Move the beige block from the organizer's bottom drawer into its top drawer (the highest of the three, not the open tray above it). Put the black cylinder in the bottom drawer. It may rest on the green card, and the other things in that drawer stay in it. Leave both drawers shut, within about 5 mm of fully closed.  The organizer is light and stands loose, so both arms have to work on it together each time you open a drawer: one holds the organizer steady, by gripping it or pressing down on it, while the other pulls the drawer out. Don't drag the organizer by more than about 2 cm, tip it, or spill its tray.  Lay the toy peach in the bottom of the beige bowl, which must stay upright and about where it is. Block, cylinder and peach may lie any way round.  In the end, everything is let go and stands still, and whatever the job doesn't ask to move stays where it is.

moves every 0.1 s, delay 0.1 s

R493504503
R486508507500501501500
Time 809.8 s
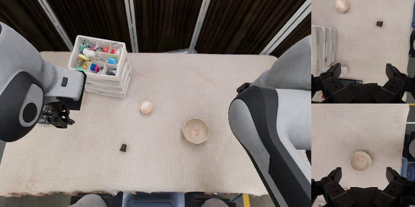C569 R564639289499600499495499400085e558554171 L438635297499600504493504400085e433555175

R466520516500502503500
R448532524500504504500
R434544531499505505500
R428552534498505506500
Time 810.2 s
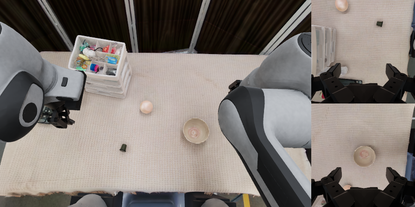C569 R556641293497600503493502400085e559553174 L438635297499600504493504400085e433555175

R426555535497505506500
R427555536497506506500
R427552537497506507500
R426549539497506507500
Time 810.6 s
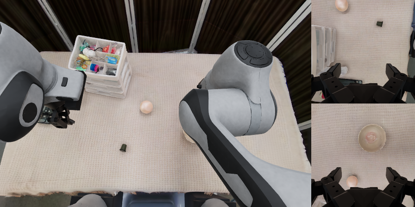C569 R535655302492600504489503401085e558548191 L438635297499600504493504400085e433555175

R425548540497506507500
R424549541497506507500
R424550540497506507500
R425552539497506507500
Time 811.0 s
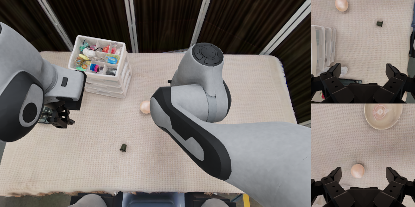C569 R514667313486599505485503401085e554547212 L438635297499600504493504400085e433555175

R435556534497505507500
R444560529497504506500
R460563520497503504500
R472563514498503502500
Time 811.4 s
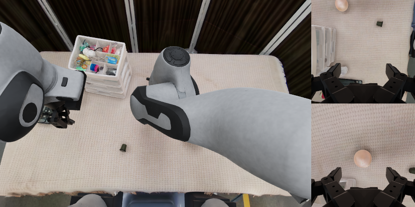C569 R497681322481598505481502402085e549551233 L438635297499600504493504400085e433555175

R481552509498502501500
R487540506
R492524506
R495512506
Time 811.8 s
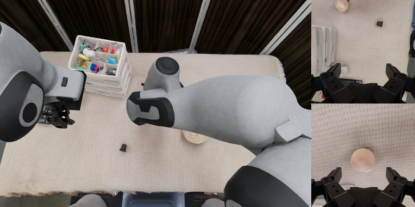C569 R492695323479598504479500402085e545557245 L438635297499600504493504400085e433555175

R497506505
R498504504
R499505502
R499506501
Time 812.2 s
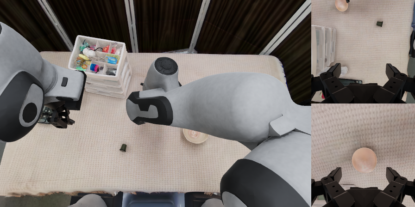C569 R491696324479598504479500402085e545558247 L438635297499600504493504400085e433555175

R499506501
R499505501
R499503502
hold
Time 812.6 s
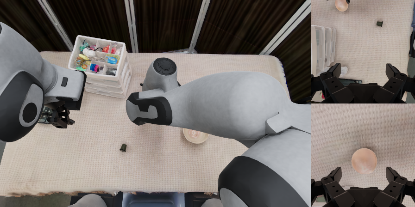C569 R491698324480598504479499402085e545559248 L438635297499600504493504400085e433555175

hold
hold
hold
hold
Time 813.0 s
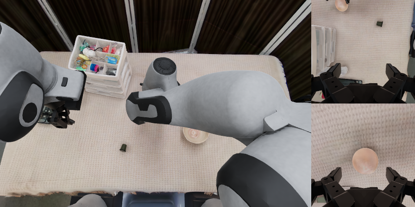C569 R490698325480598504479500402085e544560249 L438635297499600504493504400085e433555175

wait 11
R498507499
R495515500
R495525500
R497535500
R499537500
R500535501
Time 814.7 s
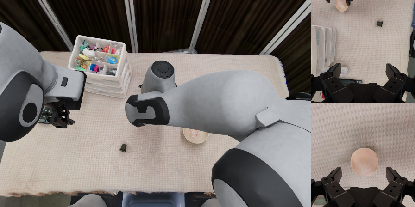C569 R489702324480598504479500402085e543561251 L438635297499600504493504400085e433555175

R499528503
R498521504
R497514506500500501460
R497510506500500501460
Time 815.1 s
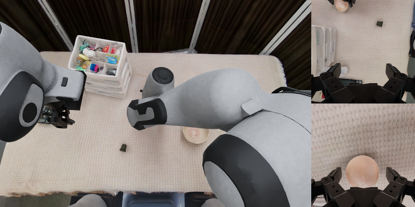C569 R490709323480598504479500402085e542565255 L438635297499600504493504400085e433555175

R498508506500500501460
R498507505500500500460
R498507504500500500460
R498507504500500500460
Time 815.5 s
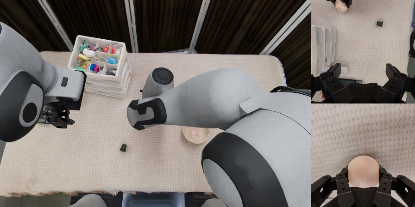C569 R490710324480598504479500402049e542565256 L438635297499600504493504400085e433555175

R498507504500500500460
R498507504500500500460
R499494503
R500481501
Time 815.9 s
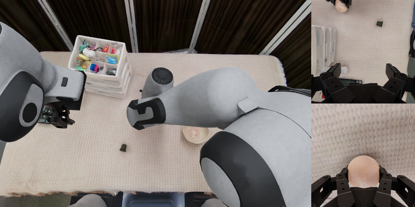C569 R489710324480598505479500402049e542566256 L438635297499600504493504400085e433555175

R501465499
R502451496
R507440491499497500490 L502504498
R511435487499496499490 L504507497499501500500
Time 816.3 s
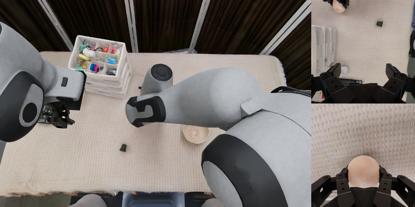C569 R488705327480598506479501402049e542564254 L438635297499600504493504400085e433555175

R522441480499489499490 L514524489497503501480
R532451473500482498490 L524540482496505501480
R546466464501471497490 L535558474494506501482
R555477457501464496490 L543569470493507501500
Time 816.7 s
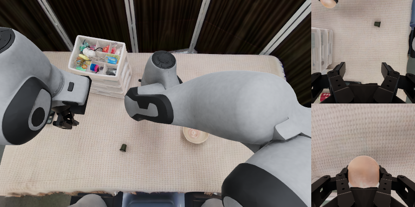C569 R491691327481598505491503400049e546557245 L441640294498600502490502401066e433555175

R561485452501457495490 L546574467492507501500
R564488449502453495490 L546575467492507501500
R564488449502450495490 L545575469491506501500
R564488448503449495490 L543575470491506501500
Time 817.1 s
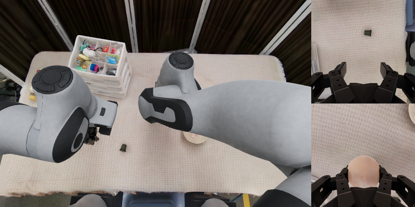C569 R507689319486599500534505406049e550552237 L453660284496600496481495402065e432553179

R563487449503449495490 L536575475492504501500
R564487449504449494490 L530575480493503501500
R566488450504449494490 L520571487494501500500
R568489450504449493490 L513568492495500500500
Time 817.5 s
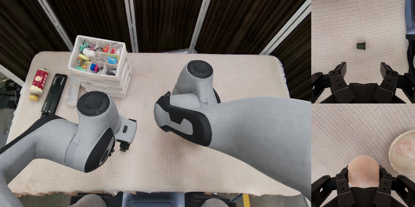C569 R524689309491600497577505436049e553549227 L463680278494599492475491404065e434549192

R564489452504454493490 L509555495495499499500
R559490455504459494490 L506543496496498500500
R546490462503469496490 L504526497497498500500
R535491469503478497490 L503514500
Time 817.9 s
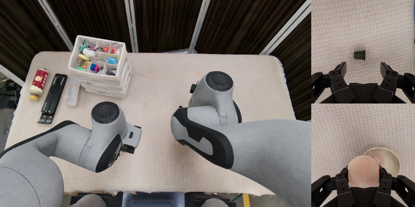C569 R540688300497600498597502477049e556547217 L465695276494599489474488404065e439546210

R522492477503487498490 L503505502
R514493483502492498490 L502502503
R510494485502495499490 L501502502
R509495487501497499490 L501502501
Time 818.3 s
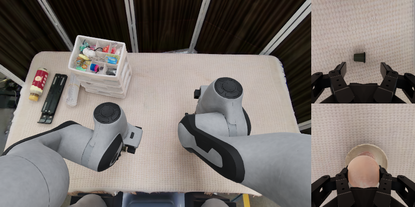C569 R545687296499600499600501490049e557546212 L465697276494599488475487404065e440546214

R509495487 L500503500
R509495487 L500503500
R508494488 L500503501
R506493492 L500502501
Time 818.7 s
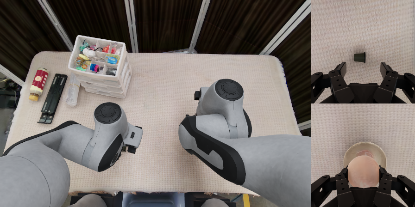C569 R546688294500600498600500492049e557546210 L465697276494599488476487404065e440546214

R503493496 L501502501
R500494500
R498497501
R497500501
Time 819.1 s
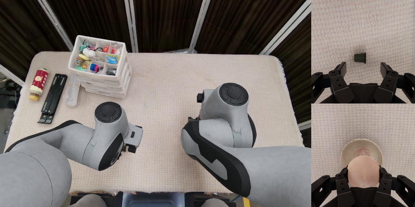C569 R548686293500600501600500493049e557546206 L465698276494599487476486404065e441546215

R498502501
R499502500
R499502501
R499502502
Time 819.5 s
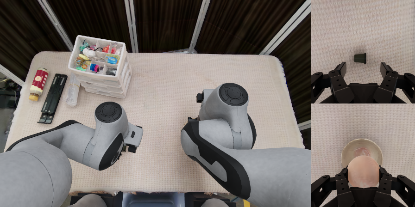C569 R547686292501600500600499493049e557546205 L465698276494599487476486404065e441546216

R498502502
R498502502
R498502502
R498502503
R498502503
R498502503
R498502502
R498502501
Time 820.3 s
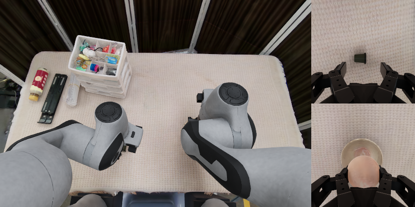C569 R547686293501600500600499493049e557546205 L465698276494599487476486404065e441546216

R499502501
hold
hold
hold
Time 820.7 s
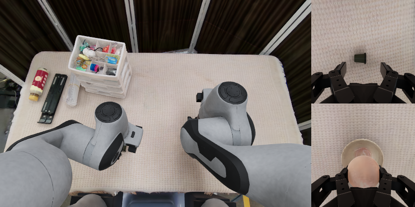C569 R547686293500600499600500493049e557546207 L465698276494599487476486404065e441546216

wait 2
R498506500 L499506500
R497514500 L498513500
R497524501 L498524499
R497533501 L497534498
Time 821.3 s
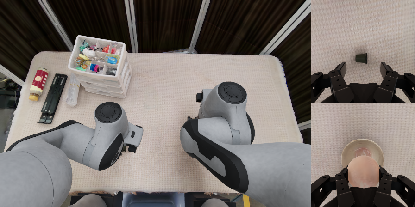C569 R547687293500600499600500492049e557546209 L466698277494599489476488404065e441546217

R497539500 L497537497
R499541499 L498536497497499500500
R500536499 L499530498497498500500
R501529500 L500524500497499500500
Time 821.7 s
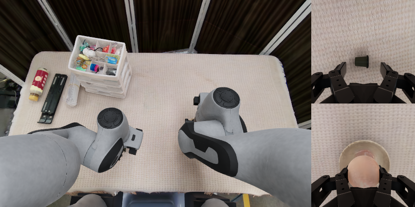C569 R546697293499600499600501491049e556547220 L465706276494599490475489404065e443548226

R502521501 L500517502
R502514503502498499490 L499512503
R501508504503498499490 L498509503
R501505504503498499490 L498507503
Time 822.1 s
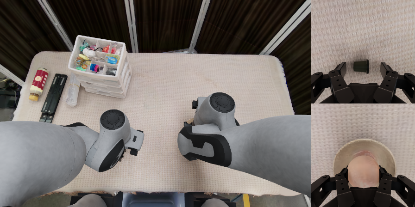C569 R546704292499600498600501491049e556549228 L466709275494599489476487404065e444549232

R501503504502498499490 L497506503
R502502503 L497506502
R502501503 L497506502
R502501503 L497506502
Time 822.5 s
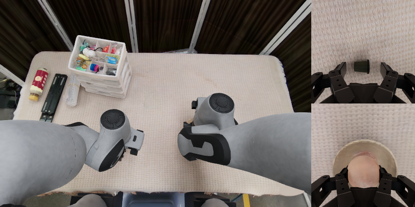C569 R546704292499600498600501491049e557549229 L465710276494599489476487404065e444549233

R502501503 L498505502
R502501503 L500504501
R501501502 L501502500
hold
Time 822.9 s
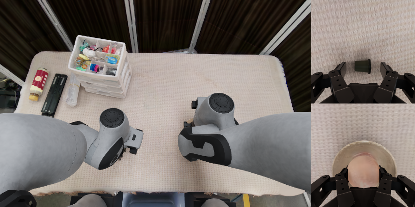C569 R546704293500600499600500492049e557549230 L465711276494599487476486404065e444550235

hold
L500498500
L500498500
L500498500
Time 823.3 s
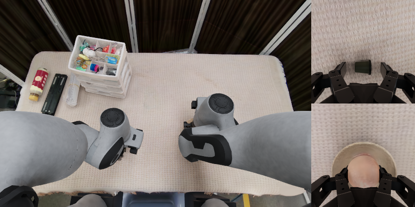C569 R546705293500600500600500493049e557550230 L465712276494599487476486404065e444550236

L500498500
L500498500
L500498500
L500498500
L500498500
L500498500
L500498500
L500498500
L500498500
L500498500
L500498499
hold
L499499498
L499500498
L499500497
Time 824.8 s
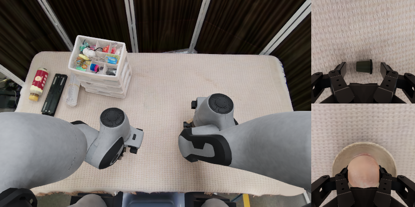C569 R546705293500600500600500493049e557550230 L465711277494599488476487404065e444550236

L499500497
R501499499500500500518 L499500497500500500460
R501499499500500500518 L500500498500500500460
R501500499500500500518 L500499499500500500460
R500500500500500500514 L501499500500499500460
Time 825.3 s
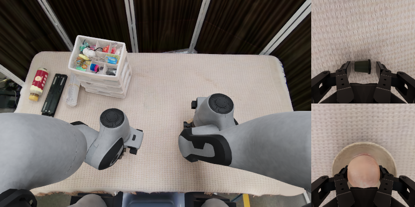C569 R546705293500600500600500493054e557550230 L465711276494599487476486404048e444550236

R500487500500500500494 L501500501500499500466
R500474500501500500493 L500500500500500500472
R500460500500500500493 L500485499499500500472
R500448499 L500469500499500500472
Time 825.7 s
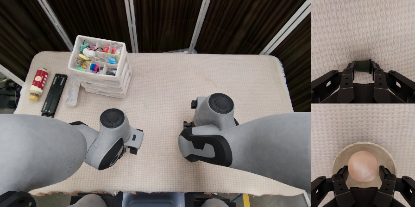C569 R546703294500600500600500493060e557549228 L465711276494599488477487404028e444550234

R498441499 L498452502
R495439499501499500500 L495440506501500499490
R476451503503500498500 L482437516501497498490
R457464506504501497500 L470438524500494498490
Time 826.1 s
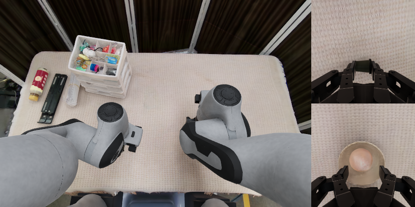C569 R547690294502600500600498491060e556546213 L464700277492599486478485404028e442547221

R434481510505503495500 L455443534498491497490
R421493513505504493500 L445448543497488496490
R415499517505505491500 L438452549496488496490
R413504521505505491500 L435454551495488498490
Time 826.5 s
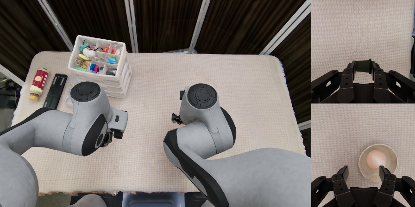C569 R531683297510599509599491488060e552546207 L452682285495599485488485402028e437546204

R413508524504505492500 L434456551494488499490
R413511526503506492500 L436456552494489499490
R414512528503507492500 L437459553494489498490
R413513528502507492500 L436462555493489498490
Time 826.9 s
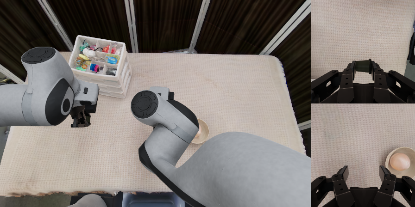C569 R508682302521596518597482482060e548548218 L434666298499599483503483401028e435546204

R412513528503507491500 L441469558491489498490
R411514527503507490500 L446475561489490498490
R414516528505506491500 L459485565487490497490
R417518528506505492500 L470492570485490496490
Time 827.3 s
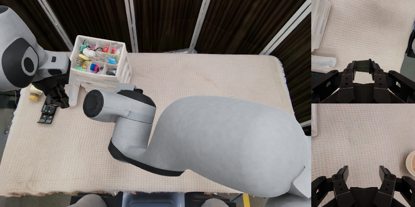C569 R484683308530593523594476475060e542554237 L418652311504598479516479404028e433546214

R426523531508503495477 L484501574483488495490
R433526533510502498477 L495507578481487493490
R442531535513499501477 L502511581481486491490
R448532535515497503492 L504513582481486490490
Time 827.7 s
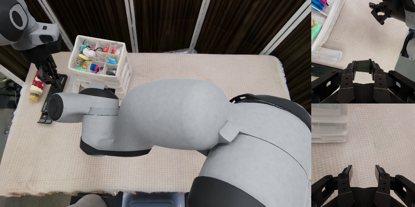C569 R461688315532589532593477472041e531565251 L413647327508594466526465410028e430551237

R451533535516495506500 L504514578483488491490
R451534534517494508500 L503513573485489491490
R452533534518494509500 L501513559489491492490
R453533533518493509500 L499512546492493493490
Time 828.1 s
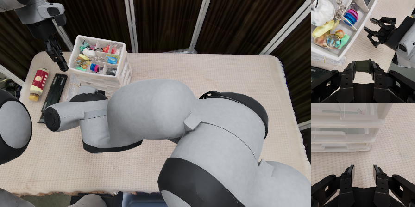C569 R450695323525585546595487473036e524573256 L416647344516587454534452420028e428562260

R460531528514495506500 L498511531495495494490
R468529524510496504500 L499509520497497494490
R477524520506498502500 L500508513499498494490
R483520517504499501500 L500508510500498494490
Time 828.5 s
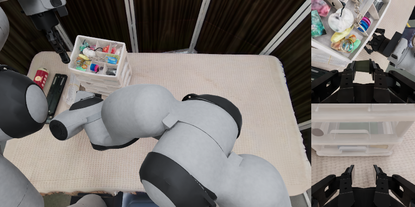C569 R439704330514579560598499478036e517582259 L415648353519584449538446425028e425573272

R488514514503500500500 L501509508500498494490
R490510512503500499500 L501510507499498494490
R491507509503499499500 L500510506499499495490
R491505508503499499500 L499509506499500496490
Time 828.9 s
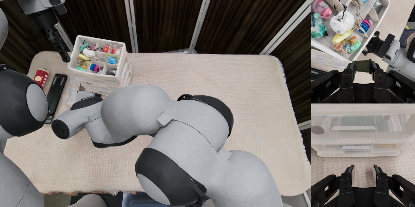C569 R437708333513578561598500478036e515586260 L416648354522584450538445425028e425574273

R492504507 L500506505
R492504507 L501502503
R493504507 L501498501
R493505506 L501496499
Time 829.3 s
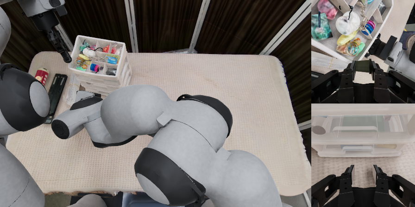C569 R437708333513578561598500479036e514587260 L415651355525582449536443426028e423578276

R494505505 L500496498
R495504503 L500497497
R497502502 L500499497
L500499496
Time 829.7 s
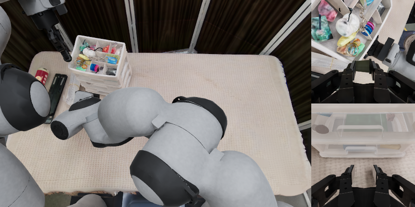C569 R435709334513577563598500479036e512588260 L416650356525582449535443426028e423578276

R501498501 L500499496
R502497501 L500499496
R503498500 L500499496
R503498499 L500500497
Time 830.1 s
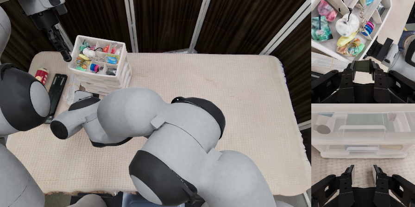C569 R435709335513577563598500479036e512589260 L416650356525582449535443426028e423578276

R503498499 L500500497
R503498499
R503498499
R503499499 L499501501
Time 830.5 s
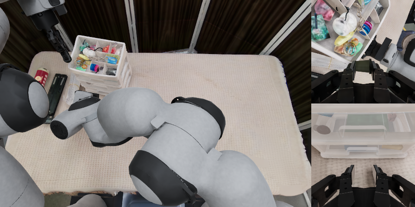C569 R435709335513577563598500479036e512589260 L416650355525582449535443426028e423577275

R503499499 L499502502
R503499499 L499502503
R502499499 L499502503
R502499498 L499501502
R501499498 L499501502
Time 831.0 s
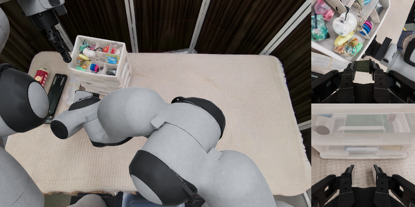C569 R435709335514576563598500479036e512589260 L416650355525582449536443426028e423577275

R501499498
R501499498
R501499498
R501499499 L499504500
R501499501 L499508500
R500500506 L498514500
R500501510 L498519499
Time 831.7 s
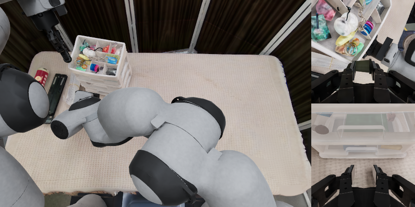C569 R435710335514577563598500479036e512589260 L416651355525583449536444426028e423577275

R499502513 L498520499
R498504516 L499519499
R496504517 L499517500
R494505518 L499516501
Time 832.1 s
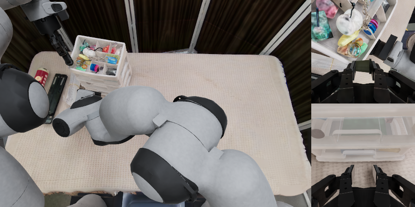C569 R437709337515576563597500478036e513589261 L415656354525583449536444426028e423577275

R493505518 L499516501
R493507518 L499517502
R492508517 L499519502
R492510516 L499523502
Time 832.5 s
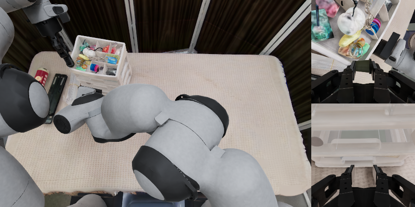C569 R438708340515576563597500477036e514589261 L415657354525583449536444426028e423577275

R491511515 L499525502
R491511513 L499528502
R491511513 L499529502
R491511513 L499530502
R491511513 L499530502
R491511513 L499530502
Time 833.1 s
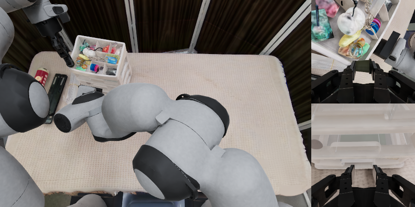C569 R438708340515576563597499478036e514589262 L415657354525583449536444425028e423577275

R491510513 L499530502
R492507513 L499530501
R493502509 L499530501
R493497504 L499530501
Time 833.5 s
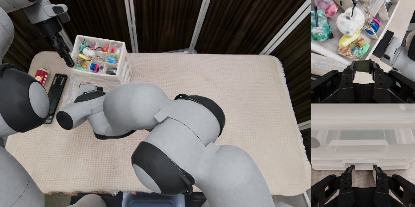C569 R437712343514577562598499479036e513593263 L415657354525583450536444425028e423577275

R500500500500500500500 L500500500
R500500500
hold
hold
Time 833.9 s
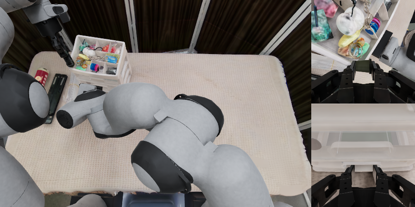C569 R437712344514577563598499480036e513594264 L415657355525583450536444425028e423577275

hold
L500502500
R500500498 L500503500
R500499498 L500507500
R499498498 L499511500
R498497498 L499515500
R498496498500501501500 L499519500
R497495499 L499522501
R497494499 L499525501
R497494499 L499527501
R497494499 L499528501
R497494499 L499528501
R497494499 L499527501
R497494499 L499527501
R497494499 L499527501
R497494499 L499527501
R498495499 L499527501
R499496498 L499527501
R500496498 L499527501
R500496498 L499527501
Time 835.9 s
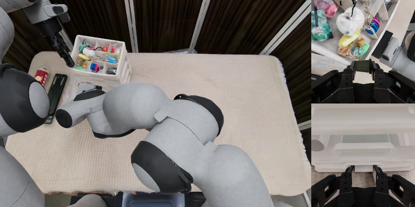C569 R436711344514577562598500479036e513594264 L415657355525583450536444425028e423577275

R500496498 L499527501
R500496498 L499527501
R500496498 L499527501
R500497498 L499527501
R500497499 L499527501
R500496499501500500507 L499527501
R500496499501500500507 L499527501
R500495499501500500513 L499527501
R498494499501500501507 L499528501
R499494500501500501512 L499528500
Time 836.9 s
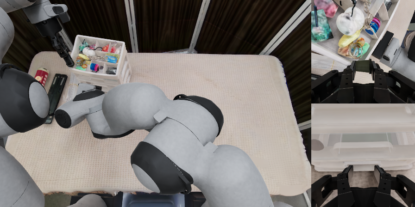C569 R436711344515577562598499478046e513593263 L415657355525583450536444425028e423577275

R498494500501499501507 L500528500
R501494500501499501513 L500527500
R503495499500499500509 L500527500
R504493497501499500509 L500527500
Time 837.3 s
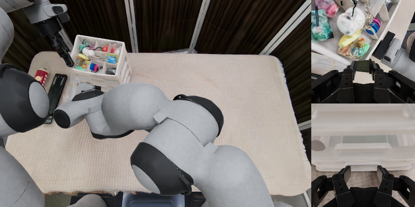C569 R436710343514577562598499478053e512593263 L415657355525583450536444425028e423577275

R505491494501499500509 L500527500
R506490490501499500509 L500527500
R506489485501499500509 L500527500
R506488479501499500509 L500527500
R506487475501499500509 L500527500
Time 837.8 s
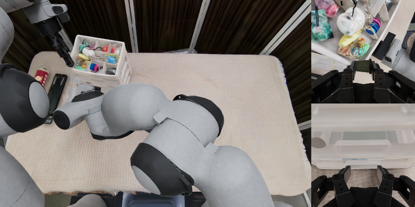C569 R436710342514577562598500478053e512593263 L415657355525583450536444425028e423577275

R505488470501500500509 L500527500
R505488467502500500509 L500527500
R504488464502500499509 L500527500
R504489461502500499509 L500527500
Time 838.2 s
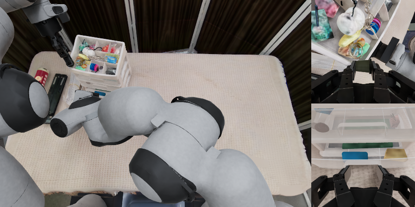C569 R434710334513578561598500479053e512590260 L415657355525583450536444425028e423577275

R503490460502500499509 L500527500
R503490459502500499509 L500527500
R503490460502501499509 L500527500
R503491461502501498509 L500527500
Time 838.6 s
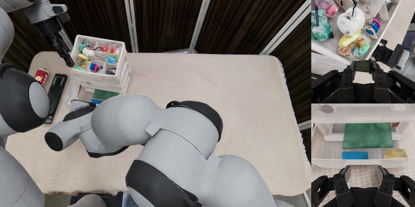C569 R431710322512578561598501479053e510587257 L415657355525583450536444425028e423577275

R504491465502501498509 L500527500
R505491469502500499509 L500527500
R505491474502500499509 L500527500
R506491478502500499509 L500527500
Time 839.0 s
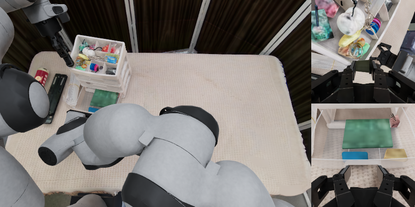C569 R429710312513578561598500479053e509585253 L415657355525583450536444425028e423577275

R505494492502500499496 L500528500
R503498501 L500528501
R503498501 L500528501
R503498501 L500528501
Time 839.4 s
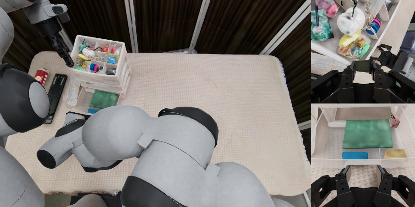C569 R429710311513578562598501479050e508584253 L415657354525583450536444425028e423577275

R504500500 L500527501
R504501500 L500527501
R504501500 L500527501
R504501500 L500527501
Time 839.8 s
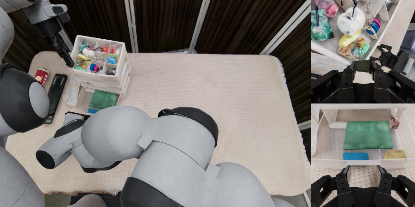C569 R429709311513577562598501479049e508584252 L415657354525583450536444425028e423577275

R504502500 L500527501
R504502500 L500527501
R504502500 L500527501
R504502500 L500527501
R503501500 L500527501
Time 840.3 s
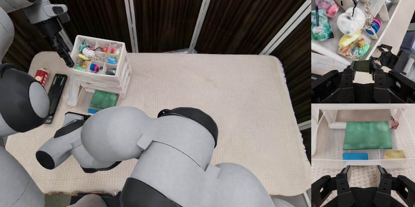C569 R429709311514577562598500479049e508584252 L415657354525583450536444425028e423577275

R502501500 L500527501
L500527501
L500527501
R501500500500500500460 L500521501
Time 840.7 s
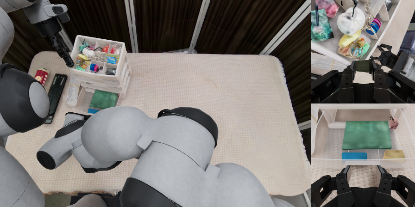C569 R429710311514577563598500479049e508584252 L415657354525583450536444425028e423577275

R501500500500501500460 L500515501
R501500500500501500460 L500499501
R500499499500501500466 L499482501
R496497493496500501482 L498472496502504501490
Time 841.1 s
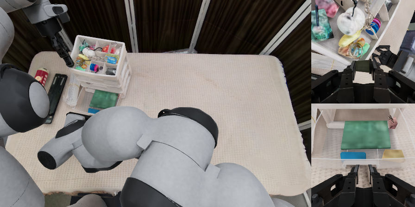C569 R430710311514577563598500479014e508584252 L415657354525583450536444425028e424577275

R494495486493500502491 L497462491504508501490
R492493480490500502500 L495468478509519502490
R492493475487500502500 L495477464512527503490
R509490475488500500500 L496488454515532504490
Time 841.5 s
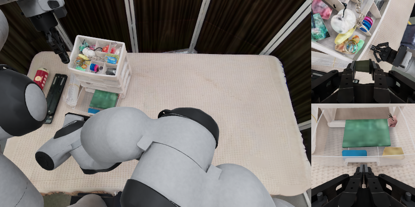C569 R429709309513578561598500478002e509583252 L413650354519586452528448419028e425572271

R526487478490501499499 L499496447516534503490
R544486480492501497499 L505505444516537502490
R554484479492502496499 L509513444516538500490
R561484479493502496499 L516525449515540498490
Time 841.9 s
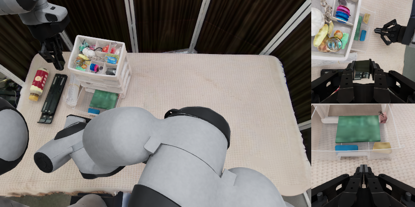C569 R435706304516581556597498476002e513577250 L412649344501593463497463407028e429558254

R564484478493502496499 L522534453514542497490
R568486479494502497499 L526542458513544496490
R570487479494502497499 L529546462512545496490
R572489480495503497499 L529547466511544496490
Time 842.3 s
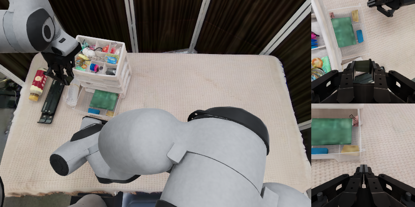C569 R454702300522581554596492474002e521567245 L418659333494597478456477413028e432550238

R572489480495503497499 L528546469511543495490
R565489482495503498499 L523547478510538495490
R559490483496503499499 L518549486509533495490
R543491487496503500499 L512552498508525495490
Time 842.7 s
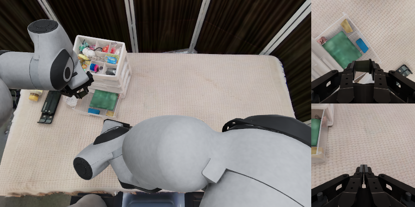C569 R473701296527581552595487472002e529560240 L425673326493599490424488436028e434548231

R529492490497502500499 L509557508506520494490
R513494494497501501499 L507560515504514494490
R502496496497501502499 L506563518502510494490
R496498498497501502499 L504558517501505495490
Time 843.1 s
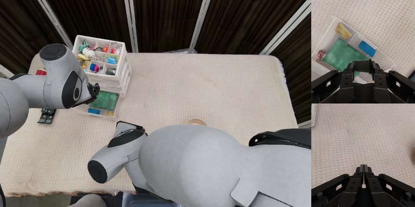C569 R487698293530581551594484470002e535555234 L429690325496600499409496458028e434550238

R494499499497501502499 L502550515500502496490
R494499499496501502499 L501536514500499497490
R494499499497501502499 L500524512501498498490
R494499500497500502499 L500513511501498498515
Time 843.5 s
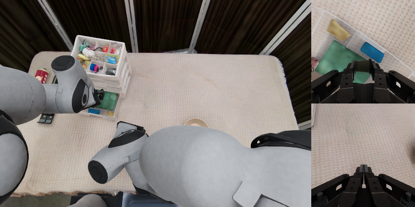C569 R487698292530581550594485469002e535555234 L430704327498600499407498463028e433556251

R495498501 L499505509501498498515
R495498501 L499502508501498498515
R496499501 L499501508501498498509
R497500501 L499490505501496498500
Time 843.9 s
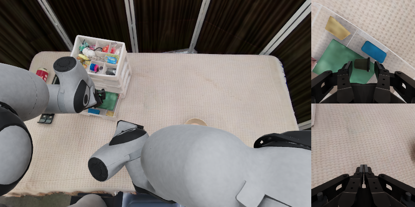C569 R486698292529583548594486469002e536555234 L430706328498600499407498463043e433557253

R498501500 L499479503501494498500
L499466499500492498500
L500455494500490498500
L506454486499482499513
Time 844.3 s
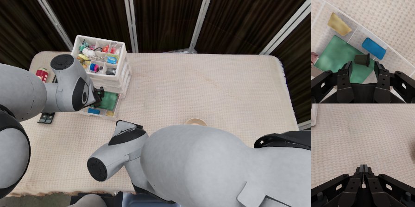C569 R486698292528583549594486470002e536554234 L429702329499600500408499460043e433556251

L513458478499475500513
L523471467498464500512
L532483459498456501500
L537491455497451501500
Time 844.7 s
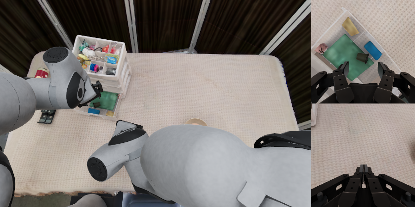C569 R486698292528583548594486470002e536554234 L431692326499600499421499438056e434551241

L538494453497449501500
L534497457497453502500
L529500461497457502500
L520510472498471501500
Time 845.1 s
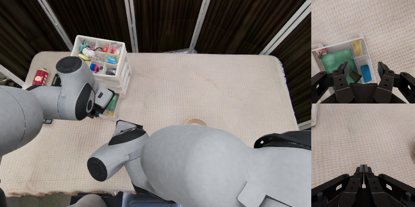C569 R486698292528583548594486470002e536554234 L442692315498600496459496409056e436549234

L512520481498482501500
L506530489499490500500
L504538495499494500500
L504534498499496500460
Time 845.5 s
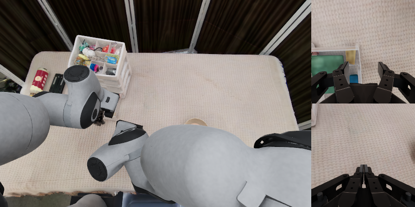C569 R486698292528583548594486470002e536554234 L445697309498600494476494403056e437549235

L504527500499496500460
L504517502499496501460
L504509505500495501471
L504505507500495501485
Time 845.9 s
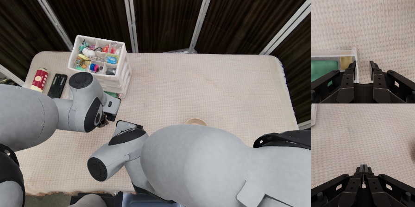C569 R486698292528583548594486470002e536555234 L446704308499600493478493403019e437551241

L504506504500495501500
L504510503500496501500
L504514502499497501500
L504516503
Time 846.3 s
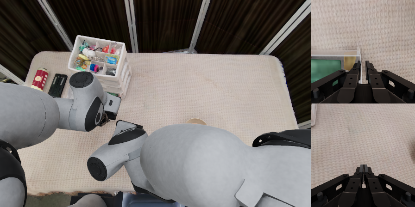C569 R486698292528583548594486470002e535555234 L446704309499600493480493402010e438552242

L504517503
L503516503
L503513503
L502510503
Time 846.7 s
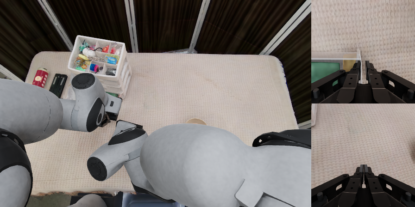C569 R486698292528583548594486470002e535555234 L446707308499600493480493402010e438553245

L502507503
L502505503
L502504503
L502504503
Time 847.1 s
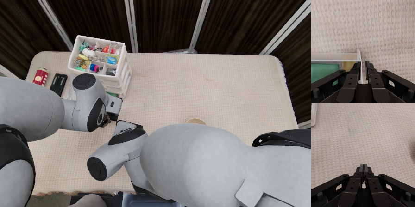C569 R486698292528583548594486470002e535555234 L447708308499600492481492402010e438554247

L502504503
L501504503
L500503502
L499503500
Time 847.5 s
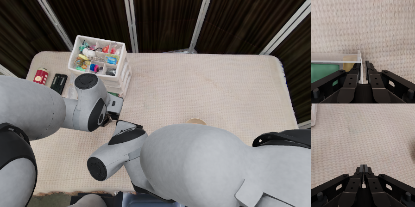C569 R486698292528583548594486470002e535555234 L447709309498600493482493402010e438554247

L499503499
L499502498
L499501498
hold
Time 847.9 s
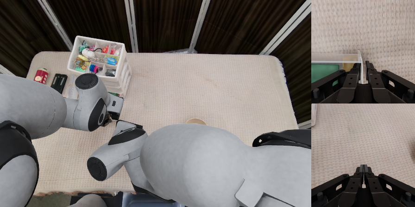C569 R486698292528583548594486470002e535555234 L447709309498600493482492402010e438554248

hold
hold
L499500499500500500540
L499500499500500500540
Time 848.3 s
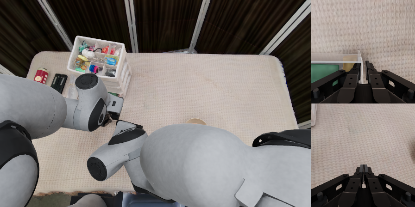C569 R486698292528583548594486470002e535555234 L447709309498600493482492402010e438554248

L499500499500500500540
L499500499500500500531
L499500499500500500519
L499500499500500500507
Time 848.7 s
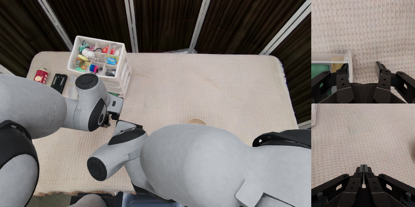C569 R486698292528583548594486470002e535555234 L447710309498600493482492402050e438555248

hold
hold
hold
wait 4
L499494499501500500482
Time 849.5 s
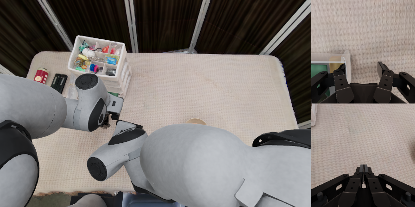C569 R486698292528583548594486470002e535555234 L447710309498600493482492402054e438555248

L499489499502500499482
L497475500505501499483
L496462499507502498500
L496451502509503498490
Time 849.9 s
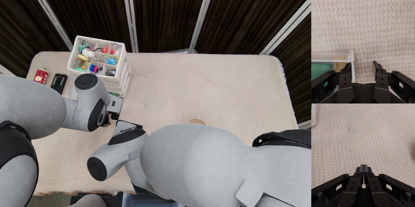C569 R486698292528583548594486470002e535555234 L447709310499600494482494402036e438554247

L496444505511503497490
L502452516513502497491
L507463526513502496500
L512476534513501496500
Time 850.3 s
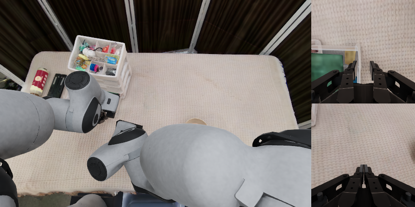C569 R486698292528583548594486470002e535555234 L445698313499600504480503402026e437550238

L515487539512501496500
L515500532508501497500
L514511525504501497500
L512521516499500498510
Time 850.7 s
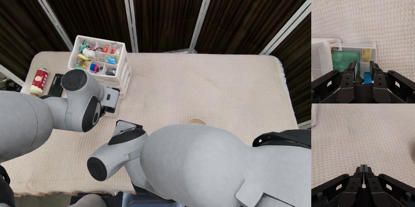C569 R486698292528583548594486470002e535555234 L447695321501599515479515403026e437550237

L511526510496500499510
L509523503490500500509
L507517497485500502500
L504512494482500503500
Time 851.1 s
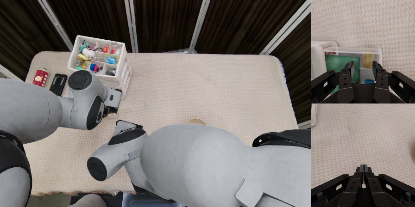C569 R486698292528583548594486470002e535555234 L448703321501600509479509403036e438553245

L503508493482500503500
L504507499488500502500
L504509501493500501500
L505511502497500501500
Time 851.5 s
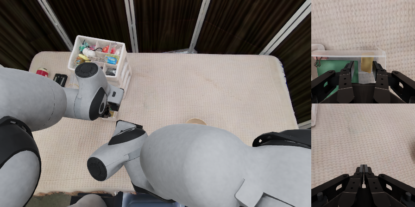C569 R486698292528583548594486470002e535555234 L448706319499600494478494403036e438555250

L505511502500499500500
L505509503
L505507503502500500500
L505504502
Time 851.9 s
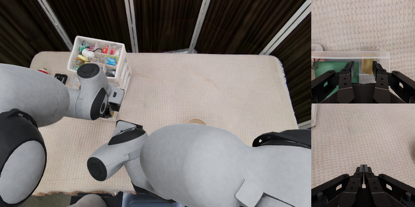C569 R486698292528583548594486470002e535555234 L448709319499600494479493402036e438557252

L505504502
L505504502
L505504502
L505504502
L505504502
L505504502
L505504502
L505504502502500499500
L505504502
L505503503505500499500
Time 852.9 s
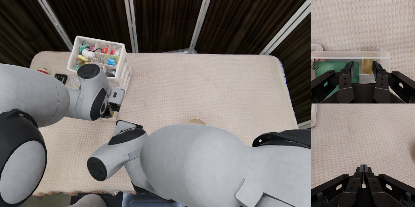C569 R486698292528583548594486470002e535555234 L448709319498600494479494402036e439557252

L505503503508500498500
L505502503510500498500
L505502500510500497500
L504502498510500497500
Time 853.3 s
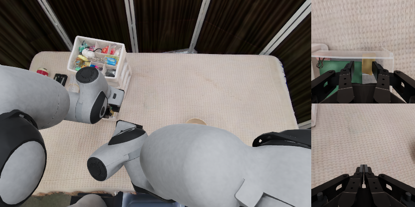C569 R486698292528583548594486470002e535555234 L448709321500600502479501402036e438556252

L504502498510500497500
L504502498510500497500
L504503498510500497500
L504504498506500498500
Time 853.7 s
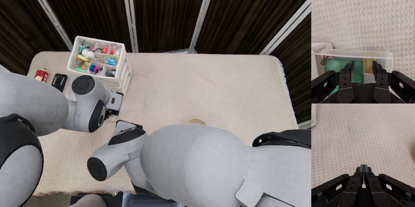C569 R486698292528583548594486470002e535555234 L448708322502599513479513403036e438556251

L503505496503500498500
L503500496496500500500
L503494495491500501500
L503490495486501502500
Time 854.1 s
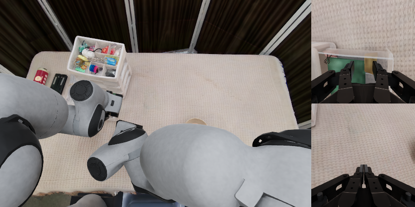C569 R486698292528583548594486470002e535555234 L448707322503599517480517404036e438556250

L503486495483502502500
L504486496484503503500
L505487496484505503500
L506489497488506502500
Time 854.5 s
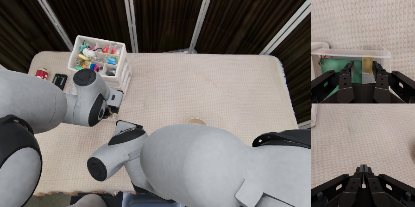C569 R486698292528583548594486470002e535555234 L447707320499600501479501402036e438555250

L507490500491505501500
L507492502495504500500
L507493503497503500500
L507493504498503500500
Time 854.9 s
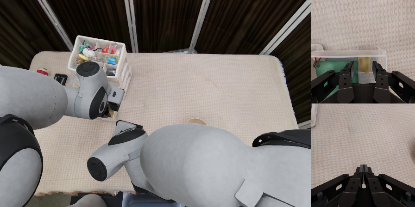C569 R486698292528583548594486470002e535555234 L447706318497600493477492403036e438555250

L507493504499503499500
L507493504499503499500
L506494504
L505495503
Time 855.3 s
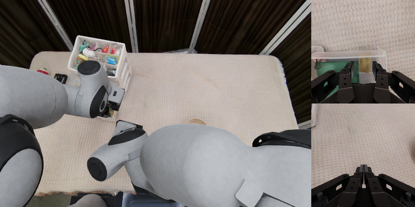C569 R486698292528583548594486470002e535555234 L448706319497600492475491404036e439555250

L503496502
L501498500
hold
L500499498
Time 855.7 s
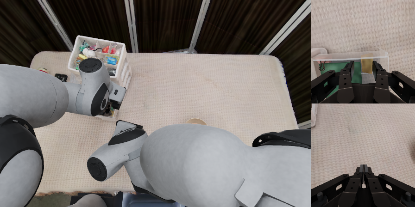C569 R486698292528583548594486470002e535555234 L449705320497600491473491404036e439555250

L500499498
L500499498
L500499498
L500499498
L499499498
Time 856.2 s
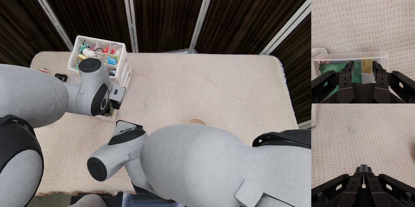C569 R486698292528583548594486470002e535555234 L449705320498600491474491404036e439555250

L499499498
L499499499
hold
hold
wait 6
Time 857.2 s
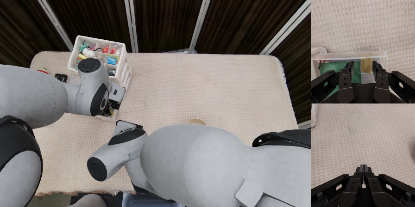C569 R486698292528583548594486470002e535555234 L449705320498600491474491404036e439555249

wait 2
L501501499
hold
L500501498499500501500
L499502497
L499504496
L499506496498500501500
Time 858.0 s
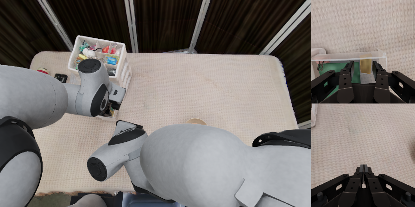C569 R486698292528583548594486470002e535555234 L449705319498600491474491404036e439555249

L499508498
L499510500
L500512502501500500500
L500514503
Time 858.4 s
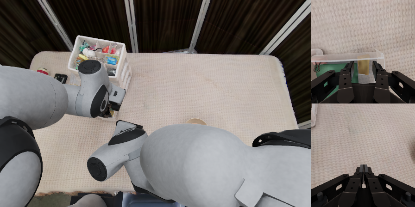C569 R486698292528583548594486470002e535555234 L449705318498600490474490404036e439555249

L500515504502500500500
L500515503502500500500
L500515503
L499514503
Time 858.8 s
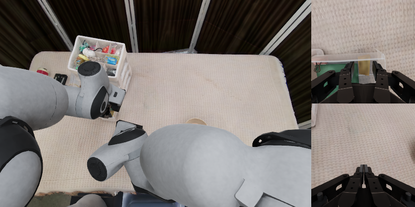C569 R486698292528583548594486470002e535555234 L449706318498600492473492404036e439555249

L499513502
L499513502
L499513502
L499512502
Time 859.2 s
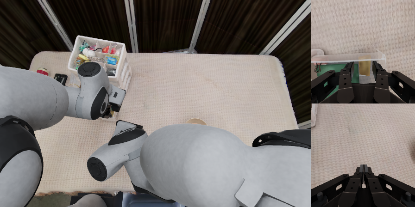C569 R486698292528583548594486470002e535555234 L449706318498600493473493404036e439555250

L499510501
L499507502
L499503502
L498501501
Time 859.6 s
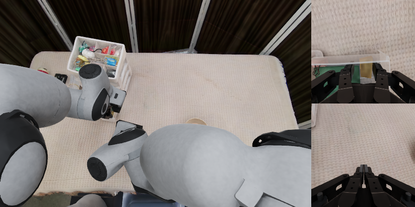C569 R486698292528583548594486470002e535555234 L449709318499600493474493404036e439557252

hold
hold
hold
hold
L499499500500500501464
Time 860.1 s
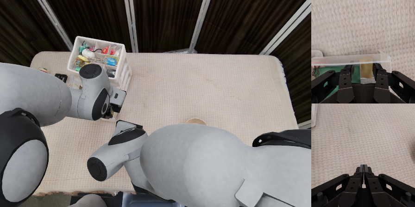C569 R486698292528583548594486470002e535555234 L449710319499600493473493404036e439557253

L499499500500499501464
L499499499500499500466
L500498498500499500476
L500498497500499500476
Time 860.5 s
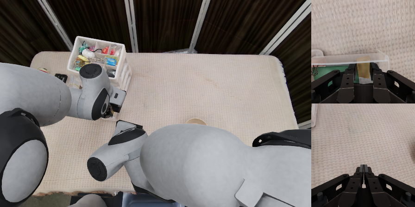C569 R486698292528583548594486470002e535555234 L449709319498600493473493404024e439557253

L500498496500499500476
L498492496501498500490
L497486495502497500490
L495476494503496499490
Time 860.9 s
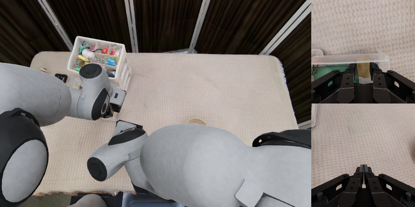C569 R486698292528583548594486470002e535555234 L449709319498600493474493404024e439557252

L494466492504495499490
R496500501 L494453490505496499490
R492501502 L495442487505497498490
R480503504500499501499 L494430488505498498490
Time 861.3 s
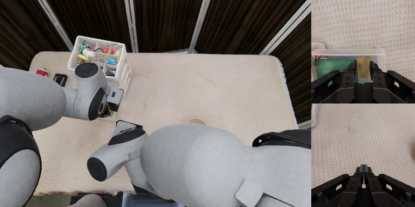C569 R485698292528583548594486470002e535555234 L446704319498600495477495403024e438554247

R469505507501498502499 L491422489504498498490
R454509511501498504499 L487414494502499497490
R444514513500498504499 L484411497500499497490
R438519515500498504499 L479413504498498497490
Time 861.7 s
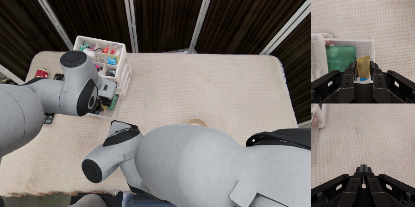C569 R479697293525583551595489472002e533556235 L442686318496600496479495402024e436548232

R435522516499497504499 L477417511497496496490
R434523517499497505499 L473428521493492496490
R434523517499498505499 L470438528490488496490
R441522519500498505499 L465450538487483495490
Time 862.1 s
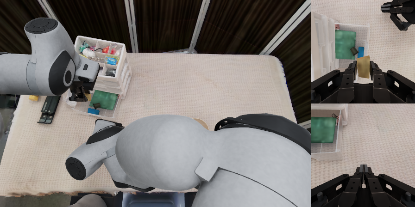C569 R462700296519583552597493475002e527562241 L431662321495599490486490401024e435547221

R446520520501498504499 L462459547484478495490
R459519523502499503499 L464470555482475495490
R469517526502499503499 L469477560480474494490
R477515529502499502499 L485490564478475491490
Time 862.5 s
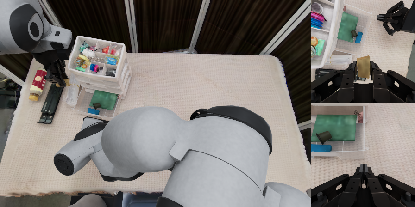C569 R449704300515583554597497478002e520569247 L416648330498597475509475404024e432549233

R482514531502499502499 L499499566478476489490
R488511536503499502499 L511506564479478488490
R493510540503500501499 L517509562481481488490
R496509543 L518506551486486489490
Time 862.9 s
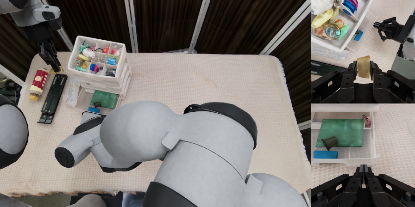C569 R446707309514581557598499478002e518573250 L410649344512588454532453418024e427563260

R497508546502500501499 L517501541491490490490
R498508547502499501499 L516493528497494491490
R498508548502498501499 L516486519501497492490
R499509548501498501499 L516481512503499492490
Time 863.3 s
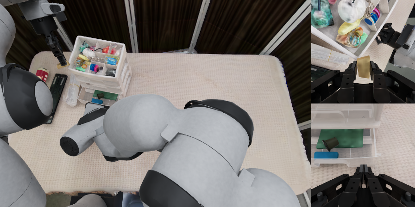C569 R449707320515578561597499477002e517576253 L410655353520581444539442429024e423579277

R499509548501498500499 L517479508503499492490
R498509542 L518481507503499492490
R496508536 L518484507503499492490
R495508528498497501499 L514488505503500494490
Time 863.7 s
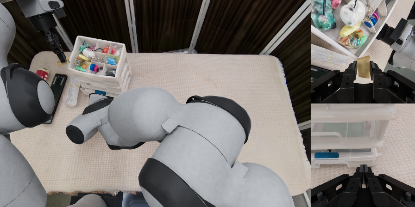C569 R451707332516576563597499476002e517579256 L412652355522581445538441429024e423581278

R494507522498497501499 L510493503502500496490
R494507518498497501499 L506496501501501497490
R494506516498497501499 L503498499
R494506513498497501499 L501499498
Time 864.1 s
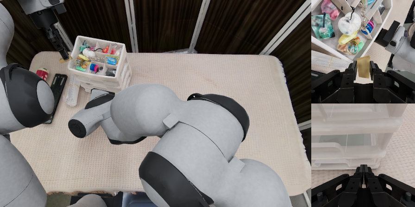C569 R452708336516575564597500476002e518580258 L415650356525581447536441428024e423581278

R494506512498497501499
R492503509498497501499
R490501507498497501499
R485494499498497501499
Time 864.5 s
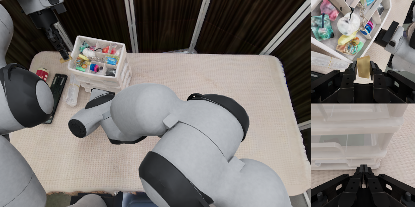C569 R452708336516575564597500476002e518581258 L415650356526581447535441428024e423581278

R481487491498497501499
R477479485498497501535
R476472481498498500535
R477462488498499499535
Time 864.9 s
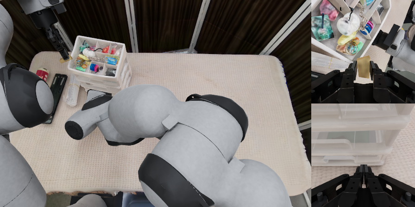C569 R447706334513576564598501478008e517580257 L415650356526581447535441427024e423581278

R479455494497500498522
R479450502497500498510
R479449508
R481453509
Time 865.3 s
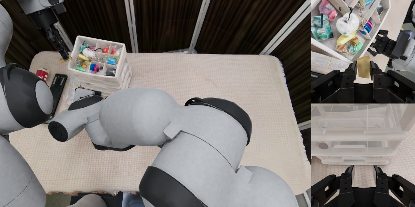C569 R440694332513575564598501479036e517576254 L415650356526580446535441427024e423581278

R482459508497500499500
R486470505497500499500
R490479503496500499500
R495489501496500499500
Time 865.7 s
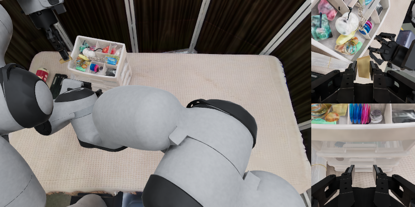C569 R435682335513575565598502479036e518574252 L415650355526580446535440428024e423581278

R498494499496500499500
R499497499496500499500
R500497498496500499500
R500497498496500499500
R500497498496500499500
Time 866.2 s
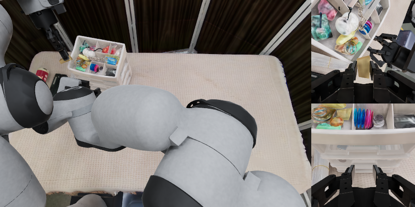C569 R434681335513575565598502479036e518574251 L415650355526580446535440428024e423581278

R499497499497500499500
R499497500
R500498501
hold
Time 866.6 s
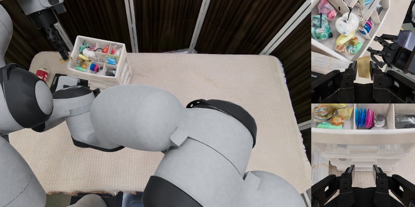C569 R433680335514576563598500479036e518574251 L415650355526580446535440428024e423581278

R502500501
hold
hold
hold
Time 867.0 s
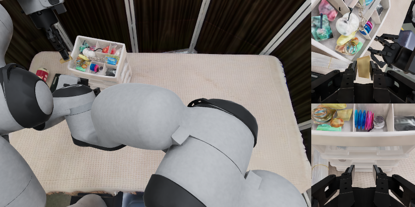C569 R434680335514577563598500479036e519574252 L415650356526581447535441427024e423581278

hold
R500501501 L499504499
R501501502 L499507499
R503500507 L499513498
R504499511500501500500 L499518496500501500490
R504499513 L499518496
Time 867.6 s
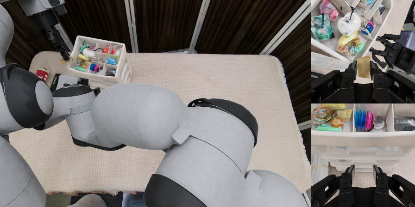C569 R434680336514577563598500479036e519574252 L415652356526581447535441427024e423581278

R503499514 L499517496
R501500514 L499514497
R500502513 L499512498
R498503512 L499511498
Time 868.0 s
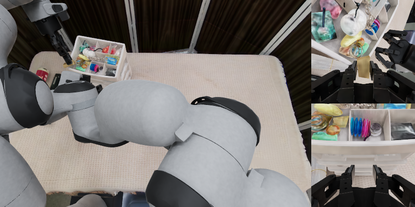C569 R436679339515577563597500478036e520574253 L415657355526581447534441427024e423581278

R498504511 L499513499
R497505510 L499516499
R496506509 L499520499
R495506508 L499523499
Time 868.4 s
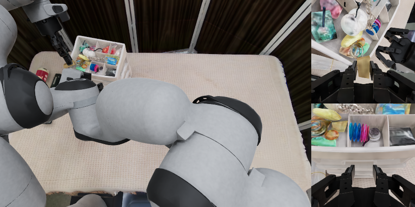C569 R437678340515577563597499477036e520574253 L415657355526581447534441427024e423580277

R495507507 L499526499
R495507506 L499527499
R495507506 L499528499
R495507506 L499528499
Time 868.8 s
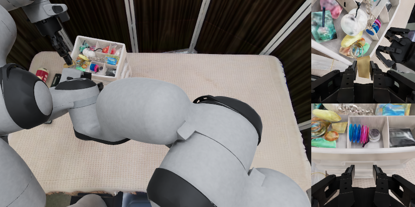C569 R437678341515576563597499477036e520574253 L415657355526581448534442426024e423580277

R495507506 L499527499
R495506504 L499527499
R495504502 L499527499
R497501502 L499527499
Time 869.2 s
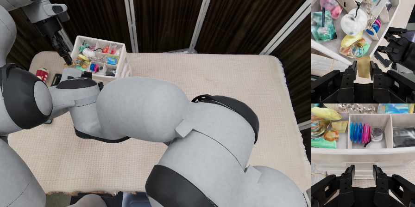C569 R436679342515577562597500477036e520575254 L415657355526581448535442426024e423580277

R498499501 L499527499
R498498500 L499527499
R499498499 L499527499
L499527499
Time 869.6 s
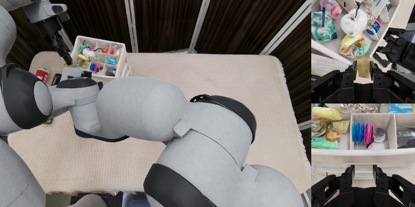C569 R436680342514577562597500478036e519576254 L415657355526581448535442426024e423579277

L499527499
L499527499
L499527499
L499527499
L499527499
L499527499
L499527499
L499527499
L499527499
L499527499
L499527499
L499527499
L499527499
L499527499
L499527499
L499527499
R501499499500501500507 L499527499
R501499499500501500507 L499527499
R501499499500501500513 L499527499
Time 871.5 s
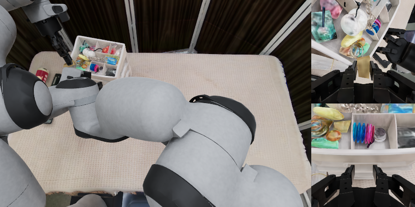C569 R435680342514577562598500478040e519576254 L415657355526581448535442426024e423579277

R501498499500501500506 L499527499
R501498500500501500512 L499527499
R502497501500501500506 L499527499
R503497500500501500513 L499527499
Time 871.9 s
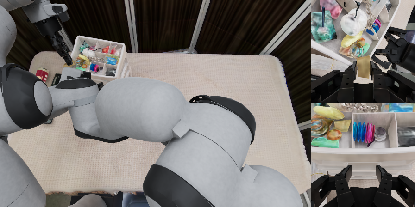C569 R435680342514577562598500478051e519576254 L415657355526581448534442426024e423579277

R503496500500500500509 L499528499
R503493498501500500508 L498528499
R504492495501500500508 L498527499
R505491490501501500508 L498527499
R505491485501501500508 L498527499
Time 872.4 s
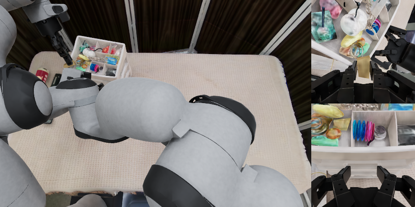C569 R435680341514577562598500478054e519575254 L415657355526581448534442426024e423579277

R504491478501501500508 L498527499
R504490473501501500508 L498527499
R503491467501501499508 L498527499
R502491463501501499508 L498527499
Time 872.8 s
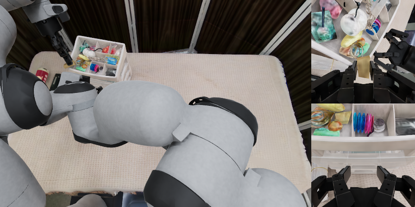C569 R434680337513577562598501478054e519574252 L415657355526581448534442426024e423579277

R502491459501501499508 L498527499
R501492458501501499508 L498527499
R501492458502501499508 L498527499
R501492458502502498508 L498527499
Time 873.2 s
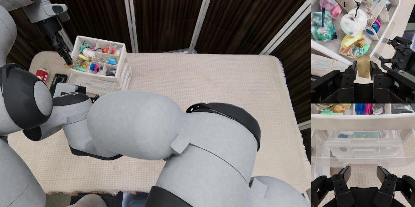C569 R432680326513578562598501479054e518571248 L415657355526581448534442426024e423579277

R502492462502502498508 L498527499
R503492466501502498508 L498527499
R504492472501501499508 L498527499
R505492476501501499508 L498527499
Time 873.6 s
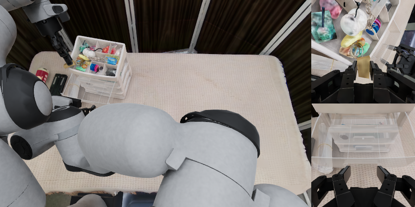C569 R429680315513578562598501478054e517569245 L415657355526581448534442426024e423579277

R504494492502501499508 L498527499
R503496505502502499508 L498527499
R503496509502502499496 L498527499
R503496509 L498527499
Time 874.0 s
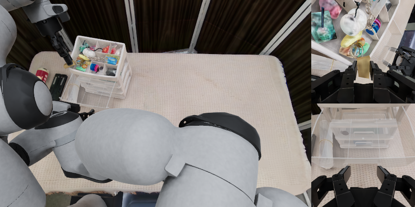C569 R429680311513578562598501479054e517568243 L415657355526581448534442426024e423579277

R503496509 L498527499
R503496509 L498527500
R502497507 L498527500
R501498505 L498527500
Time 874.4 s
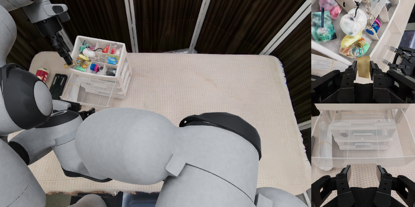C569 R430680313514577562598500478050e517568243 L415657355526581448534442426024e423579277

R501498504 L498527500
R500499502 L498527500
L498527500
L498527500
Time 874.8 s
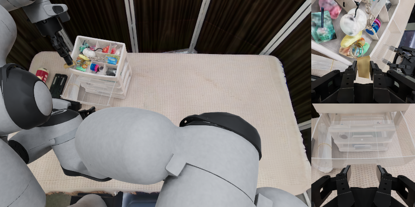C569 R430679313515577562597500477050e517568243 L415657355526581448534442426024e423579277

L498527500
L498527500
L497527500
L497527500
L498527500
L498527500
L498527500
L497527500
R499501500500500500460 L497522500
R499501500500500500460 L497517500
R499501500500500500460 L497503500
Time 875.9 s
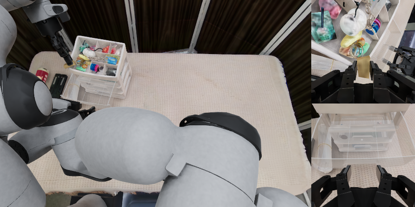C569 R430679314515577562597500477042e517568243 L415657355526581448534442426024e423579277

R497501499500499501466 L497489500
R496501499499499501481 L498478498499498502490
R496501499499499501491 L499468495500495503490
R496501499 L501472487504486508490
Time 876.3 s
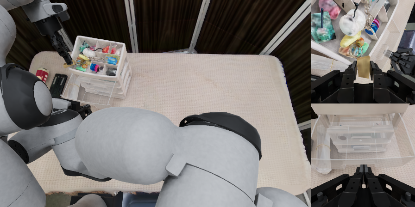C569 R431679314516576563597499476001e517568243 L415657355526581448534442426024e423579277

R497502499 L503480478506477511490
R497502499 L507492469509470514490
R498502499 L511499461510465514490
R499502500 L515503456511463514490
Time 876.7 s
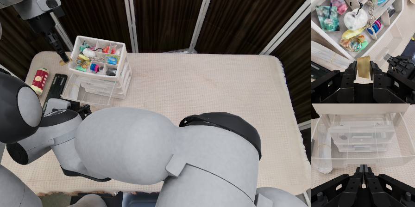C569 R430679314515576563597500477002e517568243 L414651353524588460555454431024e426568266

R499502500 L517505455512462513490
L517505456513463513490
L516505457513463513490
L513509462511467512490
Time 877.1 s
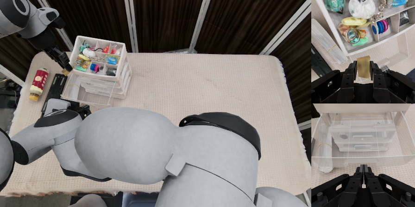C569 R430679313515577562597500477002e517569244 L417653344521596481583472451024e430554245

L510514466510471512490
L508525475507480509490
L507534483504486506490
L506542491501492504490
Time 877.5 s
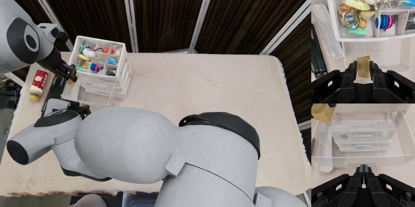C569 R430679313515577562597500477002e517569244 L421658334515599496595485473024e431548230

L505548497500495503490
L504544502500497502490
L504542506499497502490
L503531508499497501490
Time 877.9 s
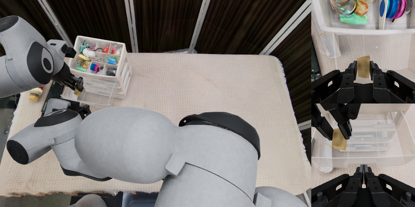C569 R430679314515577562597500477002e517569244 L422670330512599498596487475024e432548230

L503522510499497500490
L502512511499497500514
L502506511500497499511
L502502511500497499511
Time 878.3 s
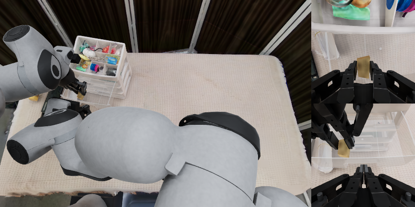C569 R430679314515577562597500477002e517569244 L422676330511599497596489475024e432549234

L502502511500497499505
L501496510500497499500
L501491511500497499500
L499473510500497499500
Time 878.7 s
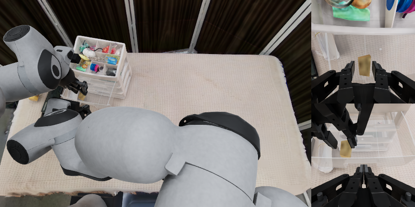C569 R430679314515577562597500477002e517569244 L422676330511599497596489475034e432549234

R501500500 L498457509499497499500
R502500507 L493444507499497499540
R503501513 L486436505499497499540
R505501525 L474437504499498500540
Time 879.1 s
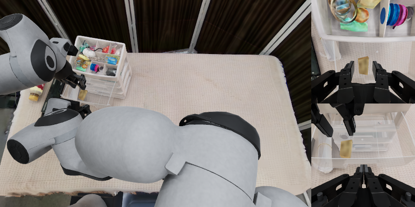C569 R430679314515577562597500477002e517569244 L423667334512599498596488476042e432548231

R506502535 L463441503498498501537
R507502542 L453447504498499502525
R507503546 L448451506498499502513
R507503546 L449457507497500502500
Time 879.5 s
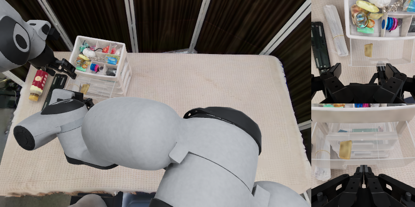C569 R432679323514578561597500477002e518570247 L414650335513599499597487478084e431547226

R506503545 L452461507497501502500
R504503540 L463471506497501502500
R502502535 L472480506497501502500
R501502527 L481491505496501502500
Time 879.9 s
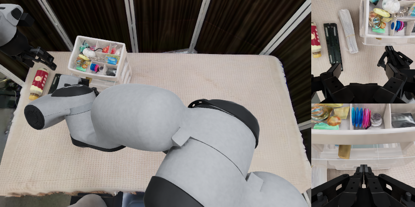C569 R435680335515578561597500477002e519573252 L403639337513599501597487478085e429547225

R499501520 L487498503496501502500
R499500515 L489502502496501502500
R499499514 L490502502496501502500
R499498511 L490501502496501502500
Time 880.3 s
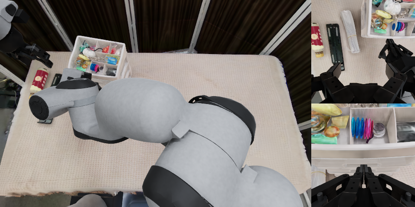C569 R436681341515578561597500477002e519576254 L402637338513599500597487478085e429547226

R499498509 L490500502496501502500
R498498506 L491499502497501501500
R498498504 L493500502
R497498496 L496500501
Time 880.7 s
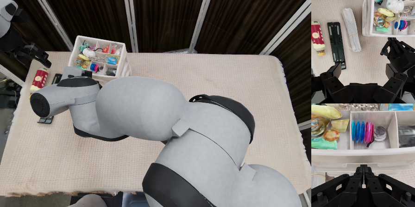C569 R436681343515578561597500477002e519576255 L400637338512599498597488478085e429548228

R496497488
R495497480
R495496472 L502499498
R497496470 L502499498
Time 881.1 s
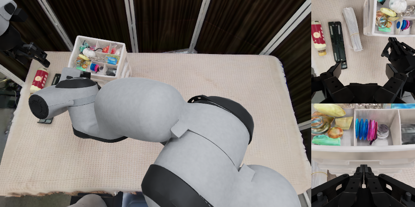C569 R435681342514578561598500478002e518576254 L399638338512599497597487478085e429548229

R502496471 L502499498
R507495476502502499540 L502499498
R511493480502503499540 L502499498
R512492483502503499540 L502499498
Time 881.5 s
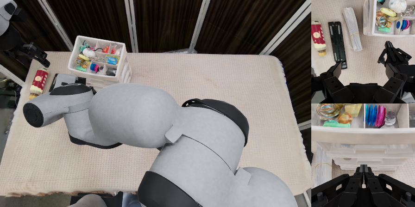C569 R430682336512578561598500480008e516576253 L399638338512599497597487478085e429548229

R513490484502503499540 L501499498
R513490484503503499540 L501499498
R512490483503503499540 L501499498
R512490484503503499534 L501499498
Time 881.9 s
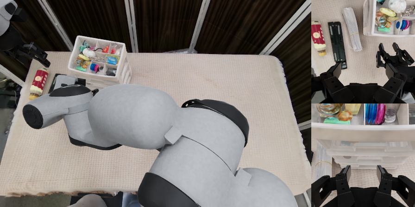C569 R430682335512578561598500480051e516576252 L399638338512599497597487478085e429548229

R513490485502503499522 L501499498
R513490487502503499510 L501499498
R514490487502504499500 L501500498
R514491487502504499500
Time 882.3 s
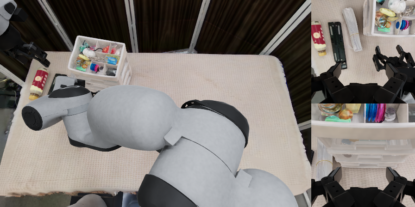C569 R430682334512578561598500480085e516575252 L399637338512599497597487478085e429548229

R514491487502504499500
R512492488502502499500
R510495490
R507499494
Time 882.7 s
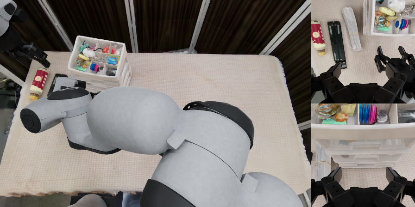C569 R432679332514577562597501478085e517573250 L399637338512599497597487478085e429548228

R504502497
R500503501
R498503503
R497502503
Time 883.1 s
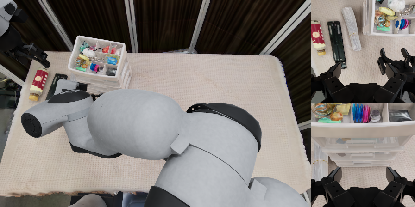C569 R434679330515577562597500478085e518571249 L399637338512599497597487478085e429548228

R497502503
R497502503
R497502503
R497502503
R497502503
R497502503
R497502503
R497502503
R497503502
R497503502
R498502501
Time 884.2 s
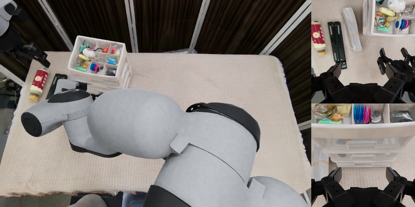C569 R434679331514577563597500477085e518572249 L399637338512599497597487478085e429548228

hold
hold
hold
hold
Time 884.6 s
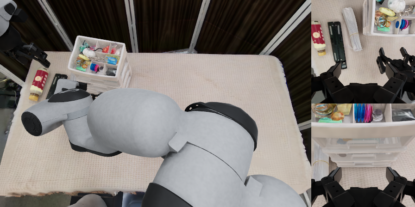C569 R433680331514577562597500477085e518573250 L399637338512599497597487478085e429548228

hold
hold
hold
hold
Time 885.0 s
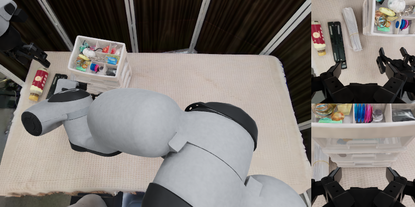C569 R433680331514577562597500477085e518573250 L399637338512599497597487478085e429548228

hold
hold
hold
hold
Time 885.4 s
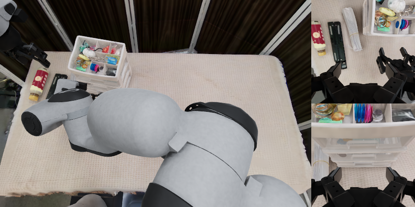C569 R433680331514577562597500477085e518573250 L399637338512599497597487478085e429548228

hold
hold
hold
hold
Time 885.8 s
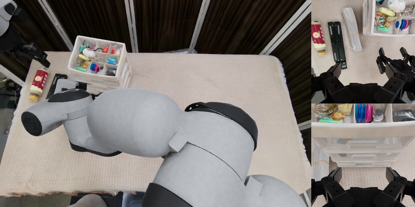C569 R433680331514577562597500478085e518573250 L399637338512599497597487478085e429548228

done
